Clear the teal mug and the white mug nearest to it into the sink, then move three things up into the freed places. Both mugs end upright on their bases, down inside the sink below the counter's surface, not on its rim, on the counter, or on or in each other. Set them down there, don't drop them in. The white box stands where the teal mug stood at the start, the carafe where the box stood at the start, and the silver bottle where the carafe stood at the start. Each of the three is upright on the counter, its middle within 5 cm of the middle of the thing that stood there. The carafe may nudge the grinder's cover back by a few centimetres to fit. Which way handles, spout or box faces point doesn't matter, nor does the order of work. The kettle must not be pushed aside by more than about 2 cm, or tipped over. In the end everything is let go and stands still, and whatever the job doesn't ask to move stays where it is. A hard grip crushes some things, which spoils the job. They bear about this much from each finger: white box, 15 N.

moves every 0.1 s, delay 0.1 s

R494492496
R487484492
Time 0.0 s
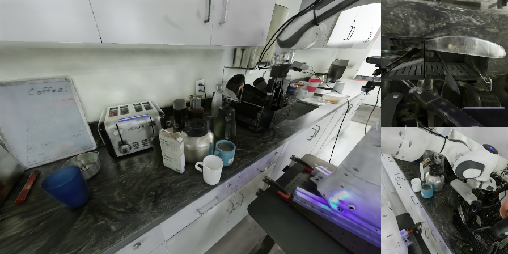C530 R611560409496598483421486440088e651458313

R474471483
R462458474
R457457466502501500500
R459462463503501501500
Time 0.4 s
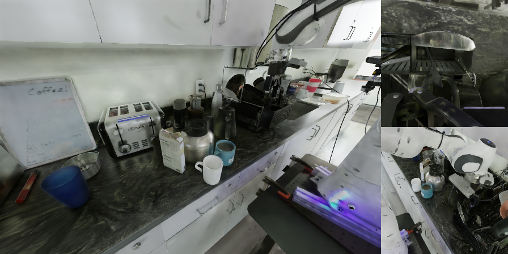C530 R604555406497598482422487439088e651458311

R464471462503501501500
R468482460503501501460
R470491458503502500460
R471496456503502500460
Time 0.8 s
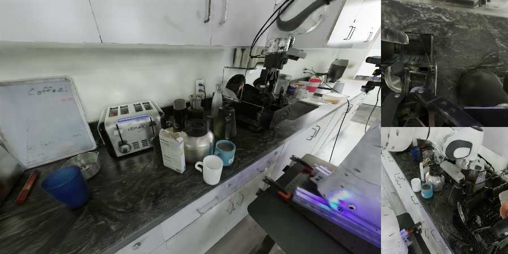C530 R592548397498599486422490438077e653459305

R471498456504502500467
R470499457505501501483
R470499459505501502491
R470500459505502502500
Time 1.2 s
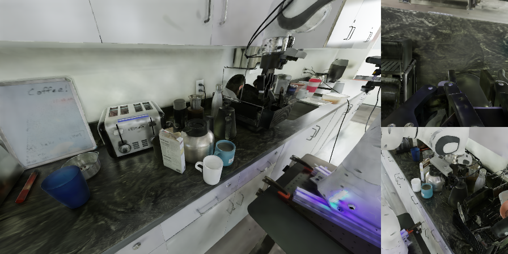C530 R583548385500599488422493438035e655460300

R470500460505502502500
R470501461506502502500
R469502462505501502500
R469503462505501502500
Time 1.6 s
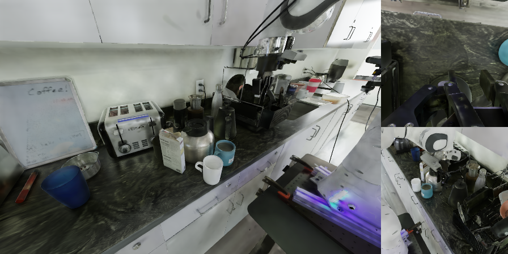C530 R573549374501600492422496437036e657461296

R470503463504501502500
R469504464504502502500
R468505464504502502500
R468506465503501501500
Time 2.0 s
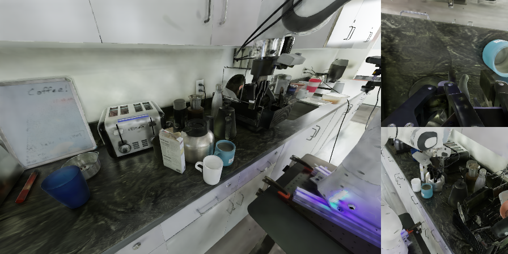C530 R564551364501600496423498437036e657461295

R467508466503501501500
R465510467
R463512469
R462514470500501501500
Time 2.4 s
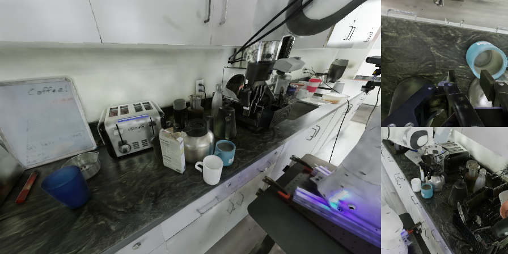C530 R555553353501600500423501436036e655461294

R460514471
R458513471
R456513471499500501500
R456513470
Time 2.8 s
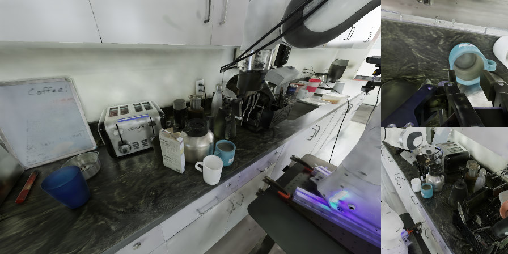C530 R545558345501600502423502436036e651460297

R456513471
R457514471
R456514472498500500500
R457514474
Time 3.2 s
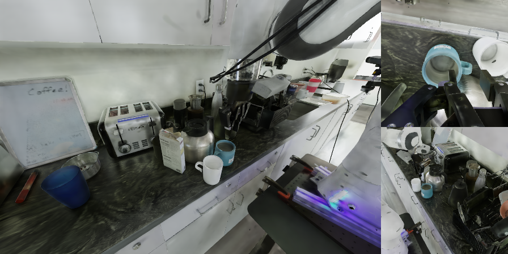C530 R534563335500600501424500435036e643459302

R458514476
R461513479
R465511481501500500500
R470508485
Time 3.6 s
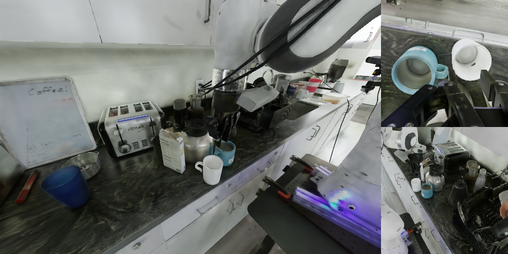C530 R524568327500600499424500435036e635459307

R475506488
R479504491
R482502493
R484501494
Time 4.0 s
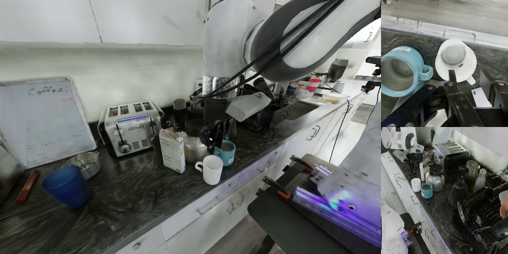C530 R518570323501600499425500434036e629459311

R485501494
R485501494501500501500
R485501494
R486501495
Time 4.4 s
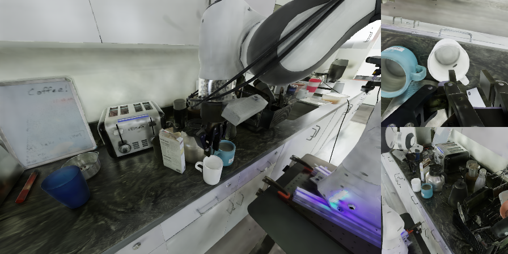C530 R516571321500600499425500434036e626460313

R489500497
R491500499
R492499500
R493498500
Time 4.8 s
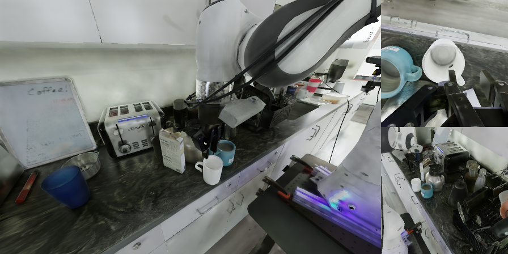C530 R515572320500600499425499434036e625460314

R493498500
R494498500
R494498500
R496499500
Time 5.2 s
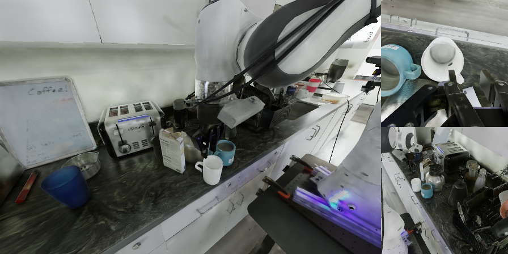C530 R514571320500600500425500434036e625460314

R498500500
hold
hold
hold
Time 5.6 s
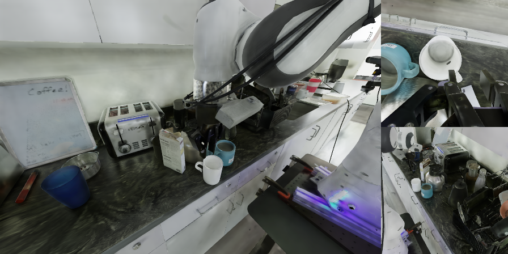C530 R513571320500600500425500434036e624460315

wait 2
R501510500
R501521501
R502535500
R504547500
R505550499
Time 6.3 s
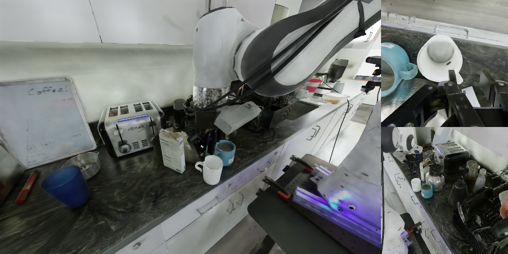C530 R512576321499600501425500434036e622461317

R504546499
R504540500
R503528501
R504518502
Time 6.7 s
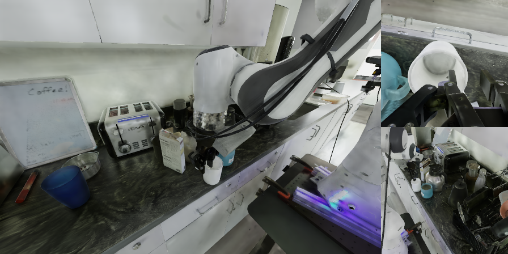C530 R512590320500600500425500434036e615463322

R504509503
R504504503
R504502503501499500464
R505501502501499500464
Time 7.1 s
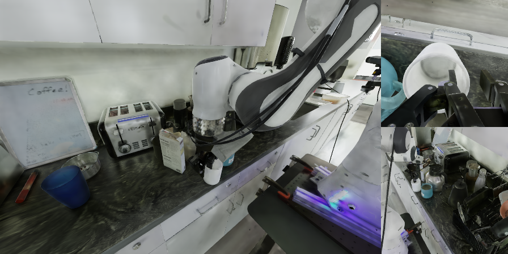C530 R512593320500600499425499434035e613465323

R505501503501500500467
R505501503501500500483
R505502503501500500493
R505502503501500500493
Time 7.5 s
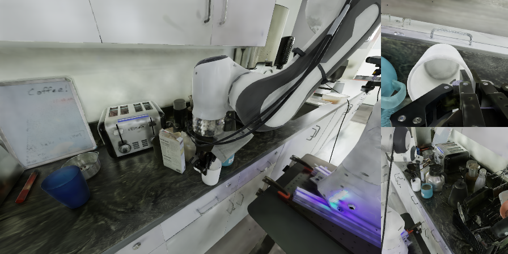C530 R512593320500600499425499434007e613465323

R505502503501500500493
R505502503
R505502503
R505502503
R505502503
R505499503
R505496503
R505480503
R505465503
R506446503
R508432502
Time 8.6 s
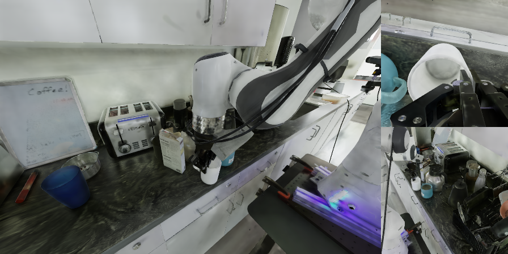C530 R511590320499600500425500434006e615464322

R512424503
R516422503
R524426508500500499494
R530431512
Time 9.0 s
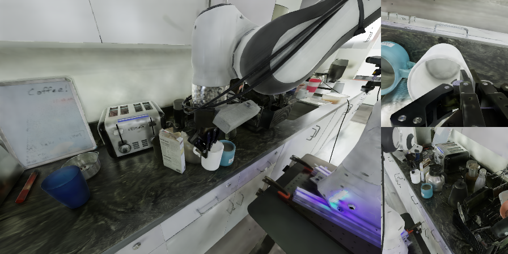C530 R512571321500600501424500435006e624461315

R538439517498501500494
R543444520
R549450522498501500494
R553454522498502500494
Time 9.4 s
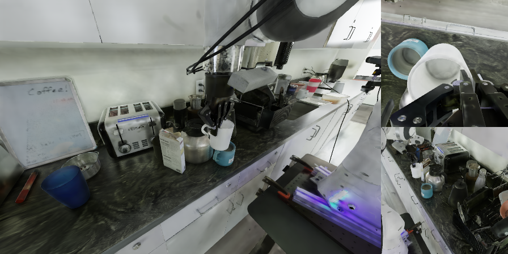C530 R520554327500600502423501436006e635459308

R548463517
R541471512
R529482504
R519490498
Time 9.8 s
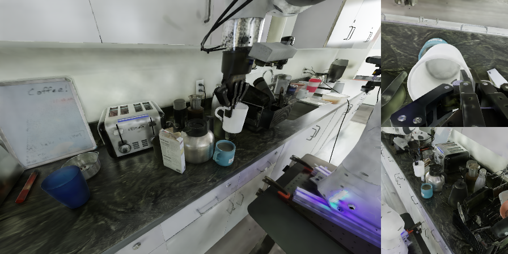C530 R531544334501600502421502438006e644459302

R512495495497499501494
R510496494497499501494
R509496494497499501494
R508495494497499501494
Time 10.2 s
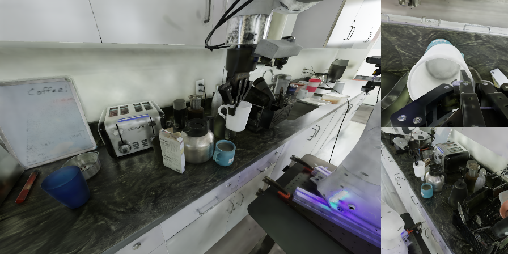C530 R533543334501600502421502439006e647459300

R508494496
R507495498
R504497499
R502499500
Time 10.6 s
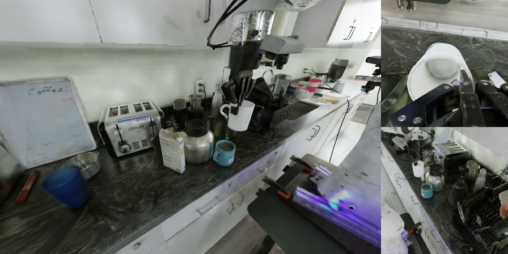C530 R534542333500600500421500438006e648459299

hold
R499502500
R498502500
R498501500
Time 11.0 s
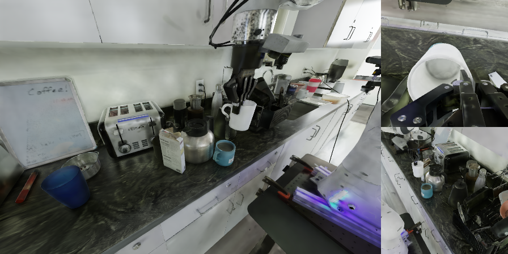C530 R535542333500600500422500438006e649460298

R497501500
R497500500
R497500500
R497500500
R497500500
R497500500
R497500500
R497500500
R497500500
R497500500
R498500500
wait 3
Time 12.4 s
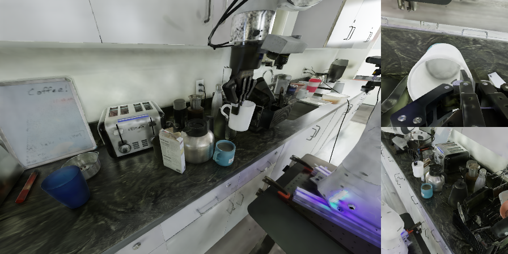C530 R535542333500600500422500438006e649460298

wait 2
R510499504
R519499508
R533499514
R546498518
R554498519
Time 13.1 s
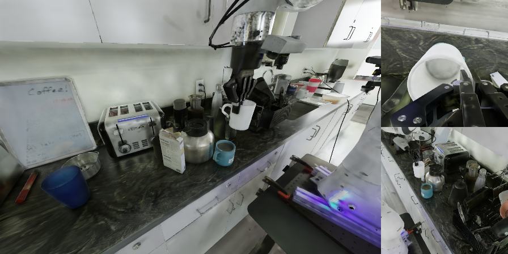C530 R537542335501600499421500438006e650460298

R558497518
R559497516
R557498514
R557499515
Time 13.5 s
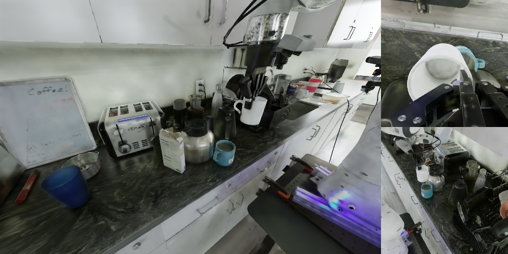C530 R550541342501600499421500438006e657462293

R557500517
R555501518
R556501519
R556502521
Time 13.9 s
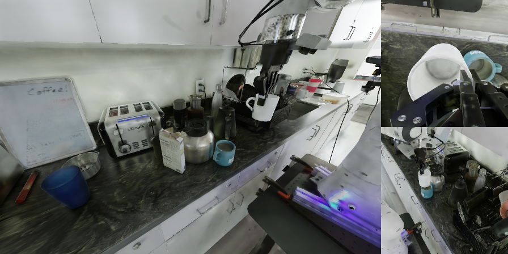C530 R562541348500600498421499439006e665465288

R555502521503500500494
R555502521503500500494
R556502521503500500494
R554502521
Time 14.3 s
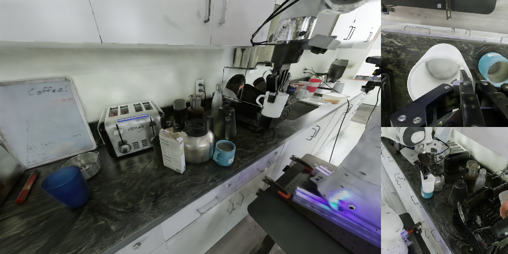C530 R575541355499600498420498439006e671468284

R554503521503500499494
R554503521
R552504520502500499494
R552504520
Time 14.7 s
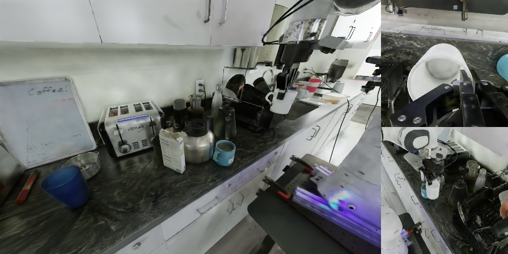C530 R588540363499600499420499440006e674472280

R552504520502500500494
R550504518
R550504518
R550504518502500499494
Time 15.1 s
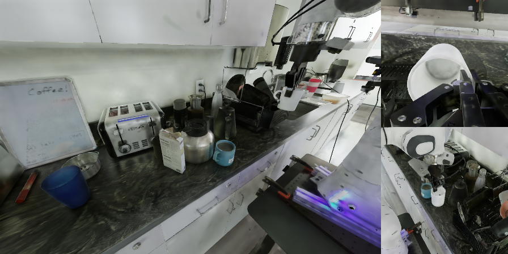C530 R601541370499600499419498442006e675474277

R549504517
R549504517
R548505517
R547504516501499499494
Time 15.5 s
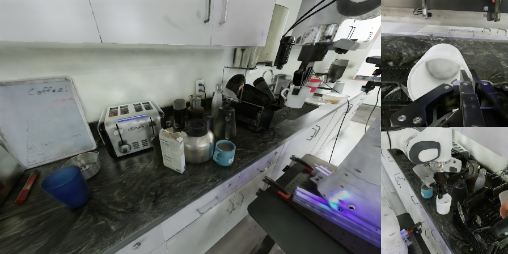C530 R614541378499600499418498443006e675474276

R546503517
R546502519502500499494
R544501520
R543501522
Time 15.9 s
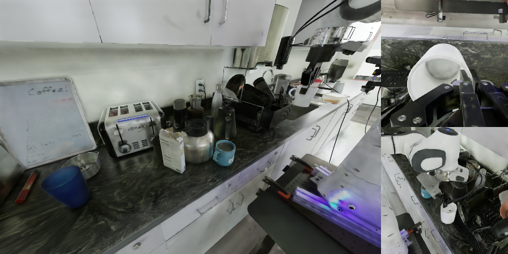C530 R627542384499600499417498444006e675475275

R543502524
R541502525501499498494
R542503527
R542504529
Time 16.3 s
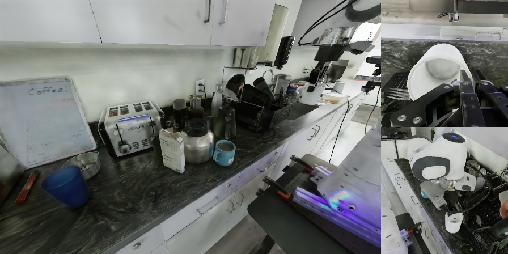C530 R639542390498600500416498445006e674475275

R541504529500499498494
R542504529
R543504529500500497494
R542504528500499497494
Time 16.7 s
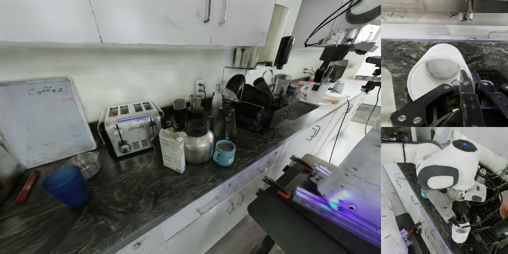C530 R651542397497600500416497446006e673472279

R542504529500499497494
R542505530500499497494
R541505530500499497494
R540508532500499497494
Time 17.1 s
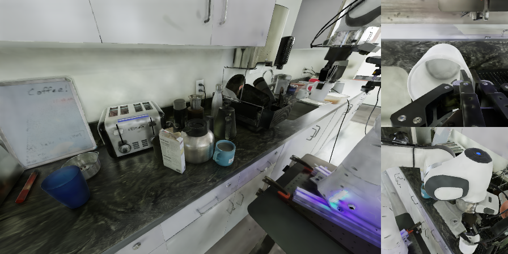C530 R663542405496600501415497448006e671468285

R539510534499499496494
R537511534499498496494
R533513537499498496494
R529515541499498497494
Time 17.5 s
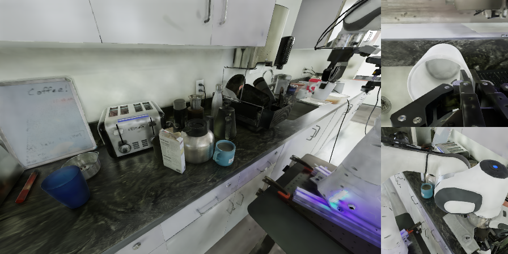C530 R675544413497600501414498449006e669465294

R524515541499498498494
R519518543
R517520545
R515520544
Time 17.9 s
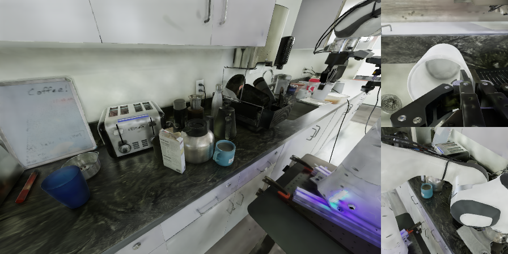C530 R684548424498600502414499449006e666461306

R513522545
R511524546498499498494
R509524545499499497494
R509526546499499497494
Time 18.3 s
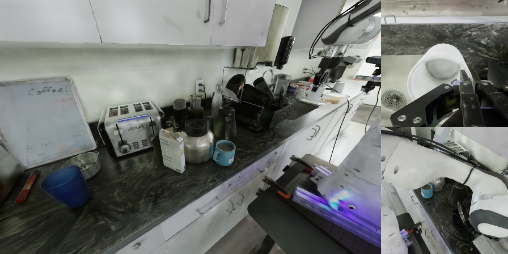C530 R687554436496600502414498449006e658460322

R509526546499498496494
R509526544498498496494
R511526544498499496494
R512527544498499497494
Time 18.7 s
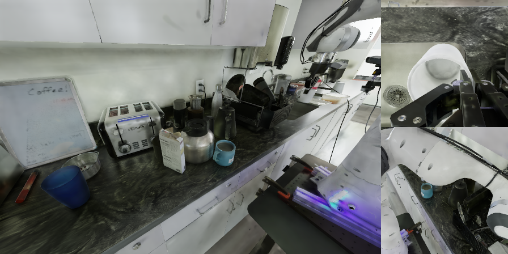C530 R688561449497600502414498449006e647463340

R513526543499499497494
R512527542
R511527541
R509525539
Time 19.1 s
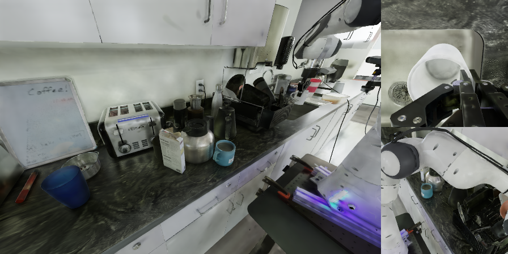C530 R690570461499600501414500449006e640470357

R508527533
R507526526
R506524520
R505520516
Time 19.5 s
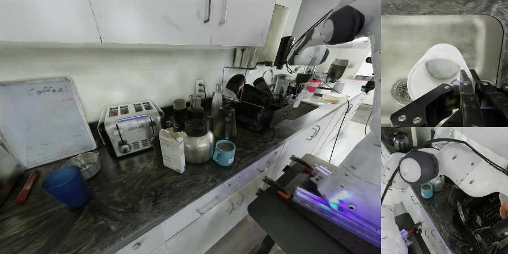C530 R692579471500600501414500449006e638479368

R504515513
R503511509
R502509505
R502507503
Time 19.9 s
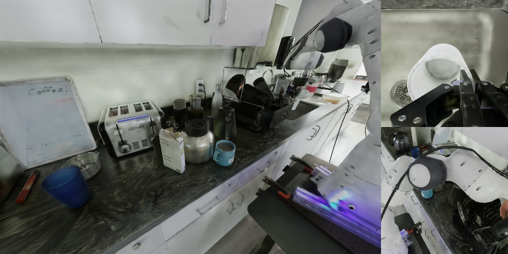C530 R692585474500600500414500449006e639483373

R502507503
R502507503
R502508503
R503506503
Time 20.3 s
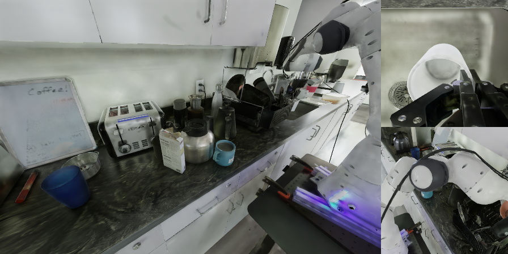C530 R692588474499600499414499448006e639485374

R503504502
R503501502
R502499502
R502498502
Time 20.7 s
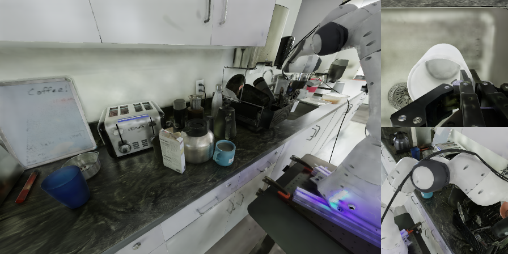C530 R692589475499600499414499448006e639485375

R502498502
R502498501
hold
hold
hold
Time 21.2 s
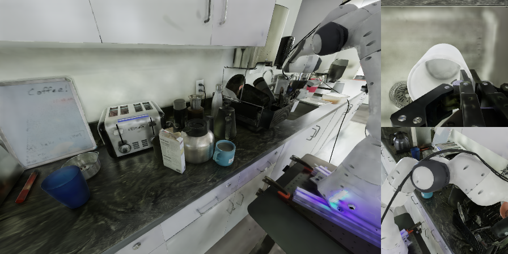C530 R693589475500600500415500448006e639486375

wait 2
R500509499
R500518499
R500533499
R500546498
R501551497
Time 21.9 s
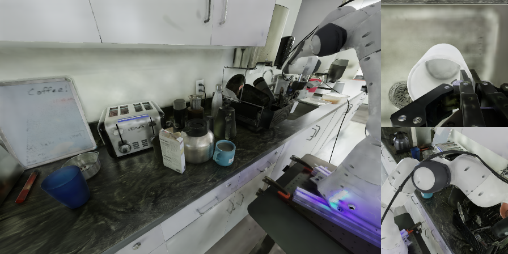C530 R693593476499600501415500448006e639487376

R501553497
R501553498
R500548498
R500546498
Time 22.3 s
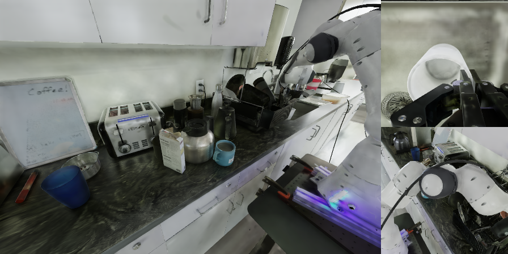C530 R693608475500600501415500448006e639493380

R500541498
R500536499
R500531500
R500521501
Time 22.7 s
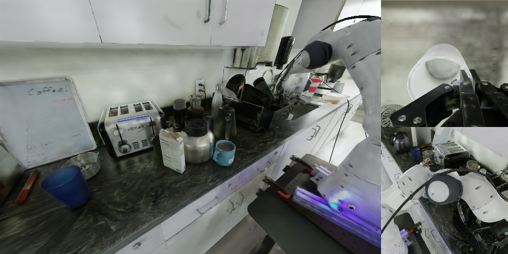C530 R693620475500600500415500448006e640498384

R500517502
R500514502
R499514502
R499515502
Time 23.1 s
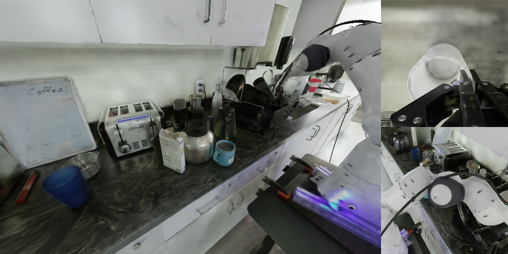C530 R693625474500600500415500448006e640500385

R499514502
R500514502
R500513502
R500512502
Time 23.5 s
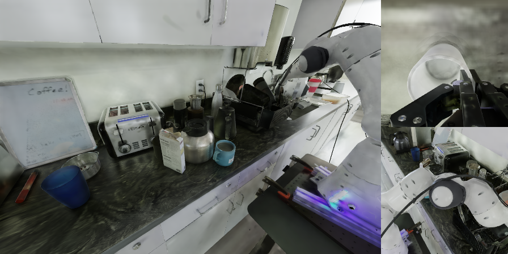C530 R693627474500600500415500448006e640502386

R500510501
R499508501
R499507501
R499506502499500500530
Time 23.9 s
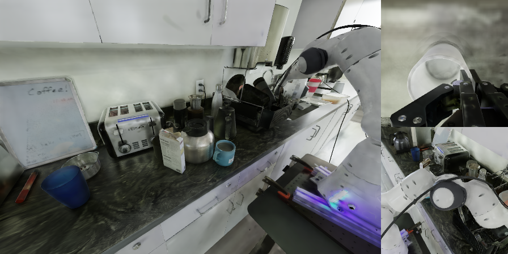C530 R693629474500600500415500448006e641503387

R499505502499500500530
R499505501499500500529
R499506499499500500517
R500507498
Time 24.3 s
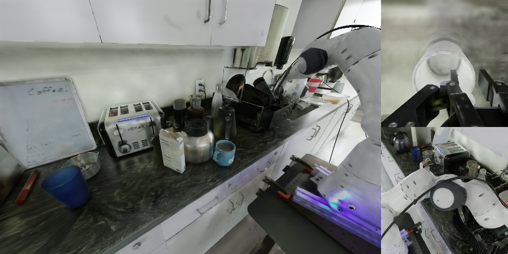C530 R693629475500600501415501448034e641503387

R500507497
R499505498
R499503499
hold
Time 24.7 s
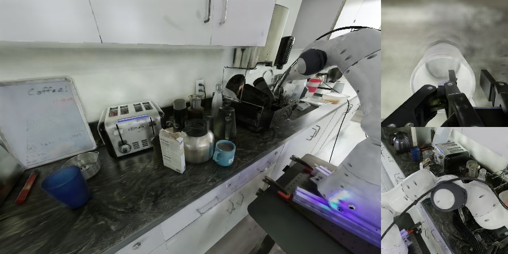C530 R693631475500600500415500448036e641504387

hold
hold
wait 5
R500477499
R500455499
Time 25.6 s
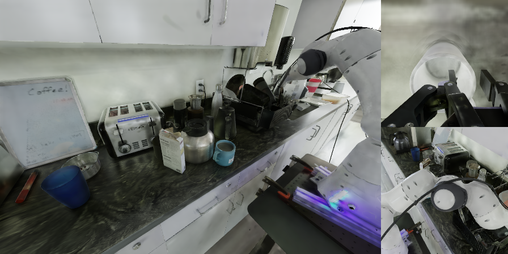C530 R693631475500600500415500448036e641504387

R499434495
R496421490
R492419478
R489423466
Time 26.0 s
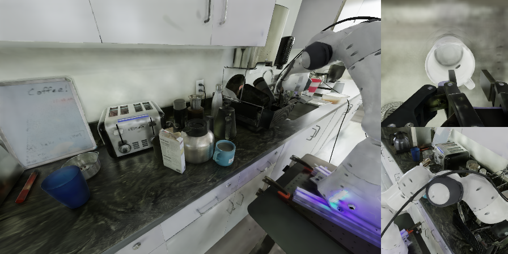C530 R695615477501600501415501448036e641497383

R485433451
R482441441
R480446435
R478447433499500503500
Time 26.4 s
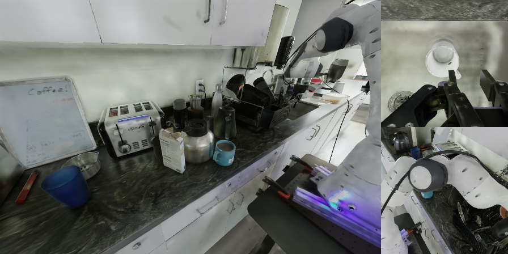C530 R695593468503600500415502448036e640482371

R477448433500500504500
R476447433500500504500
R473448434501499505500
R470450434501498505500
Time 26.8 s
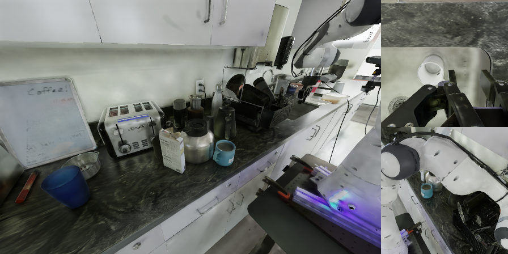C530 R693577452505600499414504449036e642468352

R462453435502497506500
R456457436502495507500
R452465443502494507500
R451472450503493507500
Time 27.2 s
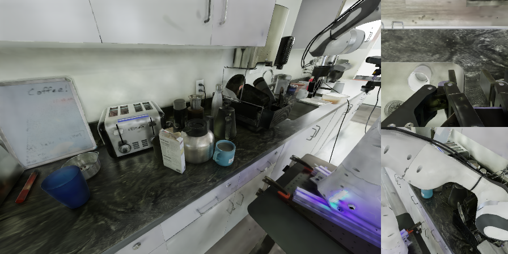C530 R688562435505600498415503448036e654460327

R453478456502493505500
R455485459502492503500
R455489461501492502500
R455492462501491502500
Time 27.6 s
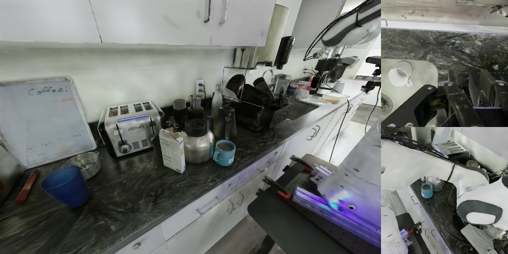C530 R676554424501600499418500443036e664461308

R453494463501491502500
R453496464501491501500
R453497464501490501500
R453498464501490501500
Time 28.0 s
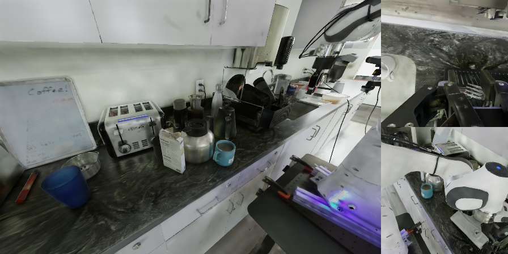C530 R664552416500600499422500437036e667463299

R454498465501490501500
R454498465501490501500
R453499465500490501500
R451499465500490502500
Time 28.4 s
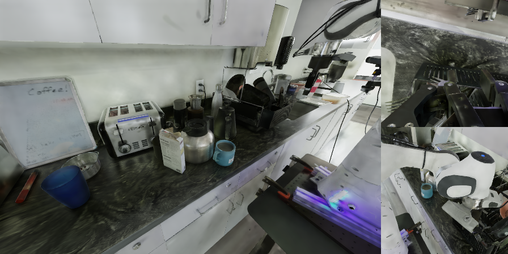C530 R652550408501600500428501430036e669465291

R450499465500490502500
R448499465500490503500
R447499464500490504500
R447499464499490504500
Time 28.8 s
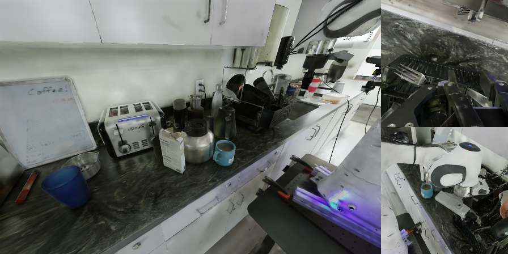C530 R639549401503600500435502424036e672468287

R448499463499490504500
R449498463499490504500
R450498463499490504500
R450499463499490504500
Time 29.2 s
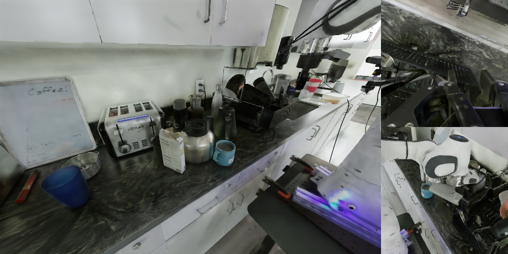C530 R626548393503600501442502419036e674469285

R451500463499490504500
R451500463498490503500
R452501463498490503500
R452501463498490503500
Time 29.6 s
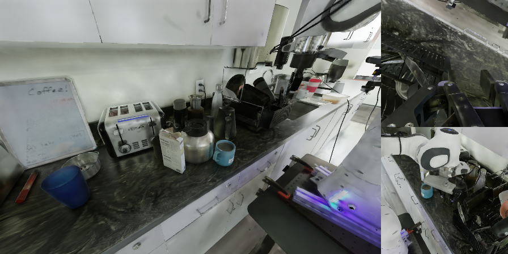C530 R612547386502600501449502414036e676470285

R453502463498490503500
R453503463498490503500
R453504464498490503500
R453504466498490503500
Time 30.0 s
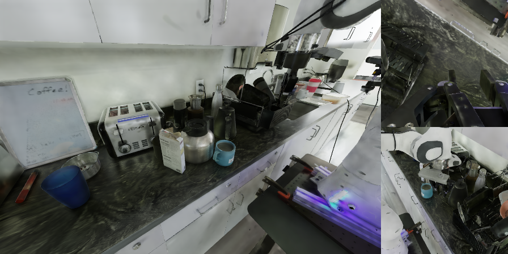C530 R599546377502600502458502409036e677470287

R453506467498490502500
R451508469498490502500
R450509471497490502500
R448510472497490502500
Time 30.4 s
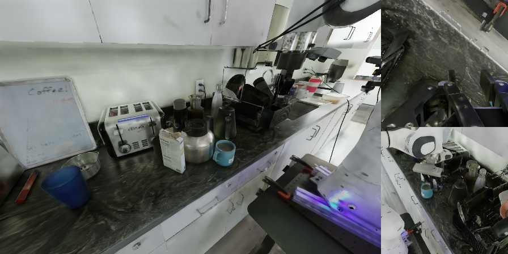C530 R588546369501600502467503406036e677469289

R448509473497490501500
R447508473497490501500
R447508473497490501500
R447509473497489501500
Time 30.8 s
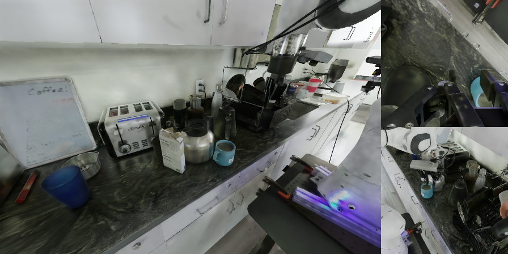C530 R575548361501600503476503403036e673466294

R448509472497489501500
R448511472496490501500
R449513472496490501500
R449515472496491501500
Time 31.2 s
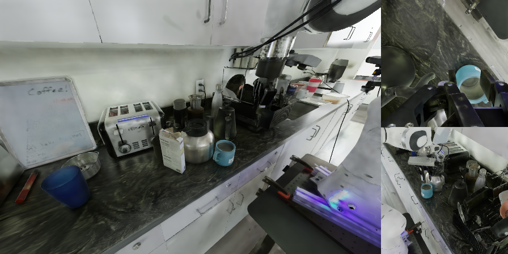C530 R562550354500600503487503401036e667463299

R451520472497492501500
R453524473497492501500
R457525474497493501500
R467521479496495500500
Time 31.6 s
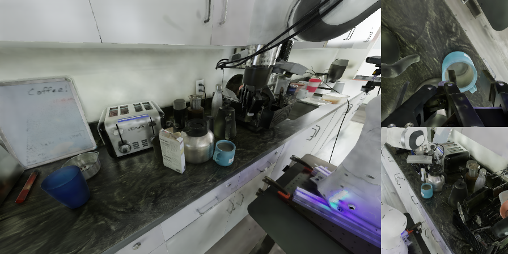C530 R550555348500600503496503400036e658460303

R473520482496497500500
R477518485496498501500
R479517485497498501500
R481516485497499501500
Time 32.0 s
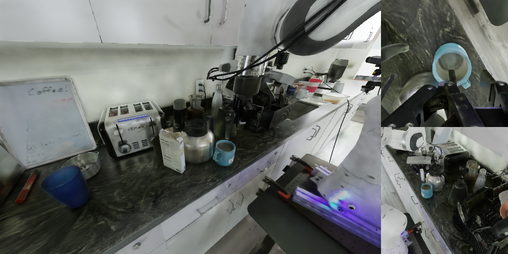C530 R543561345501600502500502400036e651458307

R483514486497499501500
R485512487497499502500
R486511488497499502500
R487511488497499501500
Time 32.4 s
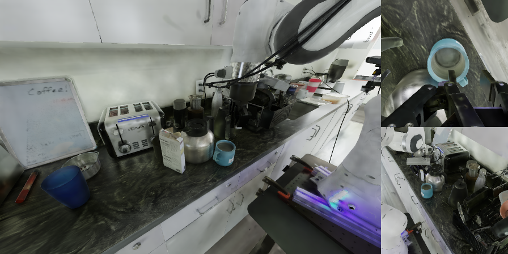C530 R540564343501600502501502400036e647458308

R488511488497499501500
R488510488
R489508489
R491506490
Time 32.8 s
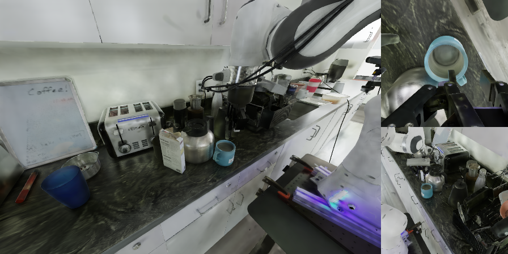C530 R539566342501600502502502400036e646458309

R492504491
R493503491
R493503491
R494504491
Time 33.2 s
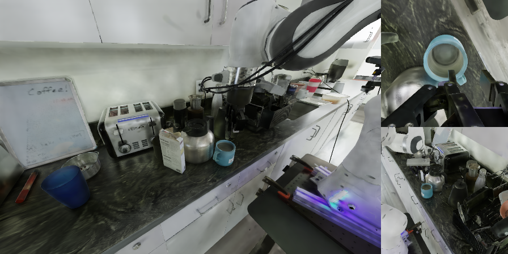C530 R538567341501600502502502400036e645458309

R495504493
R496503496
R498502498
hold
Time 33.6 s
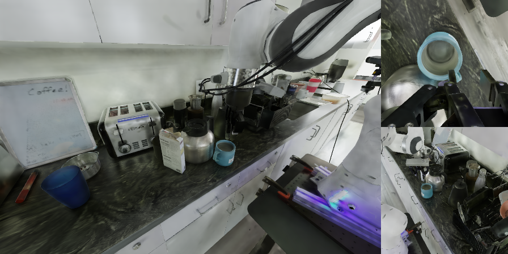C530 R537568339500600500502500400036e644458310

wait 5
R501507500
R501516500
R501531501
R503544501
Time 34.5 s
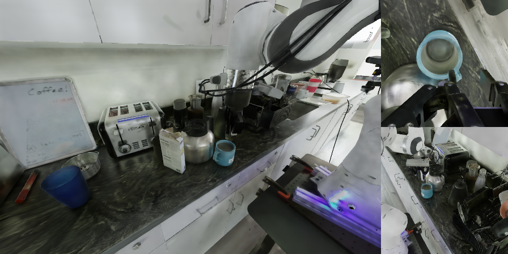C530 R536569339499600499502499400036e643458310

R504545500
R504547500
R503547500
R503535500
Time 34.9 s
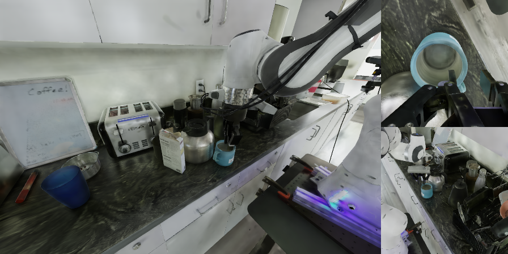C530 R536582340499600498501498400036e637458313

R504527500
R504521500
R504514500503499500500
R505511500503499500500
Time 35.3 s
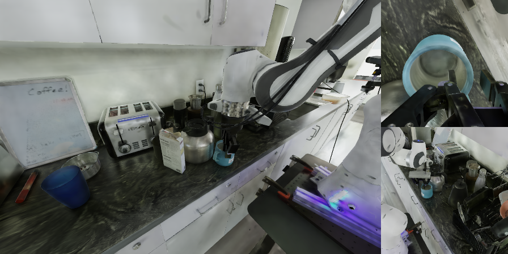C530 R535590339500600497501497400036e631459316

R505507500503499500500
R505505501503498500500
R505504501503498499464
R505503501503498499464
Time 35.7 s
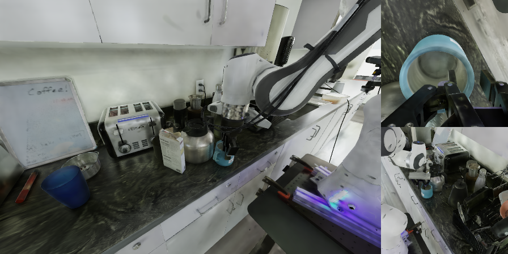C530 R535592339499600497501497400035e630459316

R506503502503498499466
R506503502503499499483
R505503501502499499492
R505503501502499500492
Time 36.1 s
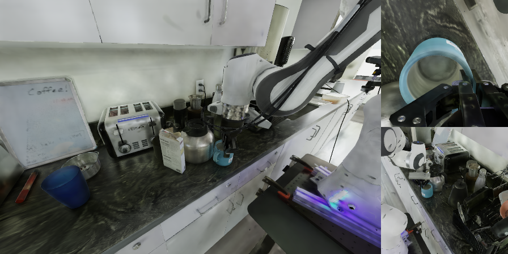C530 R535592339499600498501498400008e630459316

R505503502502499500492
R505503502
R505503502
R505503502
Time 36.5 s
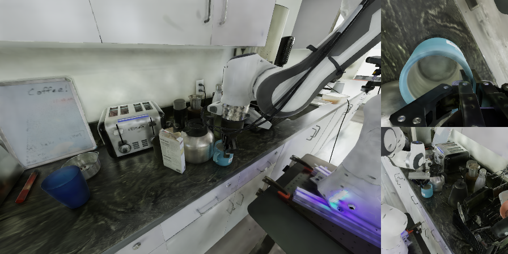C530 R535592339499600499502499400008e630459316

R505503502
R506499502
R506495502
R506477501
R506459501
R508439500
R507422500
R512415501500503501492
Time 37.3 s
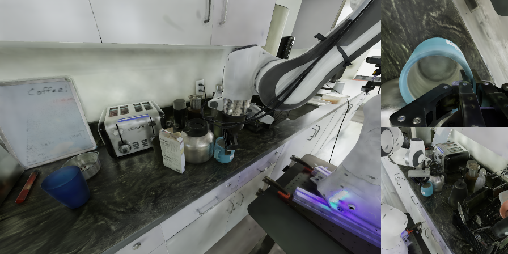C530 R536585339500600500502500400008e635459314

R517415502500505501492
R527422506499509501492
R535428509498513501492
R544438514497516502492
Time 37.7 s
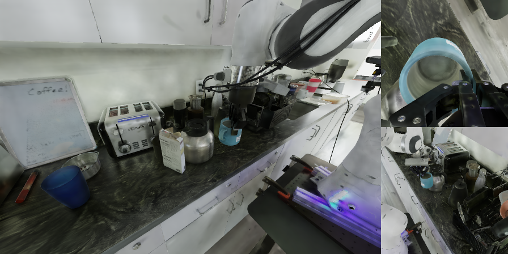C530 R540564341501600503497503400008e648458308

R550444516497518502492
R551455516497517502492
R550465514497515502492
R546474510498513502492
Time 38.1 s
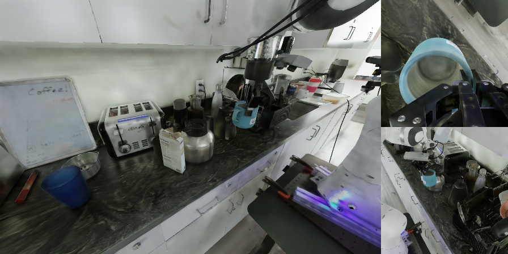C530 R553549348502600502480502402008e661461302

R546480510498512502492
R546482511498511502492
R546483513499510502492
R547484515500510502492
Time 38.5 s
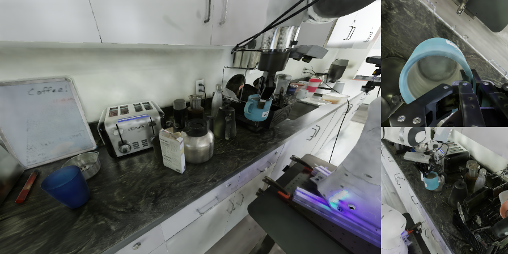C530 R565545353501600500468501405008e669464296

R549486516500509502492
R548487515500509502492
R548489515500508502492
R549489515501508502492
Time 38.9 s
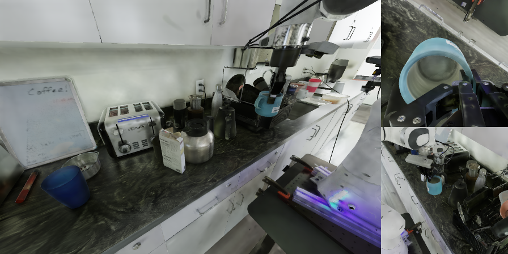C530 R578543360501600500457500409008e675467291

R547490515501507501492
R548490515500507502492
R548491515500506502492
R547491514500506502492
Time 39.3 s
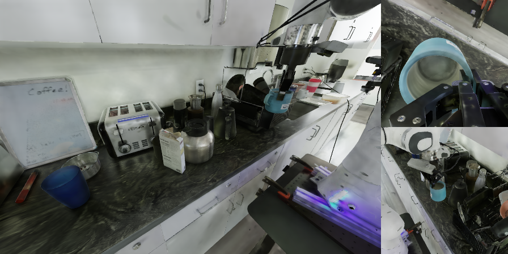C530 R590542366501600500448501415008e679471286

R547491514500505502492
R547491514500505502492
R546491514500505502492
R546491514500505502492
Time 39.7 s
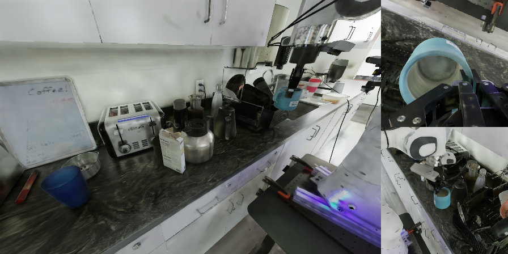C530 R603542373501600500440501420008e680474282

R547491514501505501492
R545491513501505501492
R543491512500505502492
R538491510500504502492
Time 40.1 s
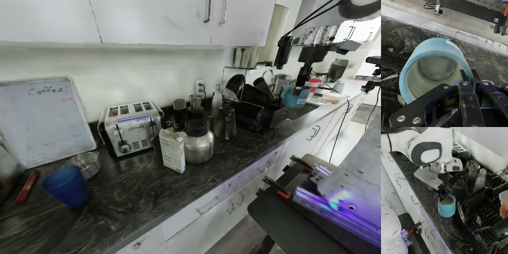C530 R616542379501600500433501426008e680475278

R534490508500503502492
R528489506500502501492
R523488505
R516488502
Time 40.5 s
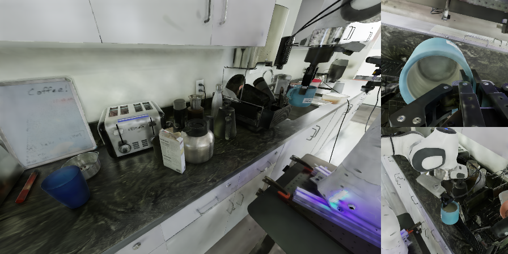C530 R625542383501600500428501430008e679476277

R514488501500499501492
R514488501
R514488501500499501492
R515488501
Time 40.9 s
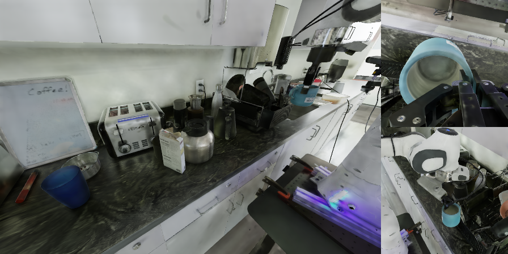C530 R628542385501600500427501432008e678476276

R515488501500499501492
R515489502
R512489501
R509489500
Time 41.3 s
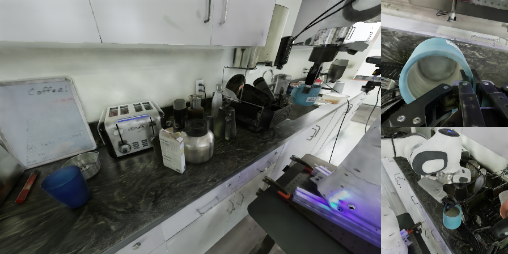C530 R631542386501600500426501433008e678476276

R507489499
R506489498
R505490498
R503493498
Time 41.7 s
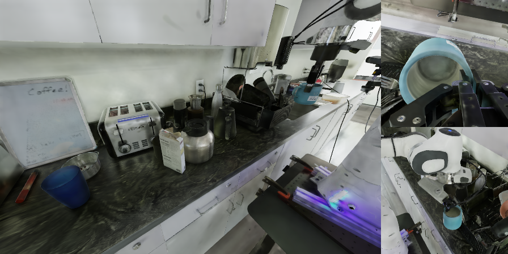C530 R632540386500600500427500432008e678476276

R501497498
R500499498
R499501498
R499501498
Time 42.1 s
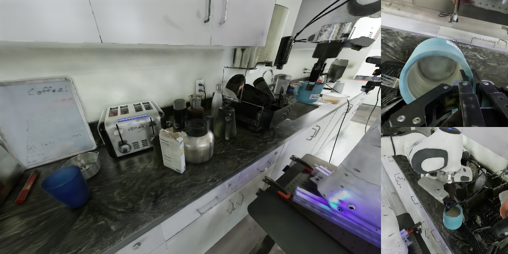C530 R633539386500600500427500431008e678476275

R499501498
R499502498
R499502499
R498502499
R498502499
R498502499
hold
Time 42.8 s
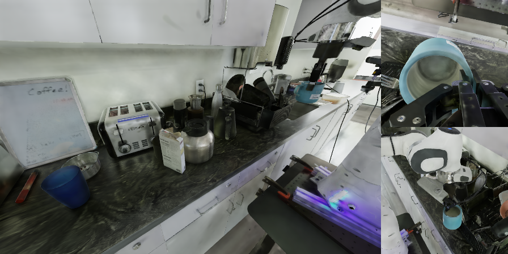C530 R633539386500600500427500431008e678476275

hold
hold
hold
hold
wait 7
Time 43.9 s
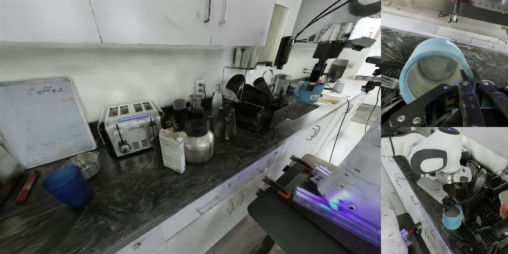C530 R633539385500600500428500431008e678476275

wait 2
R508501505
R517501511
R530503519500502500492
R541503525
R548503529
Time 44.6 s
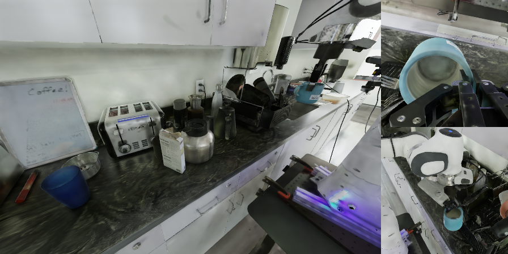C530 R635540387497600501426499432008e679477275

R551503531499501497492
R551502533499502496492
R550502533498503495492
R551502534498503495492
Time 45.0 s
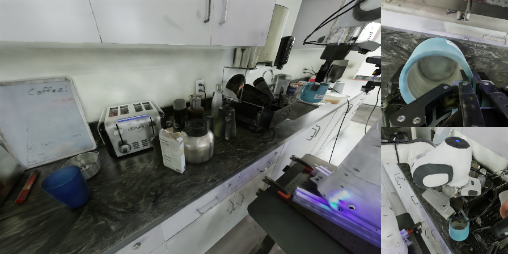C530 R647541394495600502425497434008e678476276

R553503534498504494492
R553503533498504494492
R554503533497504494492
R554503533497505494492
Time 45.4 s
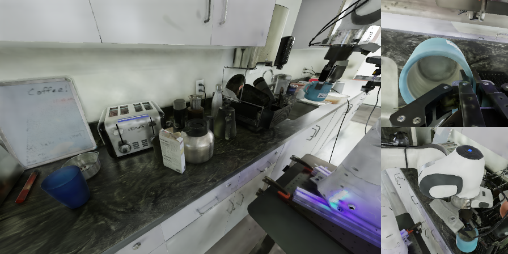C530 R659542402494600503421497438008e676472281

R554503533497505494492
R553505535497504494492
R553507536497504494492
R550508535497504494492
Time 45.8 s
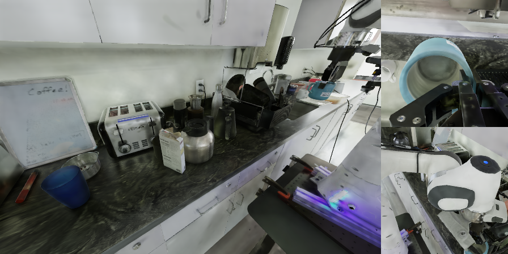C530 R670543410494600503418497443008e674468288

R547510538497503494492
R543512540497503495492
R538512541496502496492
R536514542496502496492
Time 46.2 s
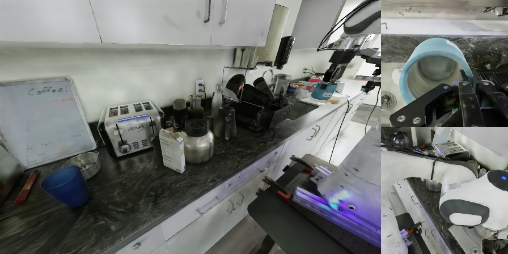C530 R682546419496600504415498447008e671464298

R536515544496501496492
R535515544497501495492
R534517545497500494492
R533518546496500494492
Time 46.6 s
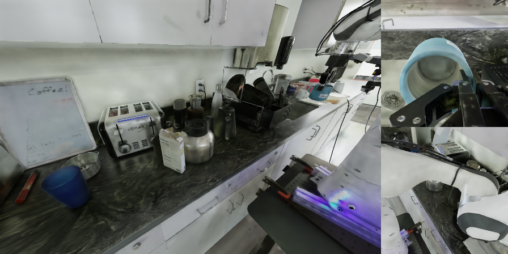C530 R689551429494600504414497449008e665461313

R532518545496499494492
R534519546496499492492
R535520547496498491492
R534520546496498491492
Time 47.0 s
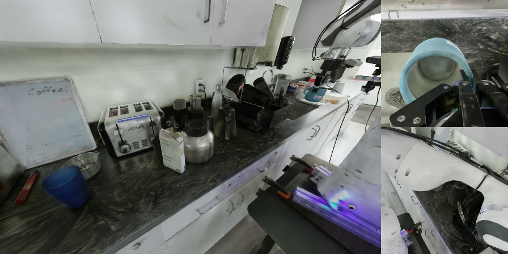C530 R693557441492600504414495450008e654461331

R535522545496498492492
R535523545496498493492
R533523542496498494492
R531523541495498495492
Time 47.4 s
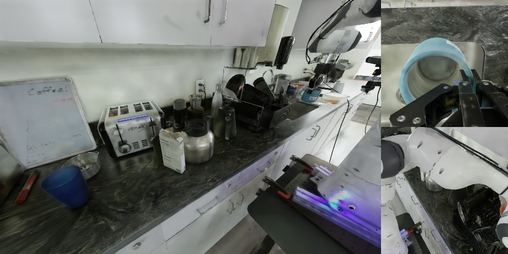C530 R700563454496600505413499450008e644467351

R529523541495498497492
R527522540495498497492
R527524541496497498492
R527526541496497498492
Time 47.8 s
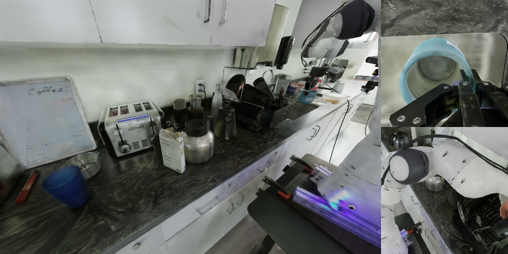C530 R705568466498600504413500451008e643476365

R526527539496497498492
R526530538495497498492
R525534538495497498492
R523535537495497498492
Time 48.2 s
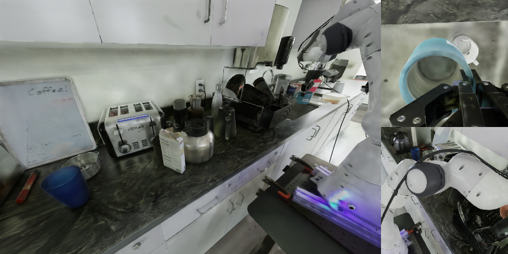C530 R711574477498600504413501451008e647486376

R522541533495497499492
R520546529496498499492
R518548525496498499492
R515553518496499499492
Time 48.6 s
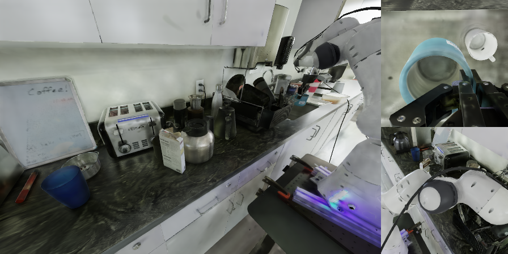C530 R715583487498600504414501450008e653498384

R511555513496499499492
R509555509496499499492
R508557506497500499492
R508558504497500498492
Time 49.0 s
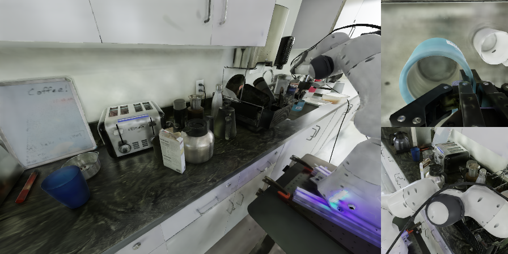C530 R717596491498600502414500449008e657508388

R508558502
R507558501
R507556500
R507551500
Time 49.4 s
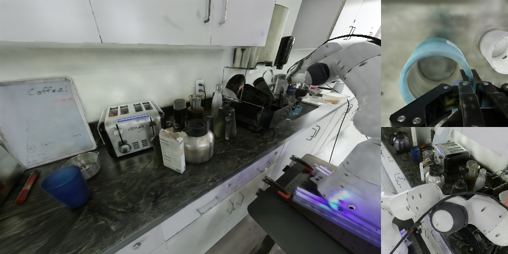C530 R717610492499600502414500449008e658515391

R507544499
R507538499
R507533499
R506529499
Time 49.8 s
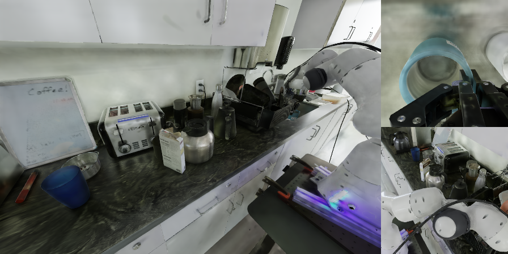C530 R717620492499600501414500449008e659521392

R506527499
R506525498
R506525498
R506525497
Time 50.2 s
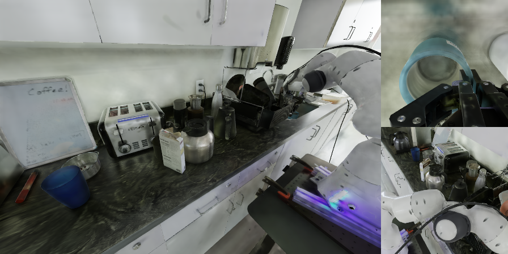C530 R717623492499600501414500449008e660523392

R506523497
R506522497
R505520497
R505519497
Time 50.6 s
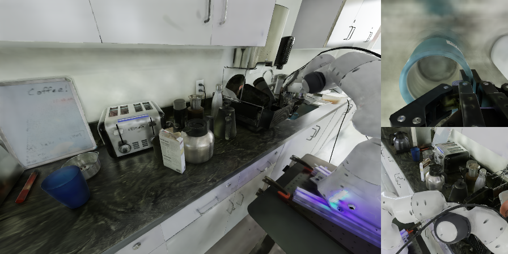C530 R718626492499600501414500449008e660524393

R505518497
R506517497499500500528
R506517497499500500528
R506517497498500500528
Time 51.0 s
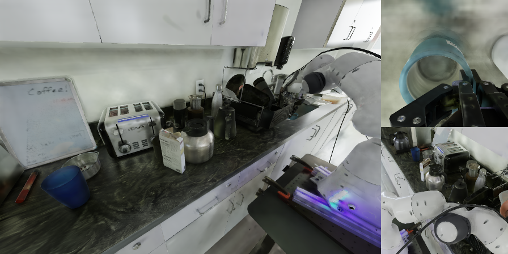C530 R717626493499600502414500449014e660525393

R505518495498499500515
R504517495
R502514496
R501507498
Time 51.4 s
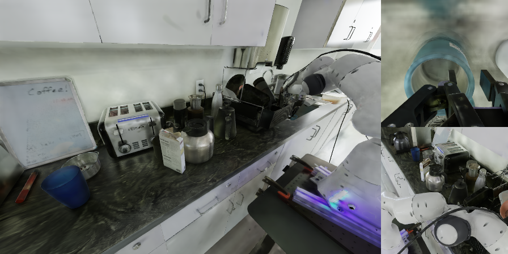C530 R719629492499600501414500449036e661527393

hold
R499497500
R499495499
R499496498
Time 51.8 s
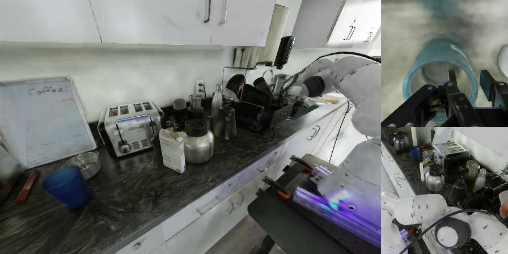C530 R719631492500600501414500449036e662529393

R499497497
R499498497
R499498497
R499498498
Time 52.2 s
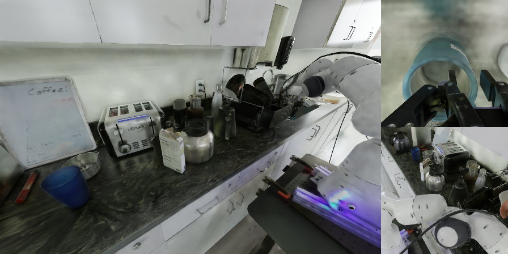C530 R719631492500600501414500449036e662529393

R500498498
R500498498
R500499498
R500500498
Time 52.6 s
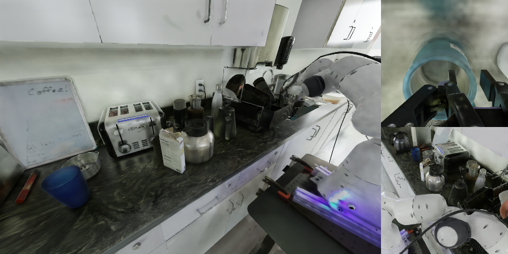C530 R719630492499600501414500449036e662529393

R500501498
R500501498
R500501498
hold
hold
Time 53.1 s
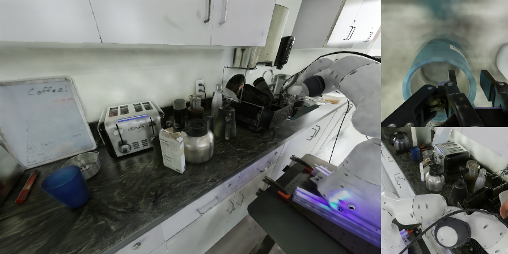C530 R719631492499600500414499449036e662528393

hold
hold
hold
hold
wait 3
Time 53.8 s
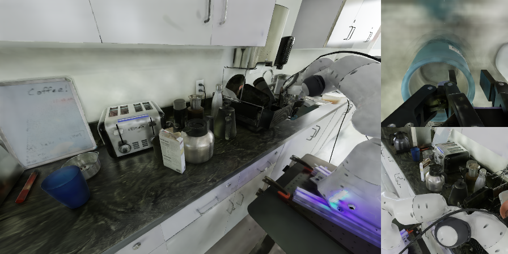C530 R719630491499600500414499448036e661528393

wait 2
R501490501
R501480501
R500461499
R499446497
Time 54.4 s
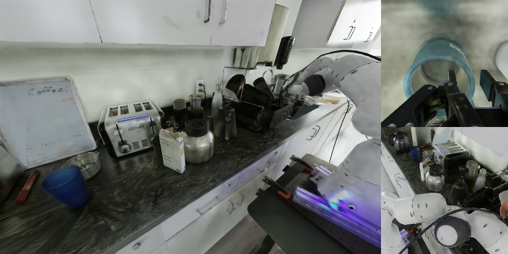C530 R719628492499600501414500449036e661526393

R495436488
R491433481
R485438469497500500500
R480444459497500500500
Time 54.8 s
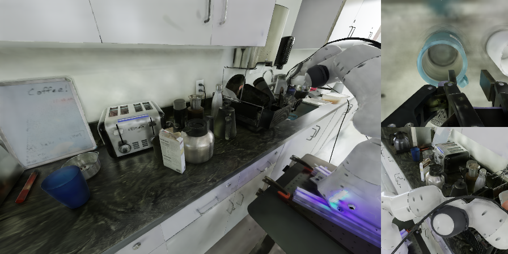C530 R719610492500600503414501449036e658515390

R474453449497500501500
R471458444
R470461442
R471462442
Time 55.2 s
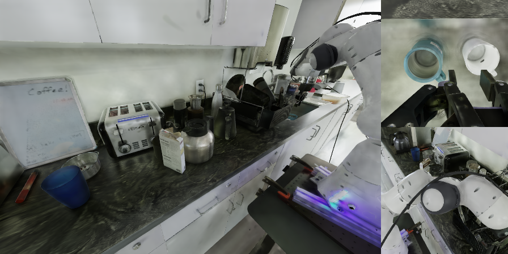C530 R712595480499600501414500449036e650496383

R471461443
R471460444
R472458446
R472457448
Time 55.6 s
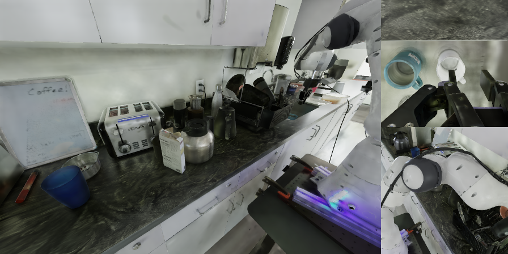C530 R704584464499600499415498448036e643479369

R473456450
R473455451
R477460460503502499500
R482464470504502500500
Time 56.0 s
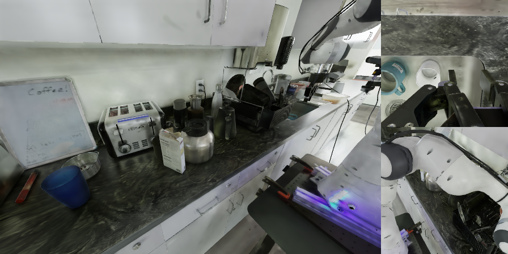C530 R696574447499600497415498447036e644467350

R490474484504502500500
R499481495504503499500
R506486503503503497500
R510489507502503496500
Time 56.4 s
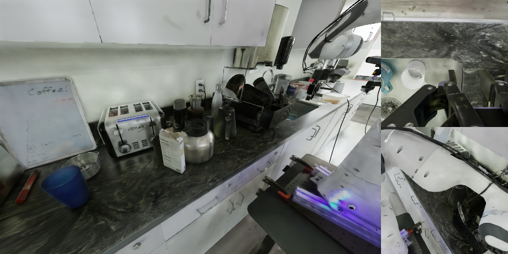C530 R690569439496600499416496447036e650461337

R511489510502503495500
R512488510502503495500
R510489509502503496500
R508490507501502498500
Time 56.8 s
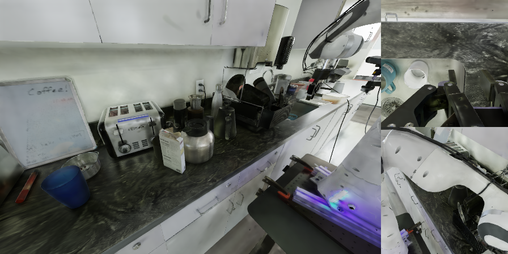C530 R691568440498600500415498448036e650461336

R505493504
R503496502
hold
R500501498
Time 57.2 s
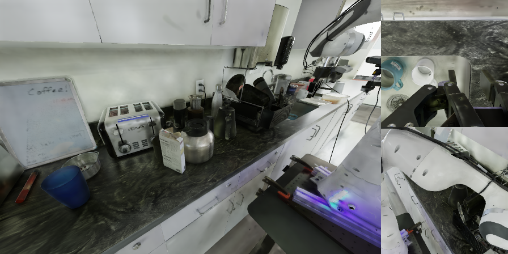C530 R693565442500600502414500449036e650461336

R499502498
R500502498
hold
hold
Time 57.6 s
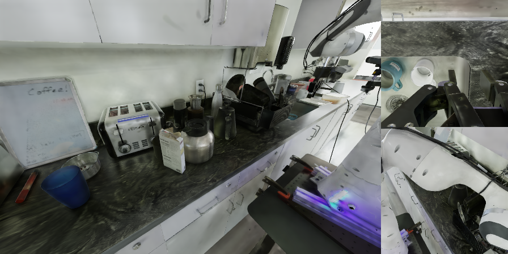C530 R692566442499600501414500449036e650461336

hold
hold
hold
hold
hold
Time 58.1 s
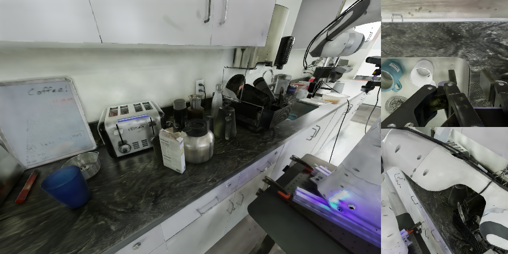C530 R692566441499600500414500449036e650461336

hold
hold
R495494492
R489488484
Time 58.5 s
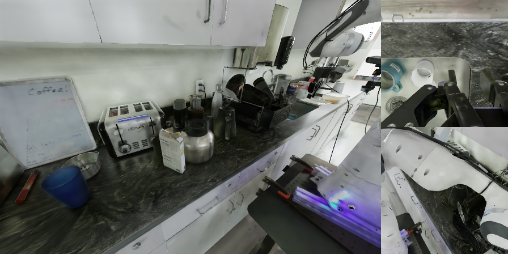C530 R693566442500600500414500449036e650461336

R481481475
R470475468502500502500
R463473463504499504500
R457475460505498505500
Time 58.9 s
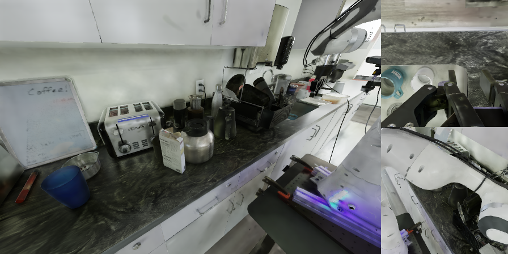C530 R692562437504600496414502450036e653460330

R454478459505497506500
R455481459505497505500
R454485461504497504500
R453489463504497503500
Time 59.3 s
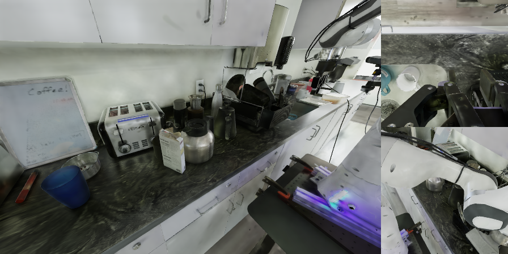C530 R681555427502600498414500449036e661460314

R453491465504497502500
R453494466504496502508
R453495466503496502508
R454496466503496502507
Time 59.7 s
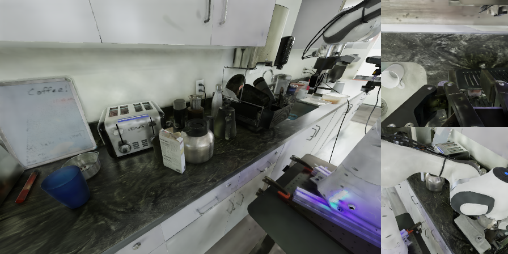C530 R669553419500600498416499446040e665461303

R454496466504496501500
R454496467504496501500
R455497467504496501500
R456497466504497501500
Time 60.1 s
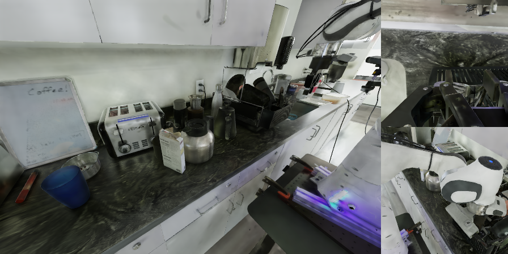C530 R656551411500600498417499444044e667464295

R455497466504497501500
R454497467503497502500
R452497466503496503500
R449497466503496504500
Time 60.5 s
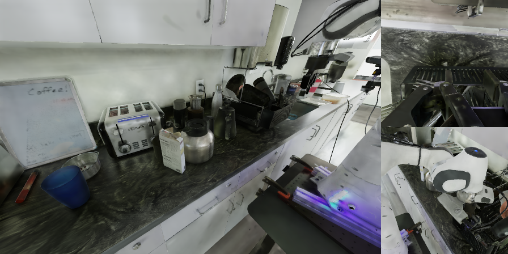C530 R645550404502600500419501441044e669466288

R449497466503496504500
R449497466503497504500
R450497466502497504500
R451497466502497504500
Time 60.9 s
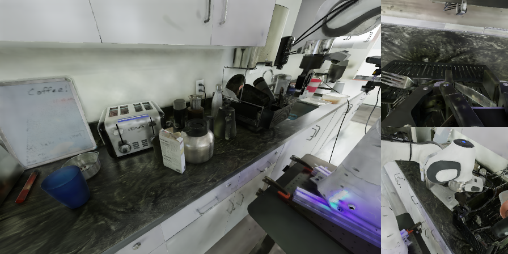C530 R632549397501600501421501439044e670468284

R451498466502497504500
R451498467502496504500
R452499467502496504500
R453499467502497504500
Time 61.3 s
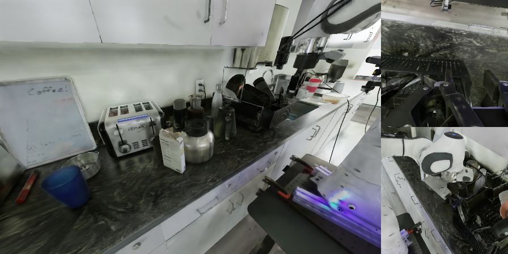C530 R618548389501600501423501436044e672470282

R453499468502497503500
R454499469502497503500
R454500470502497503500
R453500471501497504500
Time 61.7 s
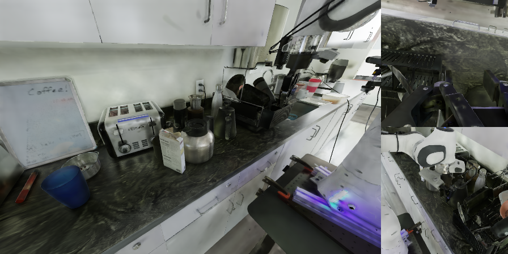C530 R605547382501600502425502433044e673470283

R454501473501497504500
R452501475501497504500
R450501478502497504500
R449502481501497503500
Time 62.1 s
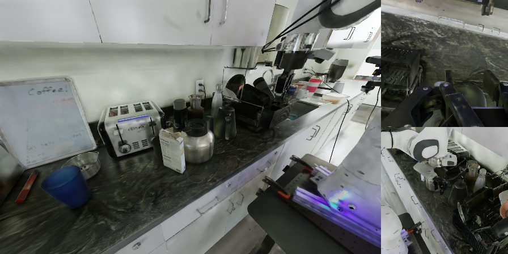C530 R593546374499600502428501431044e673469284

R448502483501497503500
R446502484500497503500
R446502485500497503500
R445502485500497503500
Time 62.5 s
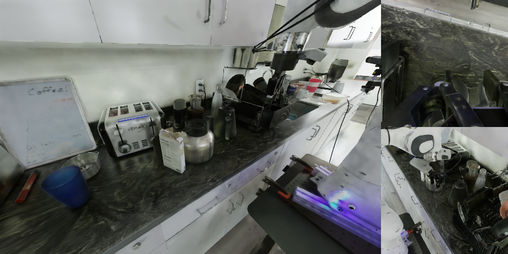C530 R580546368498600504431502428044e671467287

R445502485500497503500
R445502486500497503500
R445502486500497503500
R444503486499497503500
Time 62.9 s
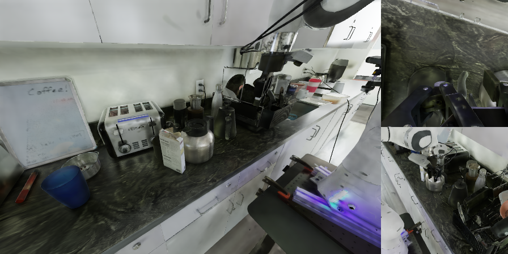C530 R566547364498600505434502425044e665464292

R445503485499497503500
R444503485499497503500
R444503485499497503500
R445502485499497503500
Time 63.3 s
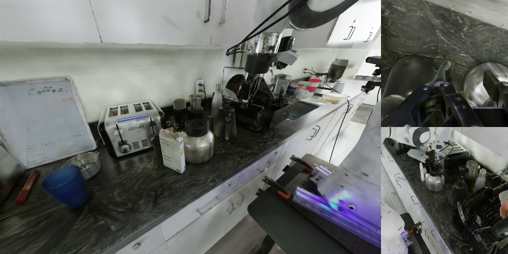C530 R552547360497600505437502423043e657461298

R444502485499497503500
R444502485499497503500
R445502485499497503500
R445502485500497503500
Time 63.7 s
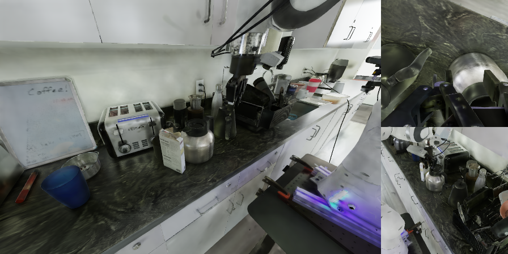C530 R538548355496600505440502420043e648459304

R445502486500497503500
R446502487501497503500
R446502488501497502500
R445502489502496502500
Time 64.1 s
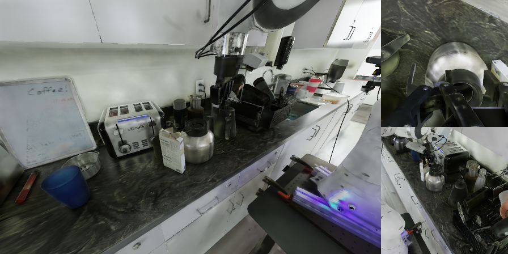C530 R524548350495600503443500418043e639458310

R445502489502496502500
R445502488502496502500
R444502488502497502500
R445502488501497502500
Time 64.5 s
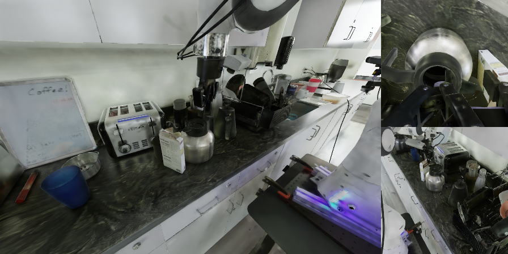C530 R510549347494600504446500416043e629459316

R447502487501497502500
R452501488501497502500
R459501490501497501500
R466500491
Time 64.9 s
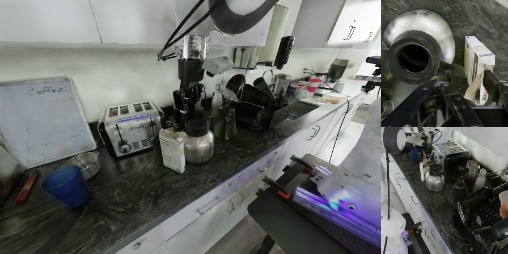C530 R496549343492600504449500414043e619462321

R472499492
R477498493501499501500
R481498493
R484498494502499501500
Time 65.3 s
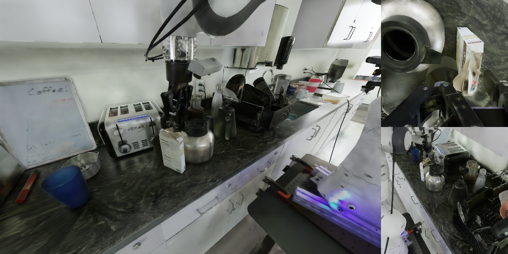C530 R489550341492600504450499413043e612465324

R486498494
R487498493501499500500
R487498493
R487498494501499500500
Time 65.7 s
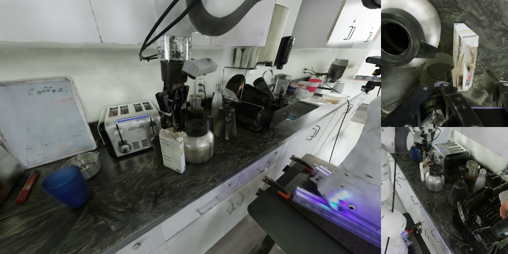C530 R486550341492600504451499413043e610466325

R490499495
R492499496
R495499496
R496498496
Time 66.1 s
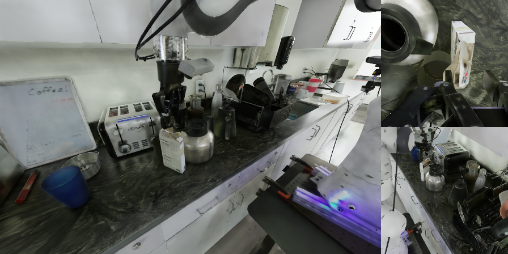C530 R484550340492600504451499413043e608467326

R497498496
R497498496
R497499496
R498500497
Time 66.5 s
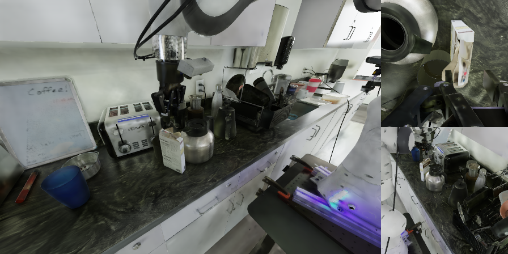C530 R483550340492600505451500413043e607468326

hold
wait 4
R500508502
R499517502500501501500
R497532503500502501506
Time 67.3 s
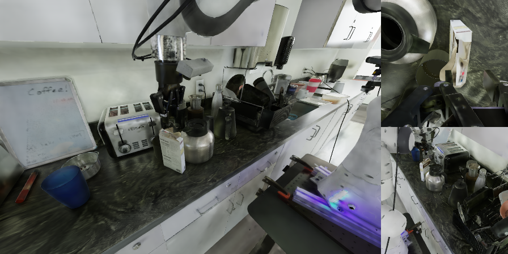C530 R483550339492600505452500413043e607468326

R496543503500502502506
R496546504500502502506
R498543504
R499535503
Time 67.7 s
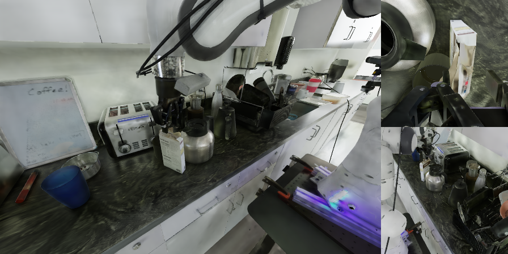C530 R481561340492600504450500413049e604470327

R499527502
R500521502
R500515501
R501512501
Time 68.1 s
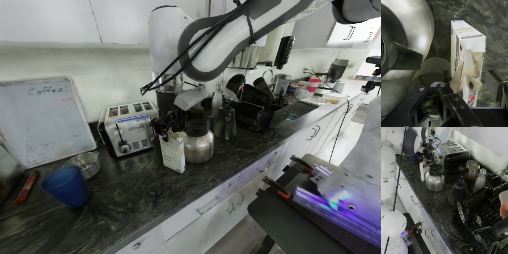C530 R481570340492600504449500414050e601472329

R501511501
R501511501
R501510501
R501510502
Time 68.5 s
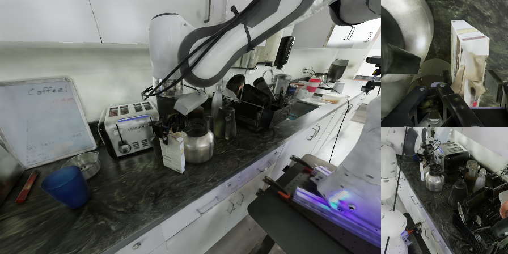C530 R480572340492600504449500414050e600473329

R501511502
R501508502
R502506501501500502483
R502504501501500502483
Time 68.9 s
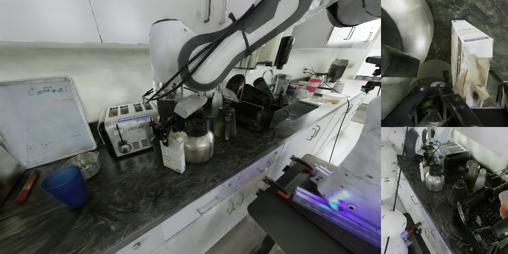C530 R480575341492600504450500414049e599473330

R502503501501500502485
R502502501
R502502501
R503502501
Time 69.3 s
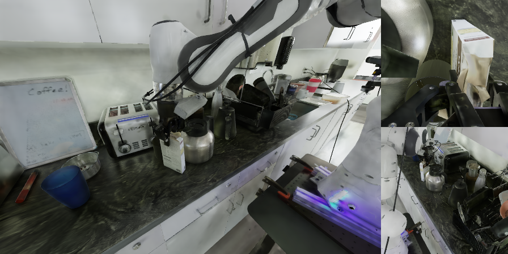C530 R480575341492600504450499414033e599473330

R504500500
R504498500
R504496500
R503495500
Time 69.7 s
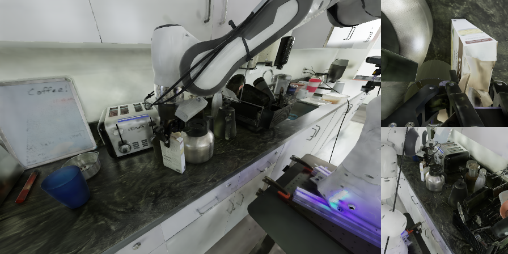C530 R480576341491599505450499414033e599473330

R502496500
R501498500
hold
hold
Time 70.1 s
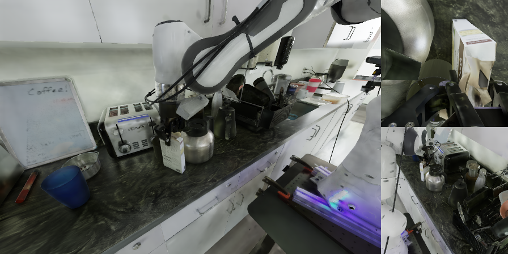C530 R481575341490599505450500414033e600472329

R500501500500500500493
R499501500500500500493
R499501500500500500493
hold
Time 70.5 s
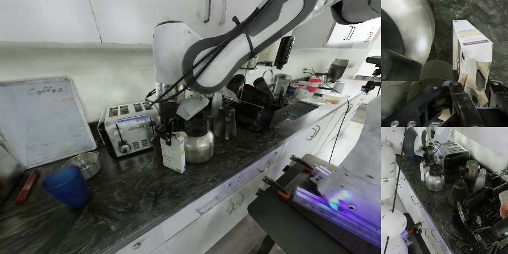C530 R481575341491599505450500414026e601472329

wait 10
R500496499
R501492499
R511480491500496500500
R521469484500492500500
R533468475500486500500
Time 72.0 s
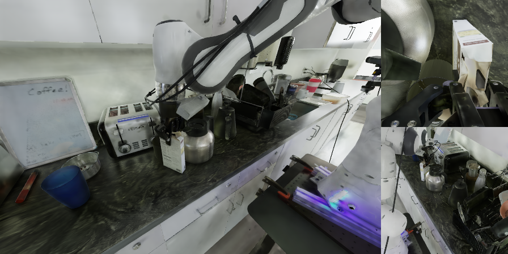C530 R481574340490599506450500413025e602471328

R545473469499482499500
R547481471499482499500
R551487474499481499500
R551491475498479499500
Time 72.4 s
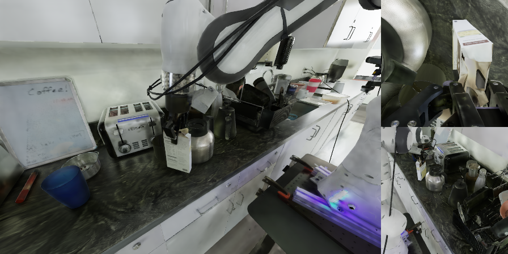C530 R489567332489599505465501406025e610466323

R542493480498482500500
R545494486498480501500
R548493490499478501500
R540494494499482501500
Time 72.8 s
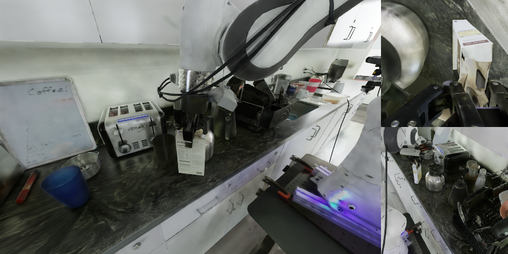C530 R500567327490599502484501401025e619462318

R542493502499482501500
R544493507499480502500
R539494509499482502500
R540494516499483502500
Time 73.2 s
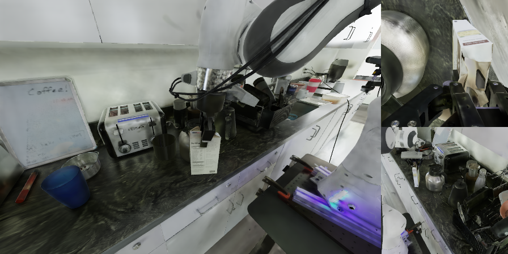C530 R511566327491600500504500400025e628459313

R541494520499483502500
R541494522498482502500
R542495525498482502500
R543495526499482502500
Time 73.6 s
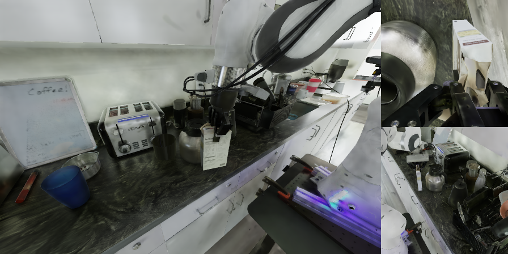C530 R521566334491600498521501402025e636458310

R542495524499482501500
R531494514498487501500
R527499509498489501500
R523504506497490501500
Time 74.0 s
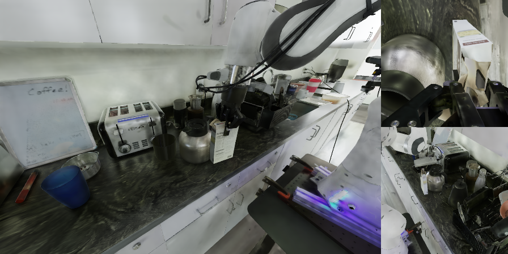C530 R531567343490600498536501407025e642458309

R522507506497491501500
R516504504497494501500
R510505501498496502500
R505505498498497503500
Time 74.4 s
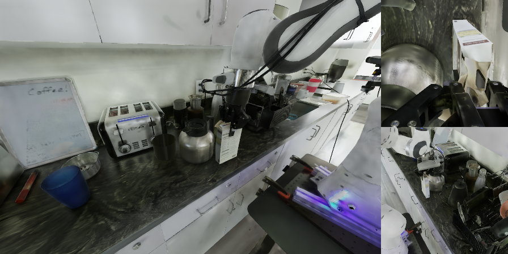C530 R536570346492600496542500409025e644458309

R503506496499498503500
R502506496498498503500
R501506496498498502500
R500506496498498502500
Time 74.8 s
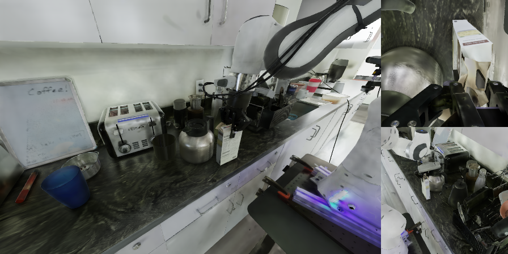C530 R538572347492600497543501410025e644458309

R499505496498499502500
R498505496498499502500
R497505495498499502500
R497504495498498502500
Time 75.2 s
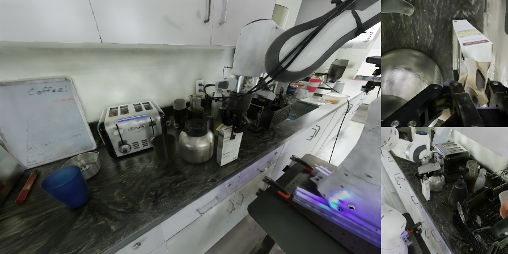C530 R538574347492600497543501410025e644458309

R496503495498498502500
R496501495497498501500
R496501495497499501500
R496500495497499501500
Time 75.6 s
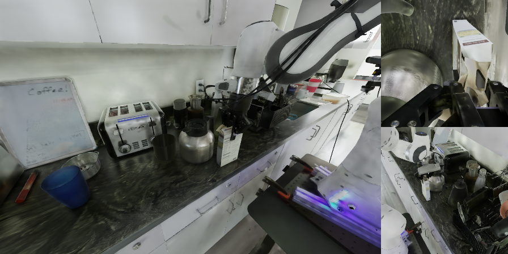C530 R538575347491600497543501410025e644458309

R496500495497499501500
R496500497
R497499499
R498499501
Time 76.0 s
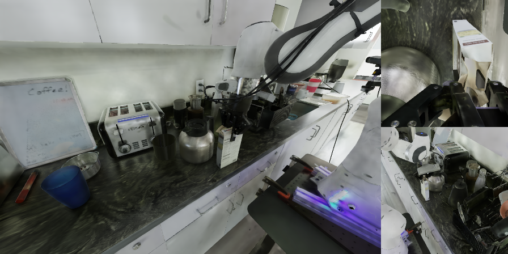C530 R538575345491599495544500410025e644458309

R498499502
R498499501
hold
hold
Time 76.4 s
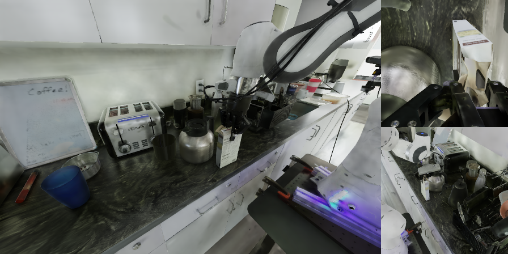C530 R537575346490599495544499410025e643458309

hold
hold
hold
hold
R502500500500500500524
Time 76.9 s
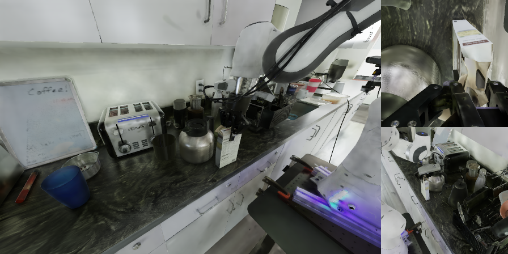C530 R537575346490599495544499410025e643458309

R502500500500500500524
R502500500500500500523
R502500500500500500509
hold
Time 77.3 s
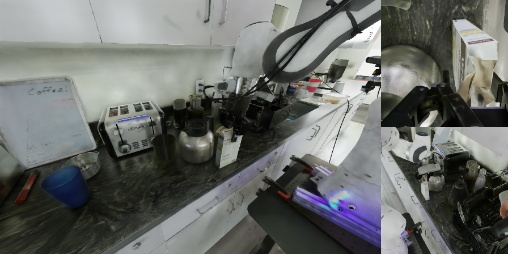C530 R537575346490599495544499410050e643458309

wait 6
R502494500
R502487500
R501469500
R499452501
R491441503500500500500
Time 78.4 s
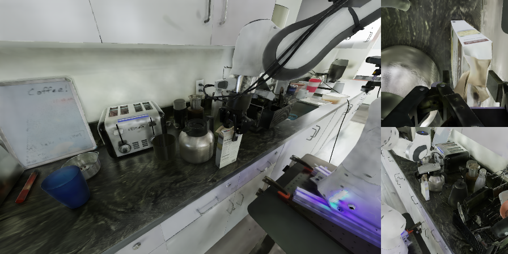C530 R537572345491599494544498410050e644458308

R483438506500500499500
R471452510500501496500
R461469515499502494500
R460486517499503493500
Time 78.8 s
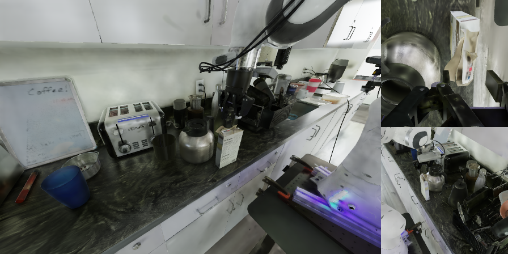C530 R533555345491599492545497411050e646458307

R457499519499503491500
R459505519499503491500
R461506517500503491500
R466504515501502493500
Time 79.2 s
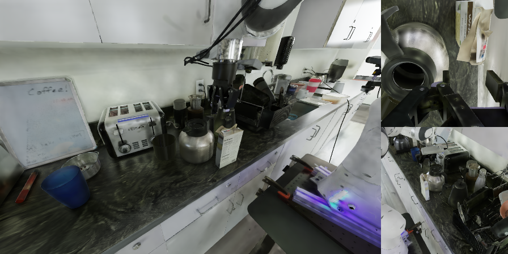C530 R524552348496599489544492411050e636458314

R472501513502502494500
R480500511502502495500
R484499510502503496500
R486499509503503496500
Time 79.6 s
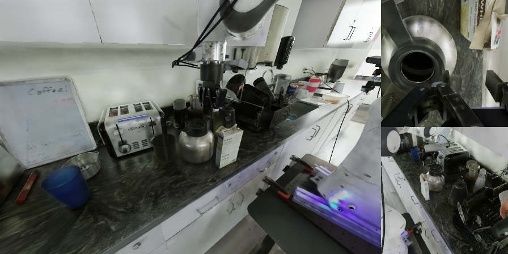C530 R517553350500599487544488411050e627460319

R486500510503502496500
R485501509503502496500
R485502509503502496500
R485503509503502496500
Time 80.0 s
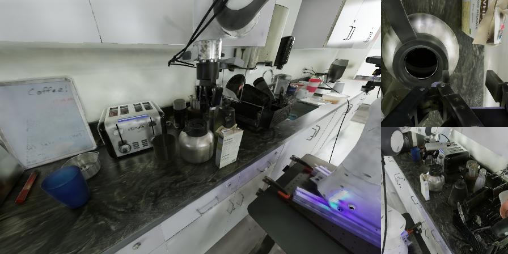C530 R515552351502599486543487411050e624461321

R488503508503502496500
R490503507503502497500
R493502507504502497500
R494502506504502497500
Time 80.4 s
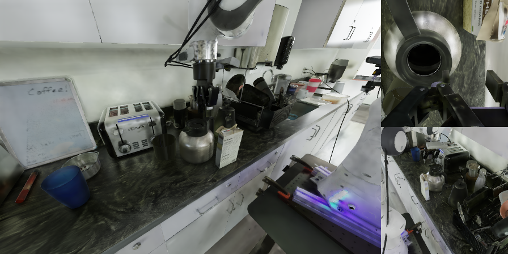C530 R513552352503599485543486411050e622462323

R495502506504502498500
R495502505504502498500
R495502504503502498500
R496502503
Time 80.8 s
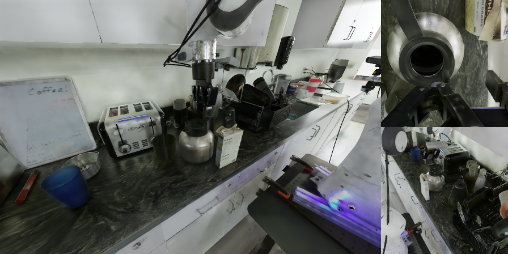C530 R512552353504599488542487410050e621462323

R497502502
hold
hold
hold
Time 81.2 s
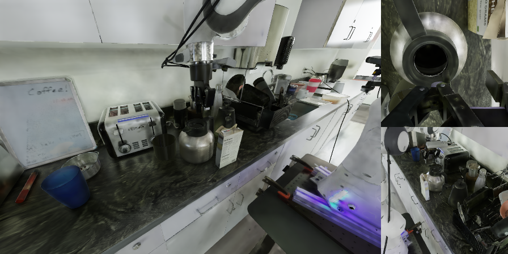C530 R511553354505599489541488409050e619462324

R502498499
R502499499
R502499499
R502499499
R502499499
R502499499
R502499499
R502499499
R502499500
R502499500
R502499500
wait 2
R502501500
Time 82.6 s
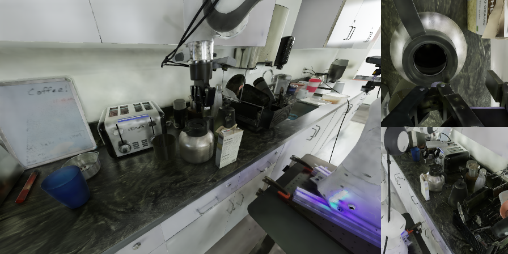C530 R511552353505599489541488410050e619462324

R501502500
hold
hold
hold
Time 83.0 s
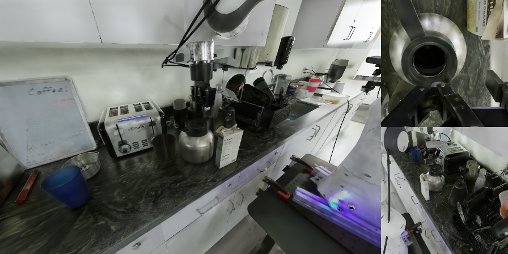C530 R511553353505599489541488410050e619462324

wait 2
R499511500
R499522501
R498536501
R497546502
R496549502
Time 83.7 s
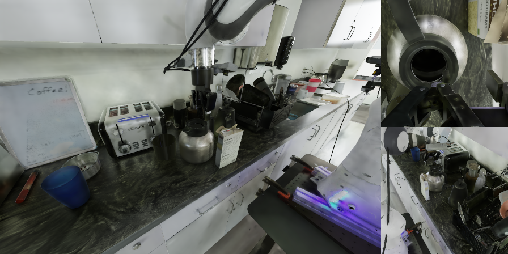C530 R512558353505599489540488409050e619462324

R494547502
R493543503
R492532503
R492523503
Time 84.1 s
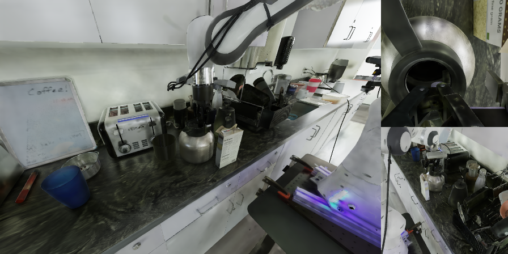C530 R513570353505599489540488409050e617463325

R492514503
R493508503
R493506503500499501460
R493505503500499501460
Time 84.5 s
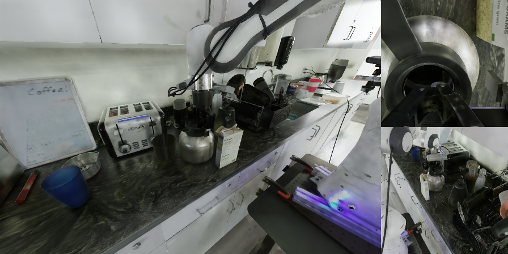C530 R513574353506599489540487409049e615464326

R493505503500499501460
R493505502500499501469
R495505501499499500485
R495505501499499500486
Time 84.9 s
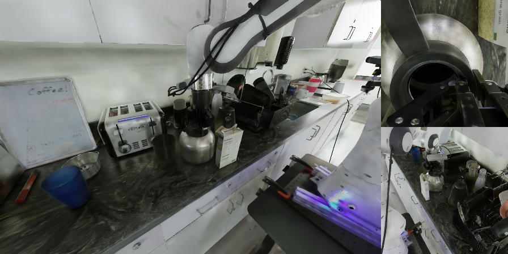C530 R512574354505599489540488409014e615464326

R495505501499499500486
R495505501
R495505501
R495505501
R495505501
R495503501
R495501501
R495492501
R495482501
R495477501
R495472501
R496472501
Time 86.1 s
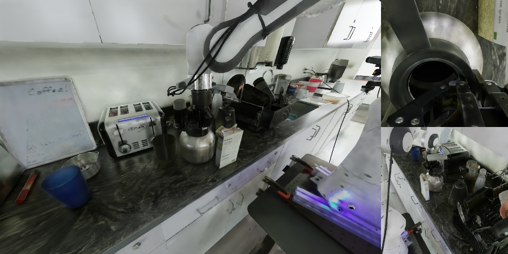C530 R512573354505599489540488409013e615464327

R497475500499499500488
R497477501500499501488
R497479500500499501488
R497479500
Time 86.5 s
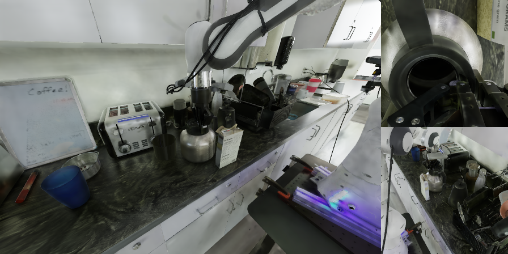C530 R512572354506599489540487409012e615464327

R497479500
R498481500
R499485500
R502491499
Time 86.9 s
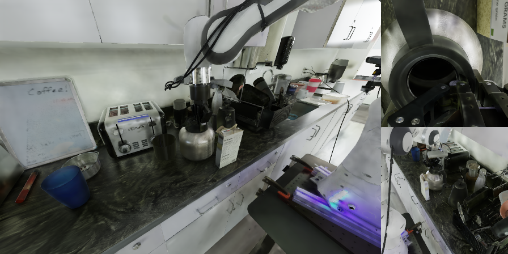C530 R510568354505599489541488410012e615464326

R503496498
R503500498
R503502499
R502503499
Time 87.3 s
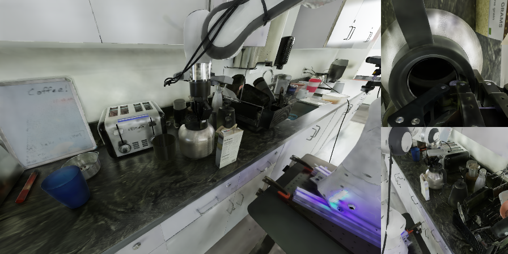C530 R511566354505599489541488410012e616464326

R502502499
R502502499
hold
hold
hold
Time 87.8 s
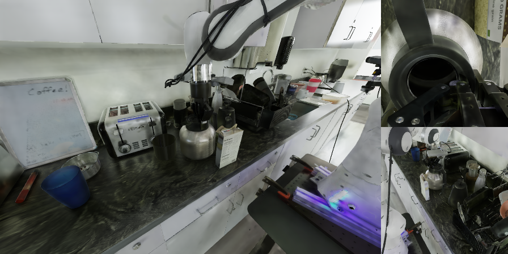C530 R511567354506599489541487410012e616464326

R498499501
R498499501
R498500501
hold
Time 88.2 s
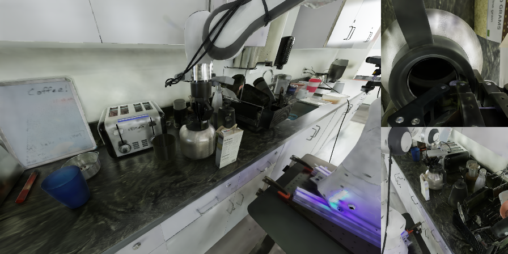C530 R511566354505599489541488410012e616464326

hold
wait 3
R497500491
R495501482
R491501469499501500490
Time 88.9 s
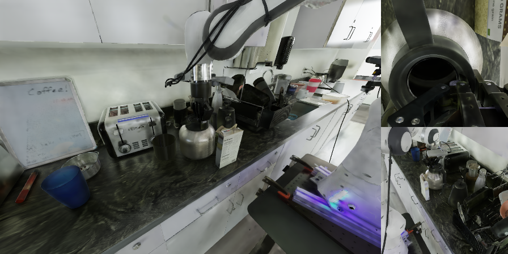C530 R511567353505599489542488410012e616464326

R488501459
R488501460500503500490
R484501459501504499490
R481502460501505499490
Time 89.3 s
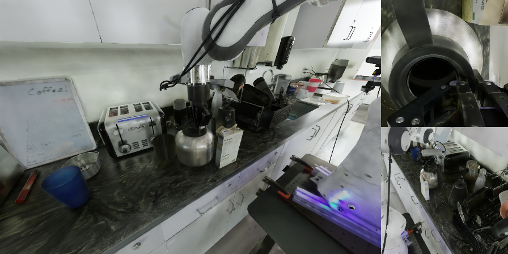C530 R508567342504599487542487410012e616464324

R482502467501504499490
R474504470500506499490
R466505473500508499490
R467506481500507499490
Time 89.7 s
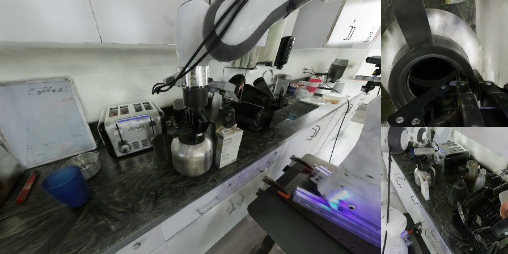C530 R504566331504599488539487409012e615464322

R462508484500512499490
R462509487501515499490
R467508492501514498490
R469508494502514498490
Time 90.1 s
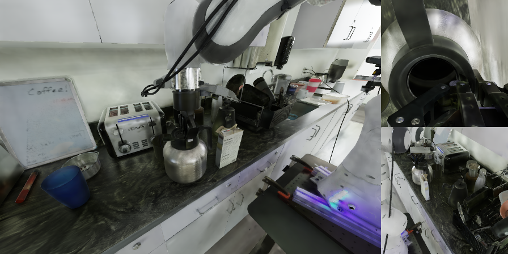C530 R497567324502599486530486406012e610466323

R471508497502515498490
R473508498503515498490
R478508501503511498490
R482510502503509498490
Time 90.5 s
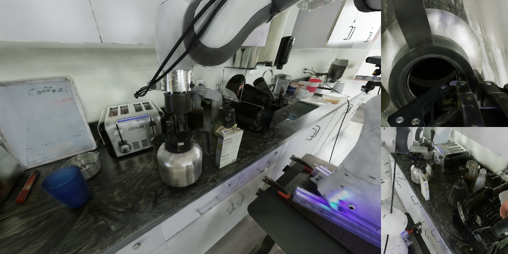C530 R491568322500599484517485403012e606468324

R484512503503507498490
R485512504503506498490
R487514505503505498490
R488515505504503498490
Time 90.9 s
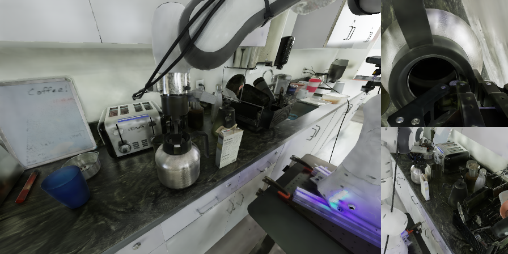C530 R489569321499599484511484402012e604469324

R490514505504502498490
R491513505504502498490
R491510504503502498490
R491508504503502498490
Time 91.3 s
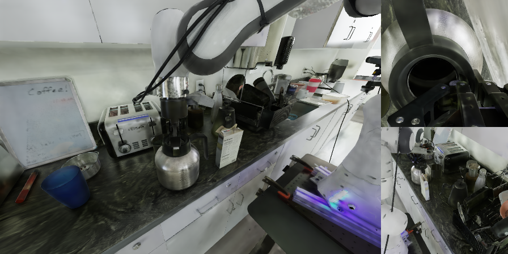C530 R488571321499599484510484402012e603470325

R492507504503502498490
R492507504504502498490
R492507504504502498490
R493506503503501499490
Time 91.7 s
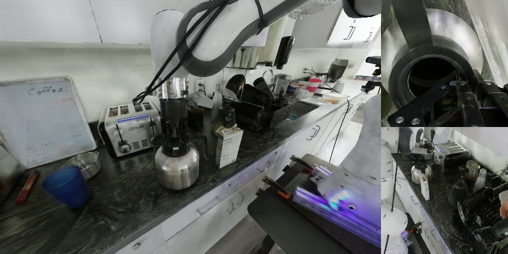C530 R488572322500599485509485402012e602470325

R495505501
R497503502
R500502504
R501501505
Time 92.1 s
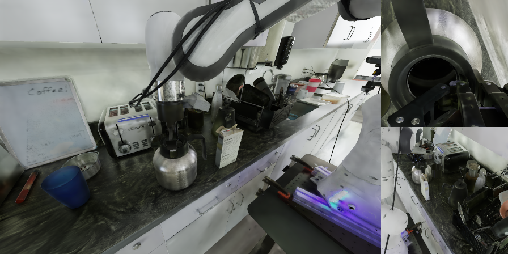C530 R486573321500599487508487401012e600471324

R501501505
R501501505
R501501504
R501501503
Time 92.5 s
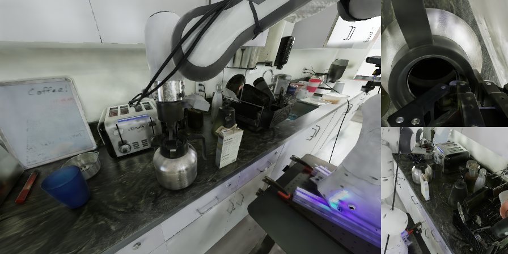C530 R486573322500599487508487401012e600472325

R501501502
R501501502
R501501502500500500536
R501501502500500500536
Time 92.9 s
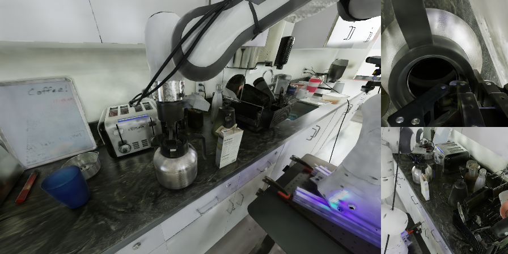C530 R486573322500599487508487401012e600472325

R501501502500500500535
R503503497499500499523
R505506493498499498510
R506506491
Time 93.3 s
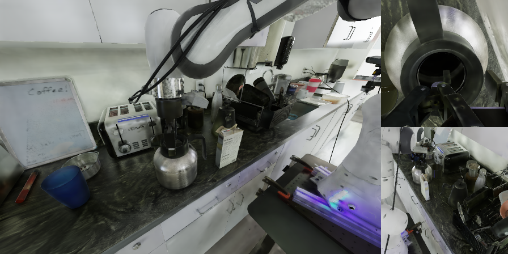C530 R485572324499599488508489401048e600472325

R505506492
R504504493
R503502495
R502500497
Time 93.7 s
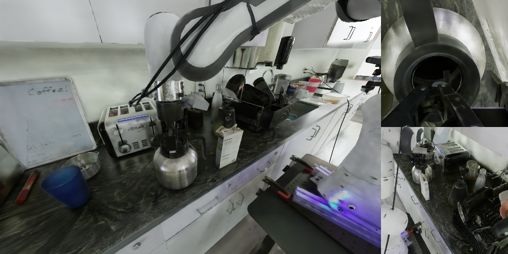C530 R486573323501599488509488401048e600472325

R501499498
hold
R501491499
R501483499
R501463502500501501500
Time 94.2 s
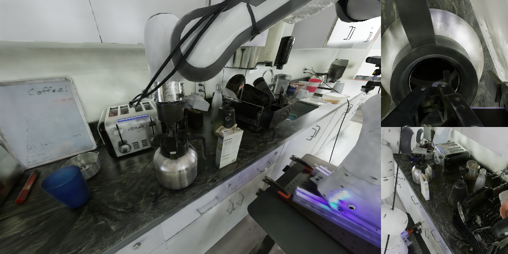C530 R486573322501599487509487401048e600472325

R502444504
R510438515502507504500
R518441525504512506500
R527458534506517508520
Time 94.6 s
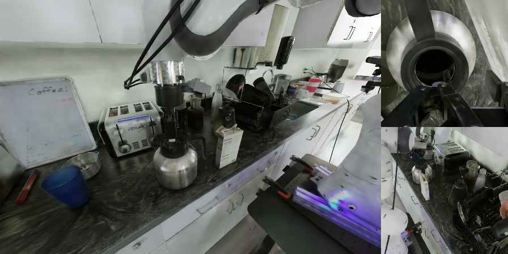C530 R486561324499599487507488401048e604469324

R535475538507521508520
R532489532506519507518
R532495532506519508505
R531496533506520509500
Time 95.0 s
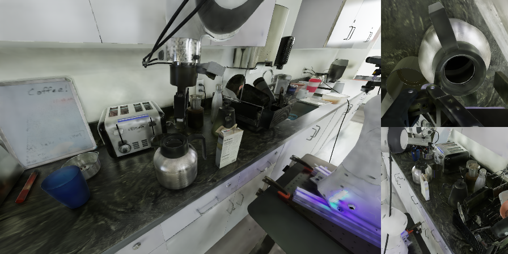C530 R493552335491599494491493401068e616463321

R526495529505518509500
R529493532506519509500
R530491534507520510500
R526491530507518509500
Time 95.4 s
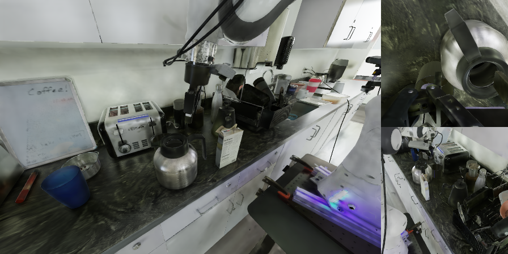C530 R500552344484599500475496403068e625460318

R529491534508518509500
R530490537509519509500
R527491534509517508500
R528491536509518509500
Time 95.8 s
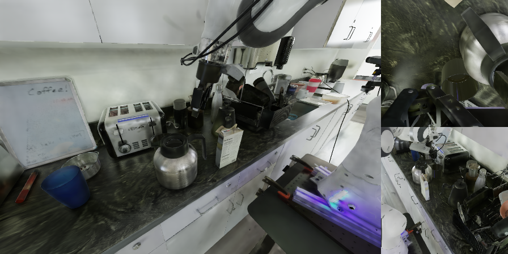C530 R507551353478597508459498409068e633459315

R529491538510519509500
R526491535509517508500
R528491537509517508500
R528490539510517509500
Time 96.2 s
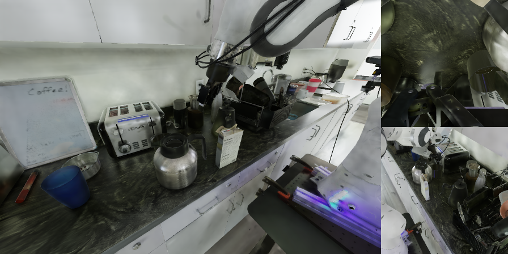C530 R514550363474595518445500417068e639458312

R525490537510516509500
R526491538510517509500
R527491539511517509500
R525492537510516508500
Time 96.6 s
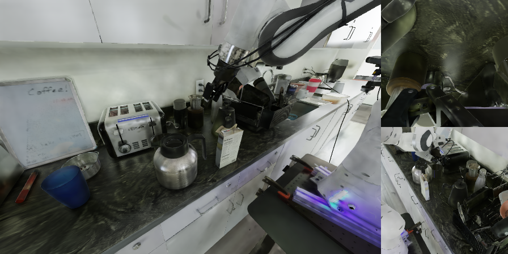C530 R521549375472591529432502427068e643458309

R524492538511516508500
R524492539511516508500
R522492536511516508500
R522493537511516508500
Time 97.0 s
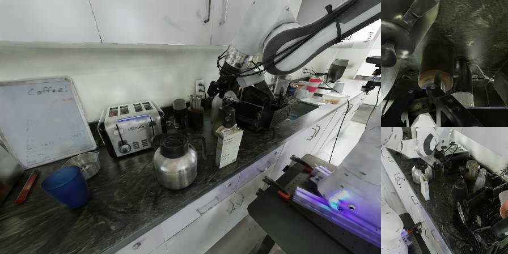C530 R528549387472587541421504439068e644458307

R522493539512516508500
R520493537511515507500
R520494538511515507500
R519494539512515507500
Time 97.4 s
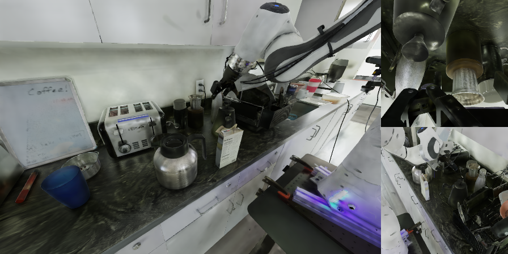C530 R535549400476581553411505454068e642458305

R517495538511514507500
R515496537510513507500
R512497533509511507500
R507498530508509507500
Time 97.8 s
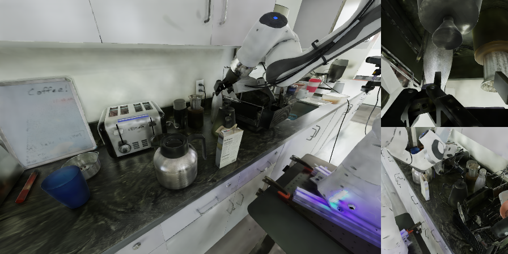C530 R543549412483574565405505469068e639459304

R503498525507507506500
R498497521505506506500
R495496518504504505500
R494496516504503505500
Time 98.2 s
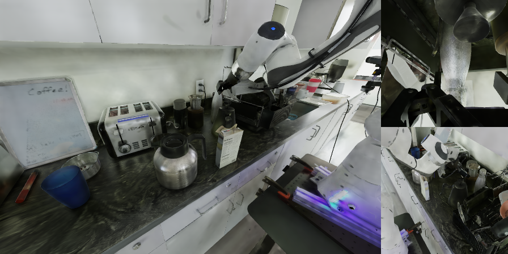C530 R547550419487569571403504478068e636459305

R494496514504502504500
R494496513503502504500
R494496512503502504500
R494496513503502504500
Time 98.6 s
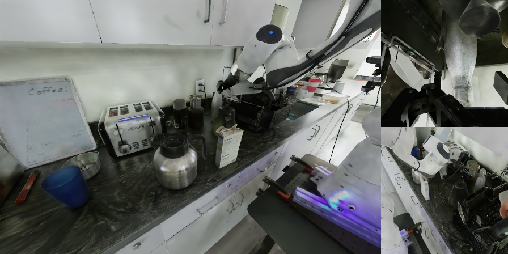C530 R548550422488567573402503482068e635459307

R494496511503502503500
R493496509502501503500
R492496506502501502500
R492496505502500502500
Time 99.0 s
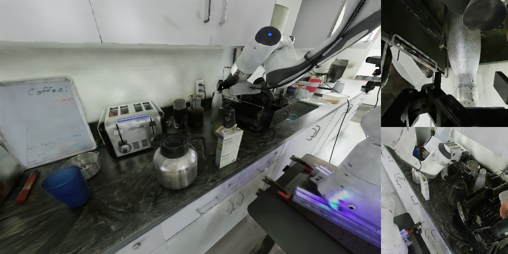C530 R549550424489566574401501484068e634459308

R492496504
R492496504
R494497503
R496498502
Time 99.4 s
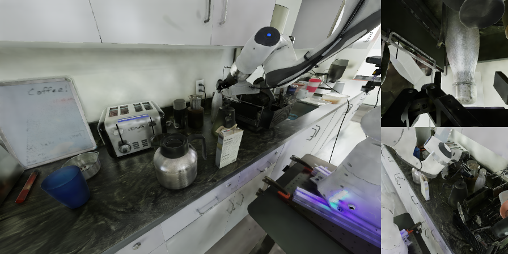C530 R548549425488565575401501484068e634459309

R498499501
R499500501
hold
hold
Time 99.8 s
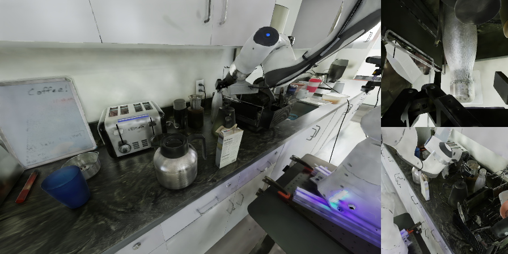C530 R547549426487565575401500484068e634459310

hold
hold
R499506508
R497512517
R495517530
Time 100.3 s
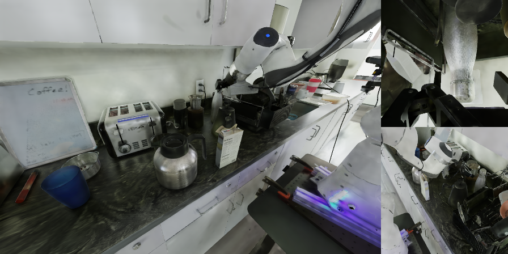C530 R547549426487564576401500483068e634459311

R492520540499500501500
R489520542
R488516539
R488512535
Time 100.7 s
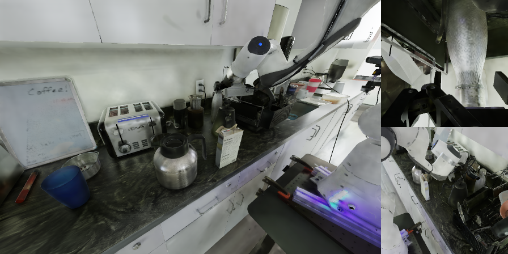C530 R547553436488563576401500484068e632459322

R490506525
R493502517
R496501509
R499500505
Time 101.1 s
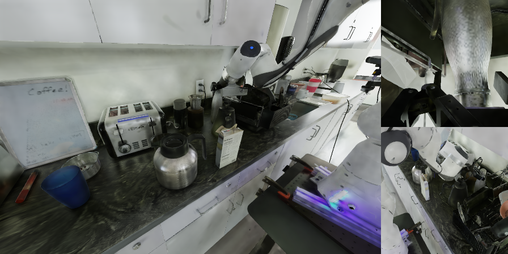C530 R544556445487564575401499484067e631461332

R500500502
hold
R501501501501500499460
R501501501501500499460
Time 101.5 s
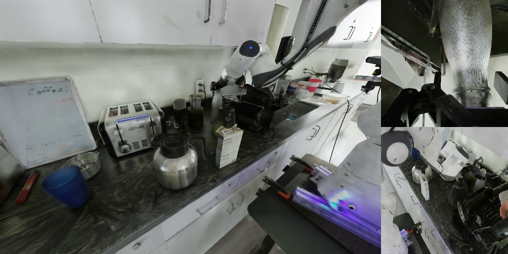C530 R543555445487564576401499484066e631461333

R501501500500500499460
R500502499500500499460
R500502499500500499460
R500502499500500499460
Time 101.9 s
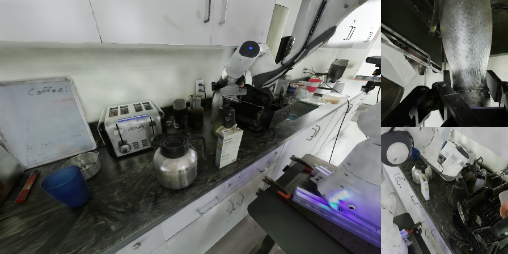C530 R544555446487564576401499484048e631461333

hold
hold
hold
hold
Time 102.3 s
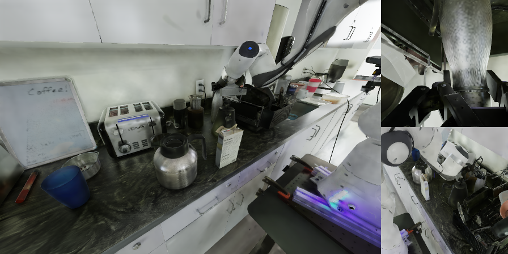C530 R543555446487564576401500484048e631461333

R501499500
R500496500
R498486498
R496475496
R494469495
R494464495
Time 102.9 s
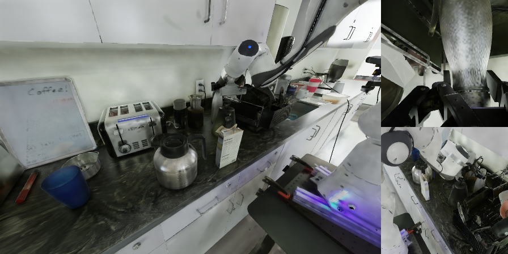C530 R543555445488565575401500484048e631461333

R497467495
R500472496
R502477496
R503480497
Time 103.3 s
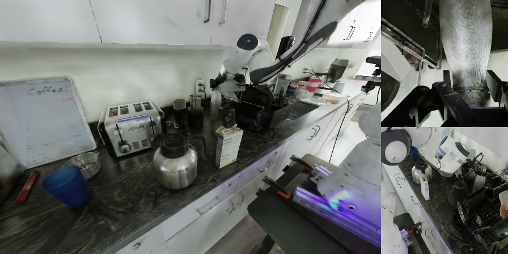C530 R541551445487565575401500483048e631461332

R503481497
R503481497
R503483497
R503487497
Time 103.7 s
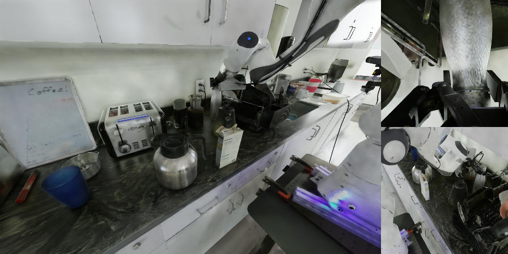C530 R541548445487565575401500484048e631461330

R503495497
R503501497
R502505498
R500505499
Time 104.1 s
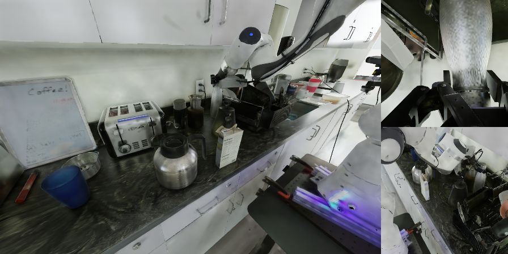C530 R542545444488563576401500484048e631460327

R499503500
R498501501
R498500501
R498500501
R498500502
R498500502
R498500502
R498500502
R498500502
R498500502
R498500502
R498500502
R499501501
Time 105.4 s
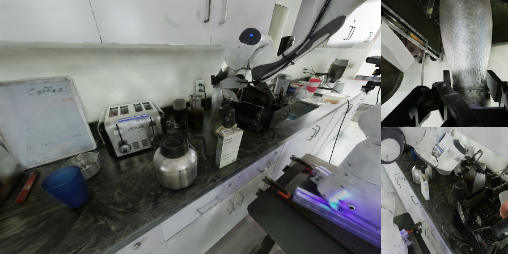C530 R542546444488564576401500484048e631460327

R499501501
R499502501
R499501501
R499501500
hold
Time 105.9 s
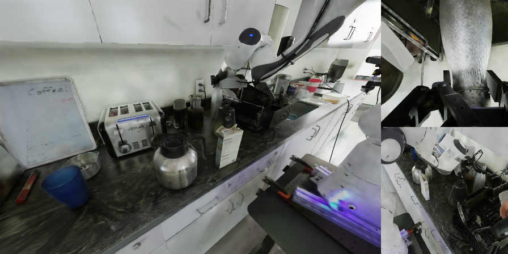C530 R542546444488564576401500484048e631460328

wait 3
R497495497
R495489495
R490480490
R487471486500499499490
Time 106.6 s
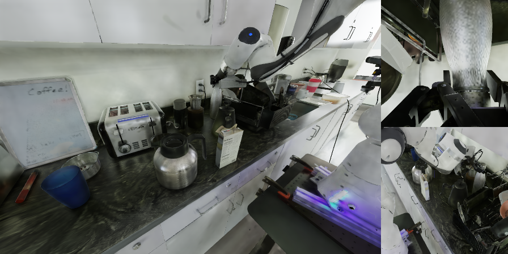C530 R540545444487564575401498484048e631460327

R487465481
R488461478
R490462473502501498490
R491464470502501498490
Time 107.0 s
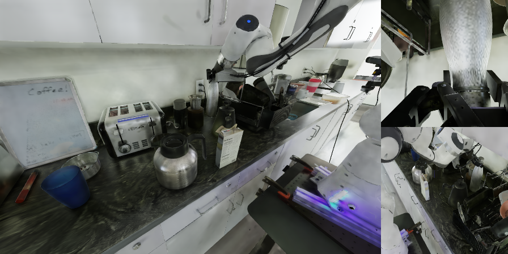C530 R534537439485566574402497483048e631460324

R491469467502501497490
R491473464502501497490
R489479460502501497490
R487484458502501498490
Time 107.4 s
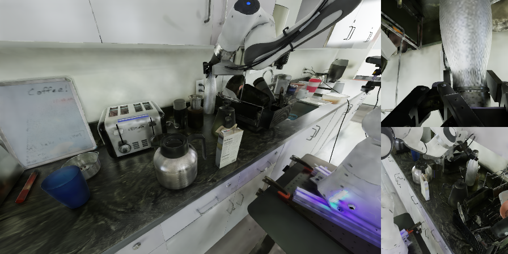C530 R528530430485565574402497483048e631459318

R492489467502501498490
R493493467
R493496466
R495497471
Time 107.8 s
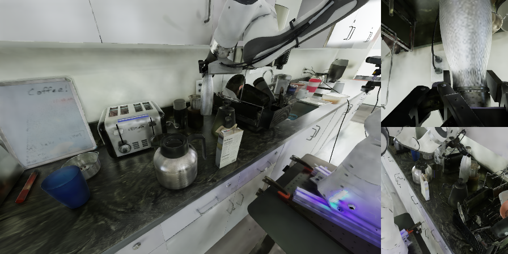C530 R522528419484565574402498481048e631459313

R494500466501501499490
R494502463
R496503465502501499490
R498507463502500500490
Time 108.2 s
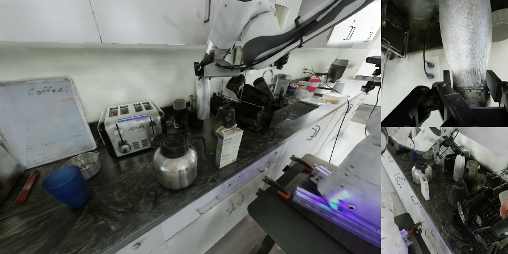C530 R516529409483566573402498479048e631459311

R499512461502499500490
R501514463503499499490
R502516462503498499490
R501516462504497499490
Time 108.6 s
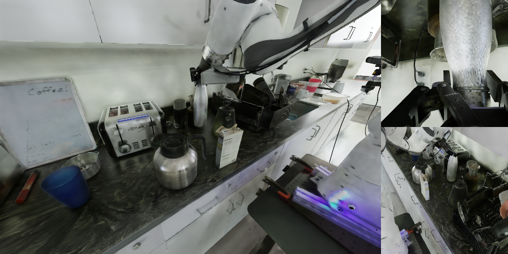C530 R512534397481567572403498476048e630459310

R501515463504497500490
R500515464505497500490
R500515464505496500490
R499515466506496500490
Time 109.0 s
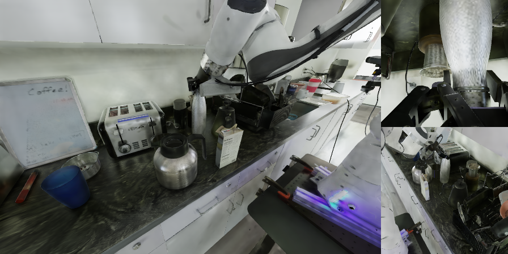C530 R508541385478568570404498472048e630459308

R499516469505496500490
R499516474505497501490
R499515479504498501490
R500512486504499501490
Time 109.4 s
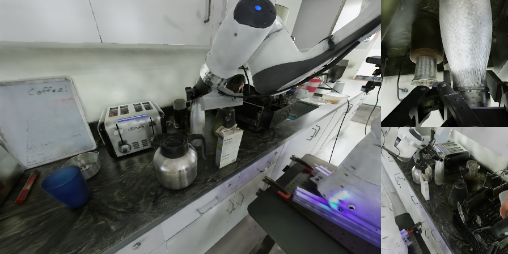C530 R506547374475567570405498468048e630459306

R500512491503499500490
R500512496503500500490
R500512498
R500512499
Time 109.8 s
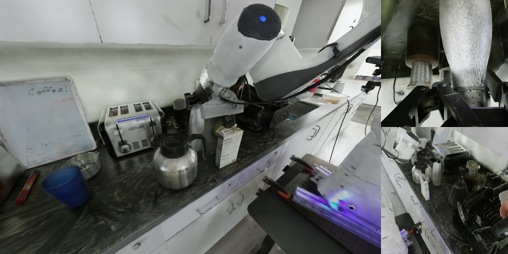C530 R505550370473566570406498466048e629460307

R501509500
R501508502
R501507503503500500490
R501505504503500500490
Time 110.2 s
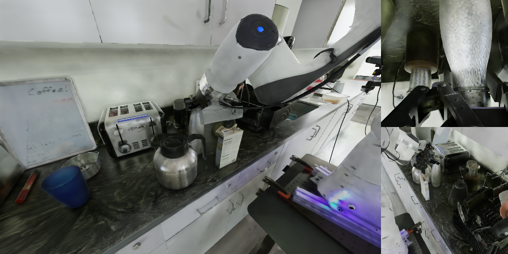C530 R505554368474567570406498466048e628460310

R502505504503501500490
R502504504503501500490
R503503504503501500490
R503503504503501500490
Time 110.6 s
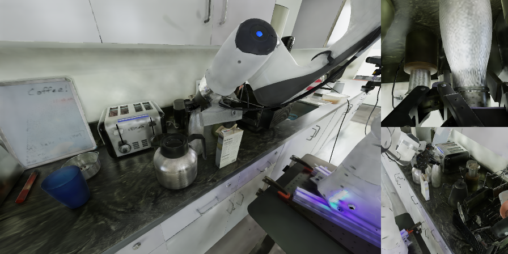C530 R504555369473566570406498466048e627460311

R503503504
R503503504
R503503503
R503503503
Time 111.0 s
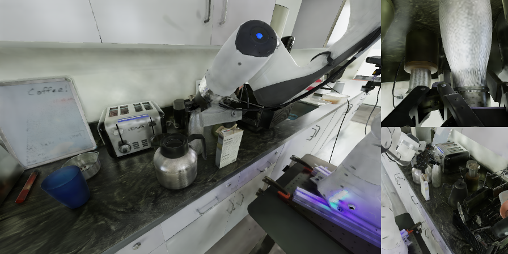C530 R504555369473565571406498467048e627460311

R502503501
R502503500
R502503499
R502503499
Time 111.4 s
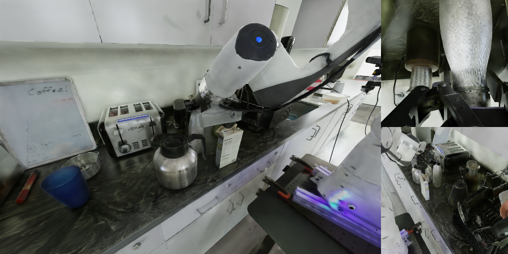C530 R505555370474564572406498467048e627460311

R502503499
R502503499500500499522
R502503499500500499522
R502503500500500499522
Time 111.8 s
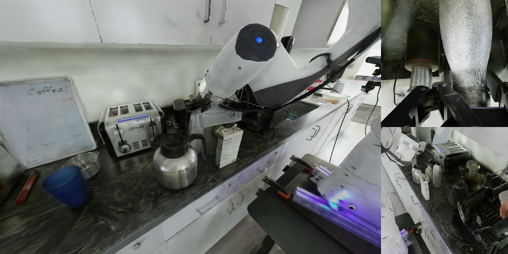C530 R505555370474564572406499467051e627460312

R501502500499499499514
hold
R498497500
R498496500
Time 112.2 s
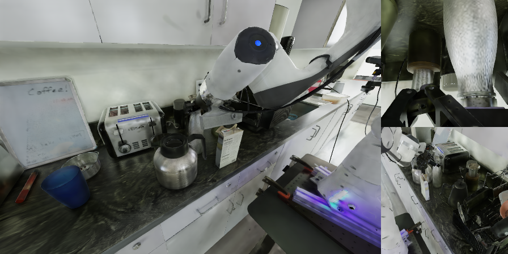C530 R506557370475565572405500467070e627460312

R498496499
R498497499
R498497500
R499497500
R499497500
R502493494
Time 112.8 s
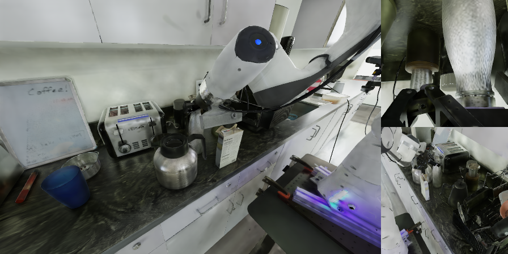C530 R505556370474565571406500466070e627460312

R505489488
R510477477
R514465469
R517453469503501501500
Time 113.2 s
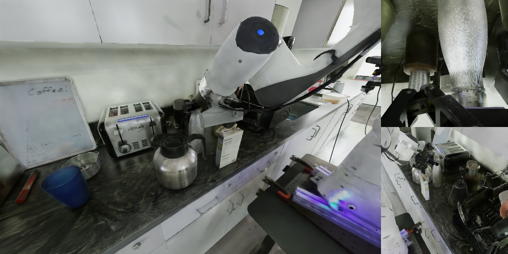C530 R504554365474567569406499466070e629460309

R519446472505502501500
R521453481505502501500
R520464489504503500500
R518482497503503499500
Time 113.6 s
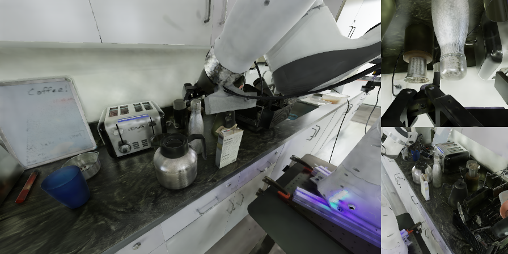C530 R506538356471565570407497464070e636460296

R515496502501503498500
R513505504500503498500
R512508505500503497500
R511507503500503498500
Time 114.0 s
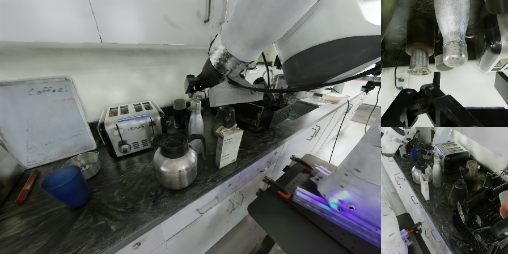C530 R507534355471564571407497465070e640461293

R510506502500502498500
R508505502
R506502501
R504500501
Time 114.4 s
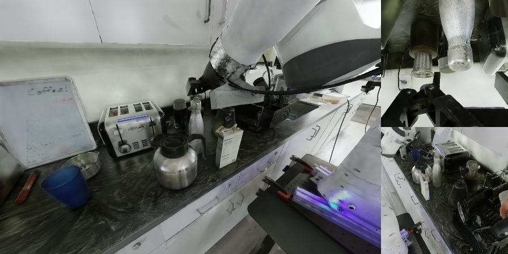C530 R509536356473565571406499466070e640461293

R502498500
R501498500
hold
hold
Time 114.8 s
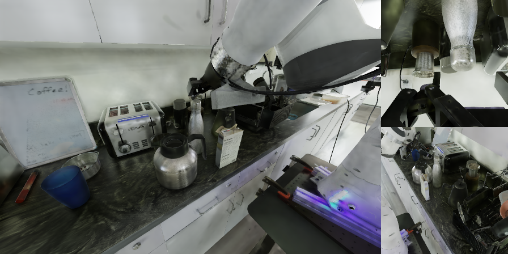C530 R510536356474565572406499466070e640461292

hold
hold
hold
hold
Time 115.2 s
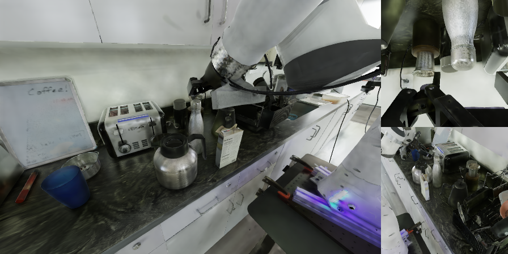C530 R510536356474564572406499466070e640461292

hold
hold
hold
hold
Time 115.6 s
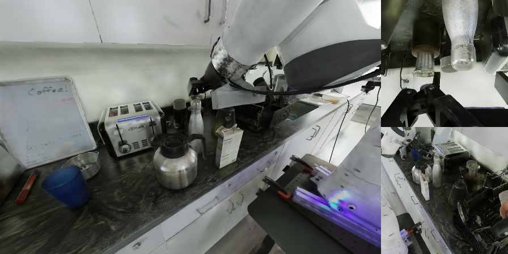C530 R510536356474564572406499466070e640461292

hold
hold
hold
hold
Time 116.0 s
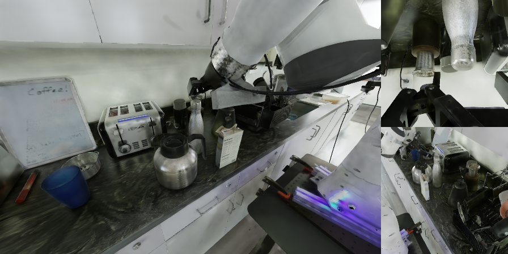C530 R510536356474564572406499466070e640461292

done
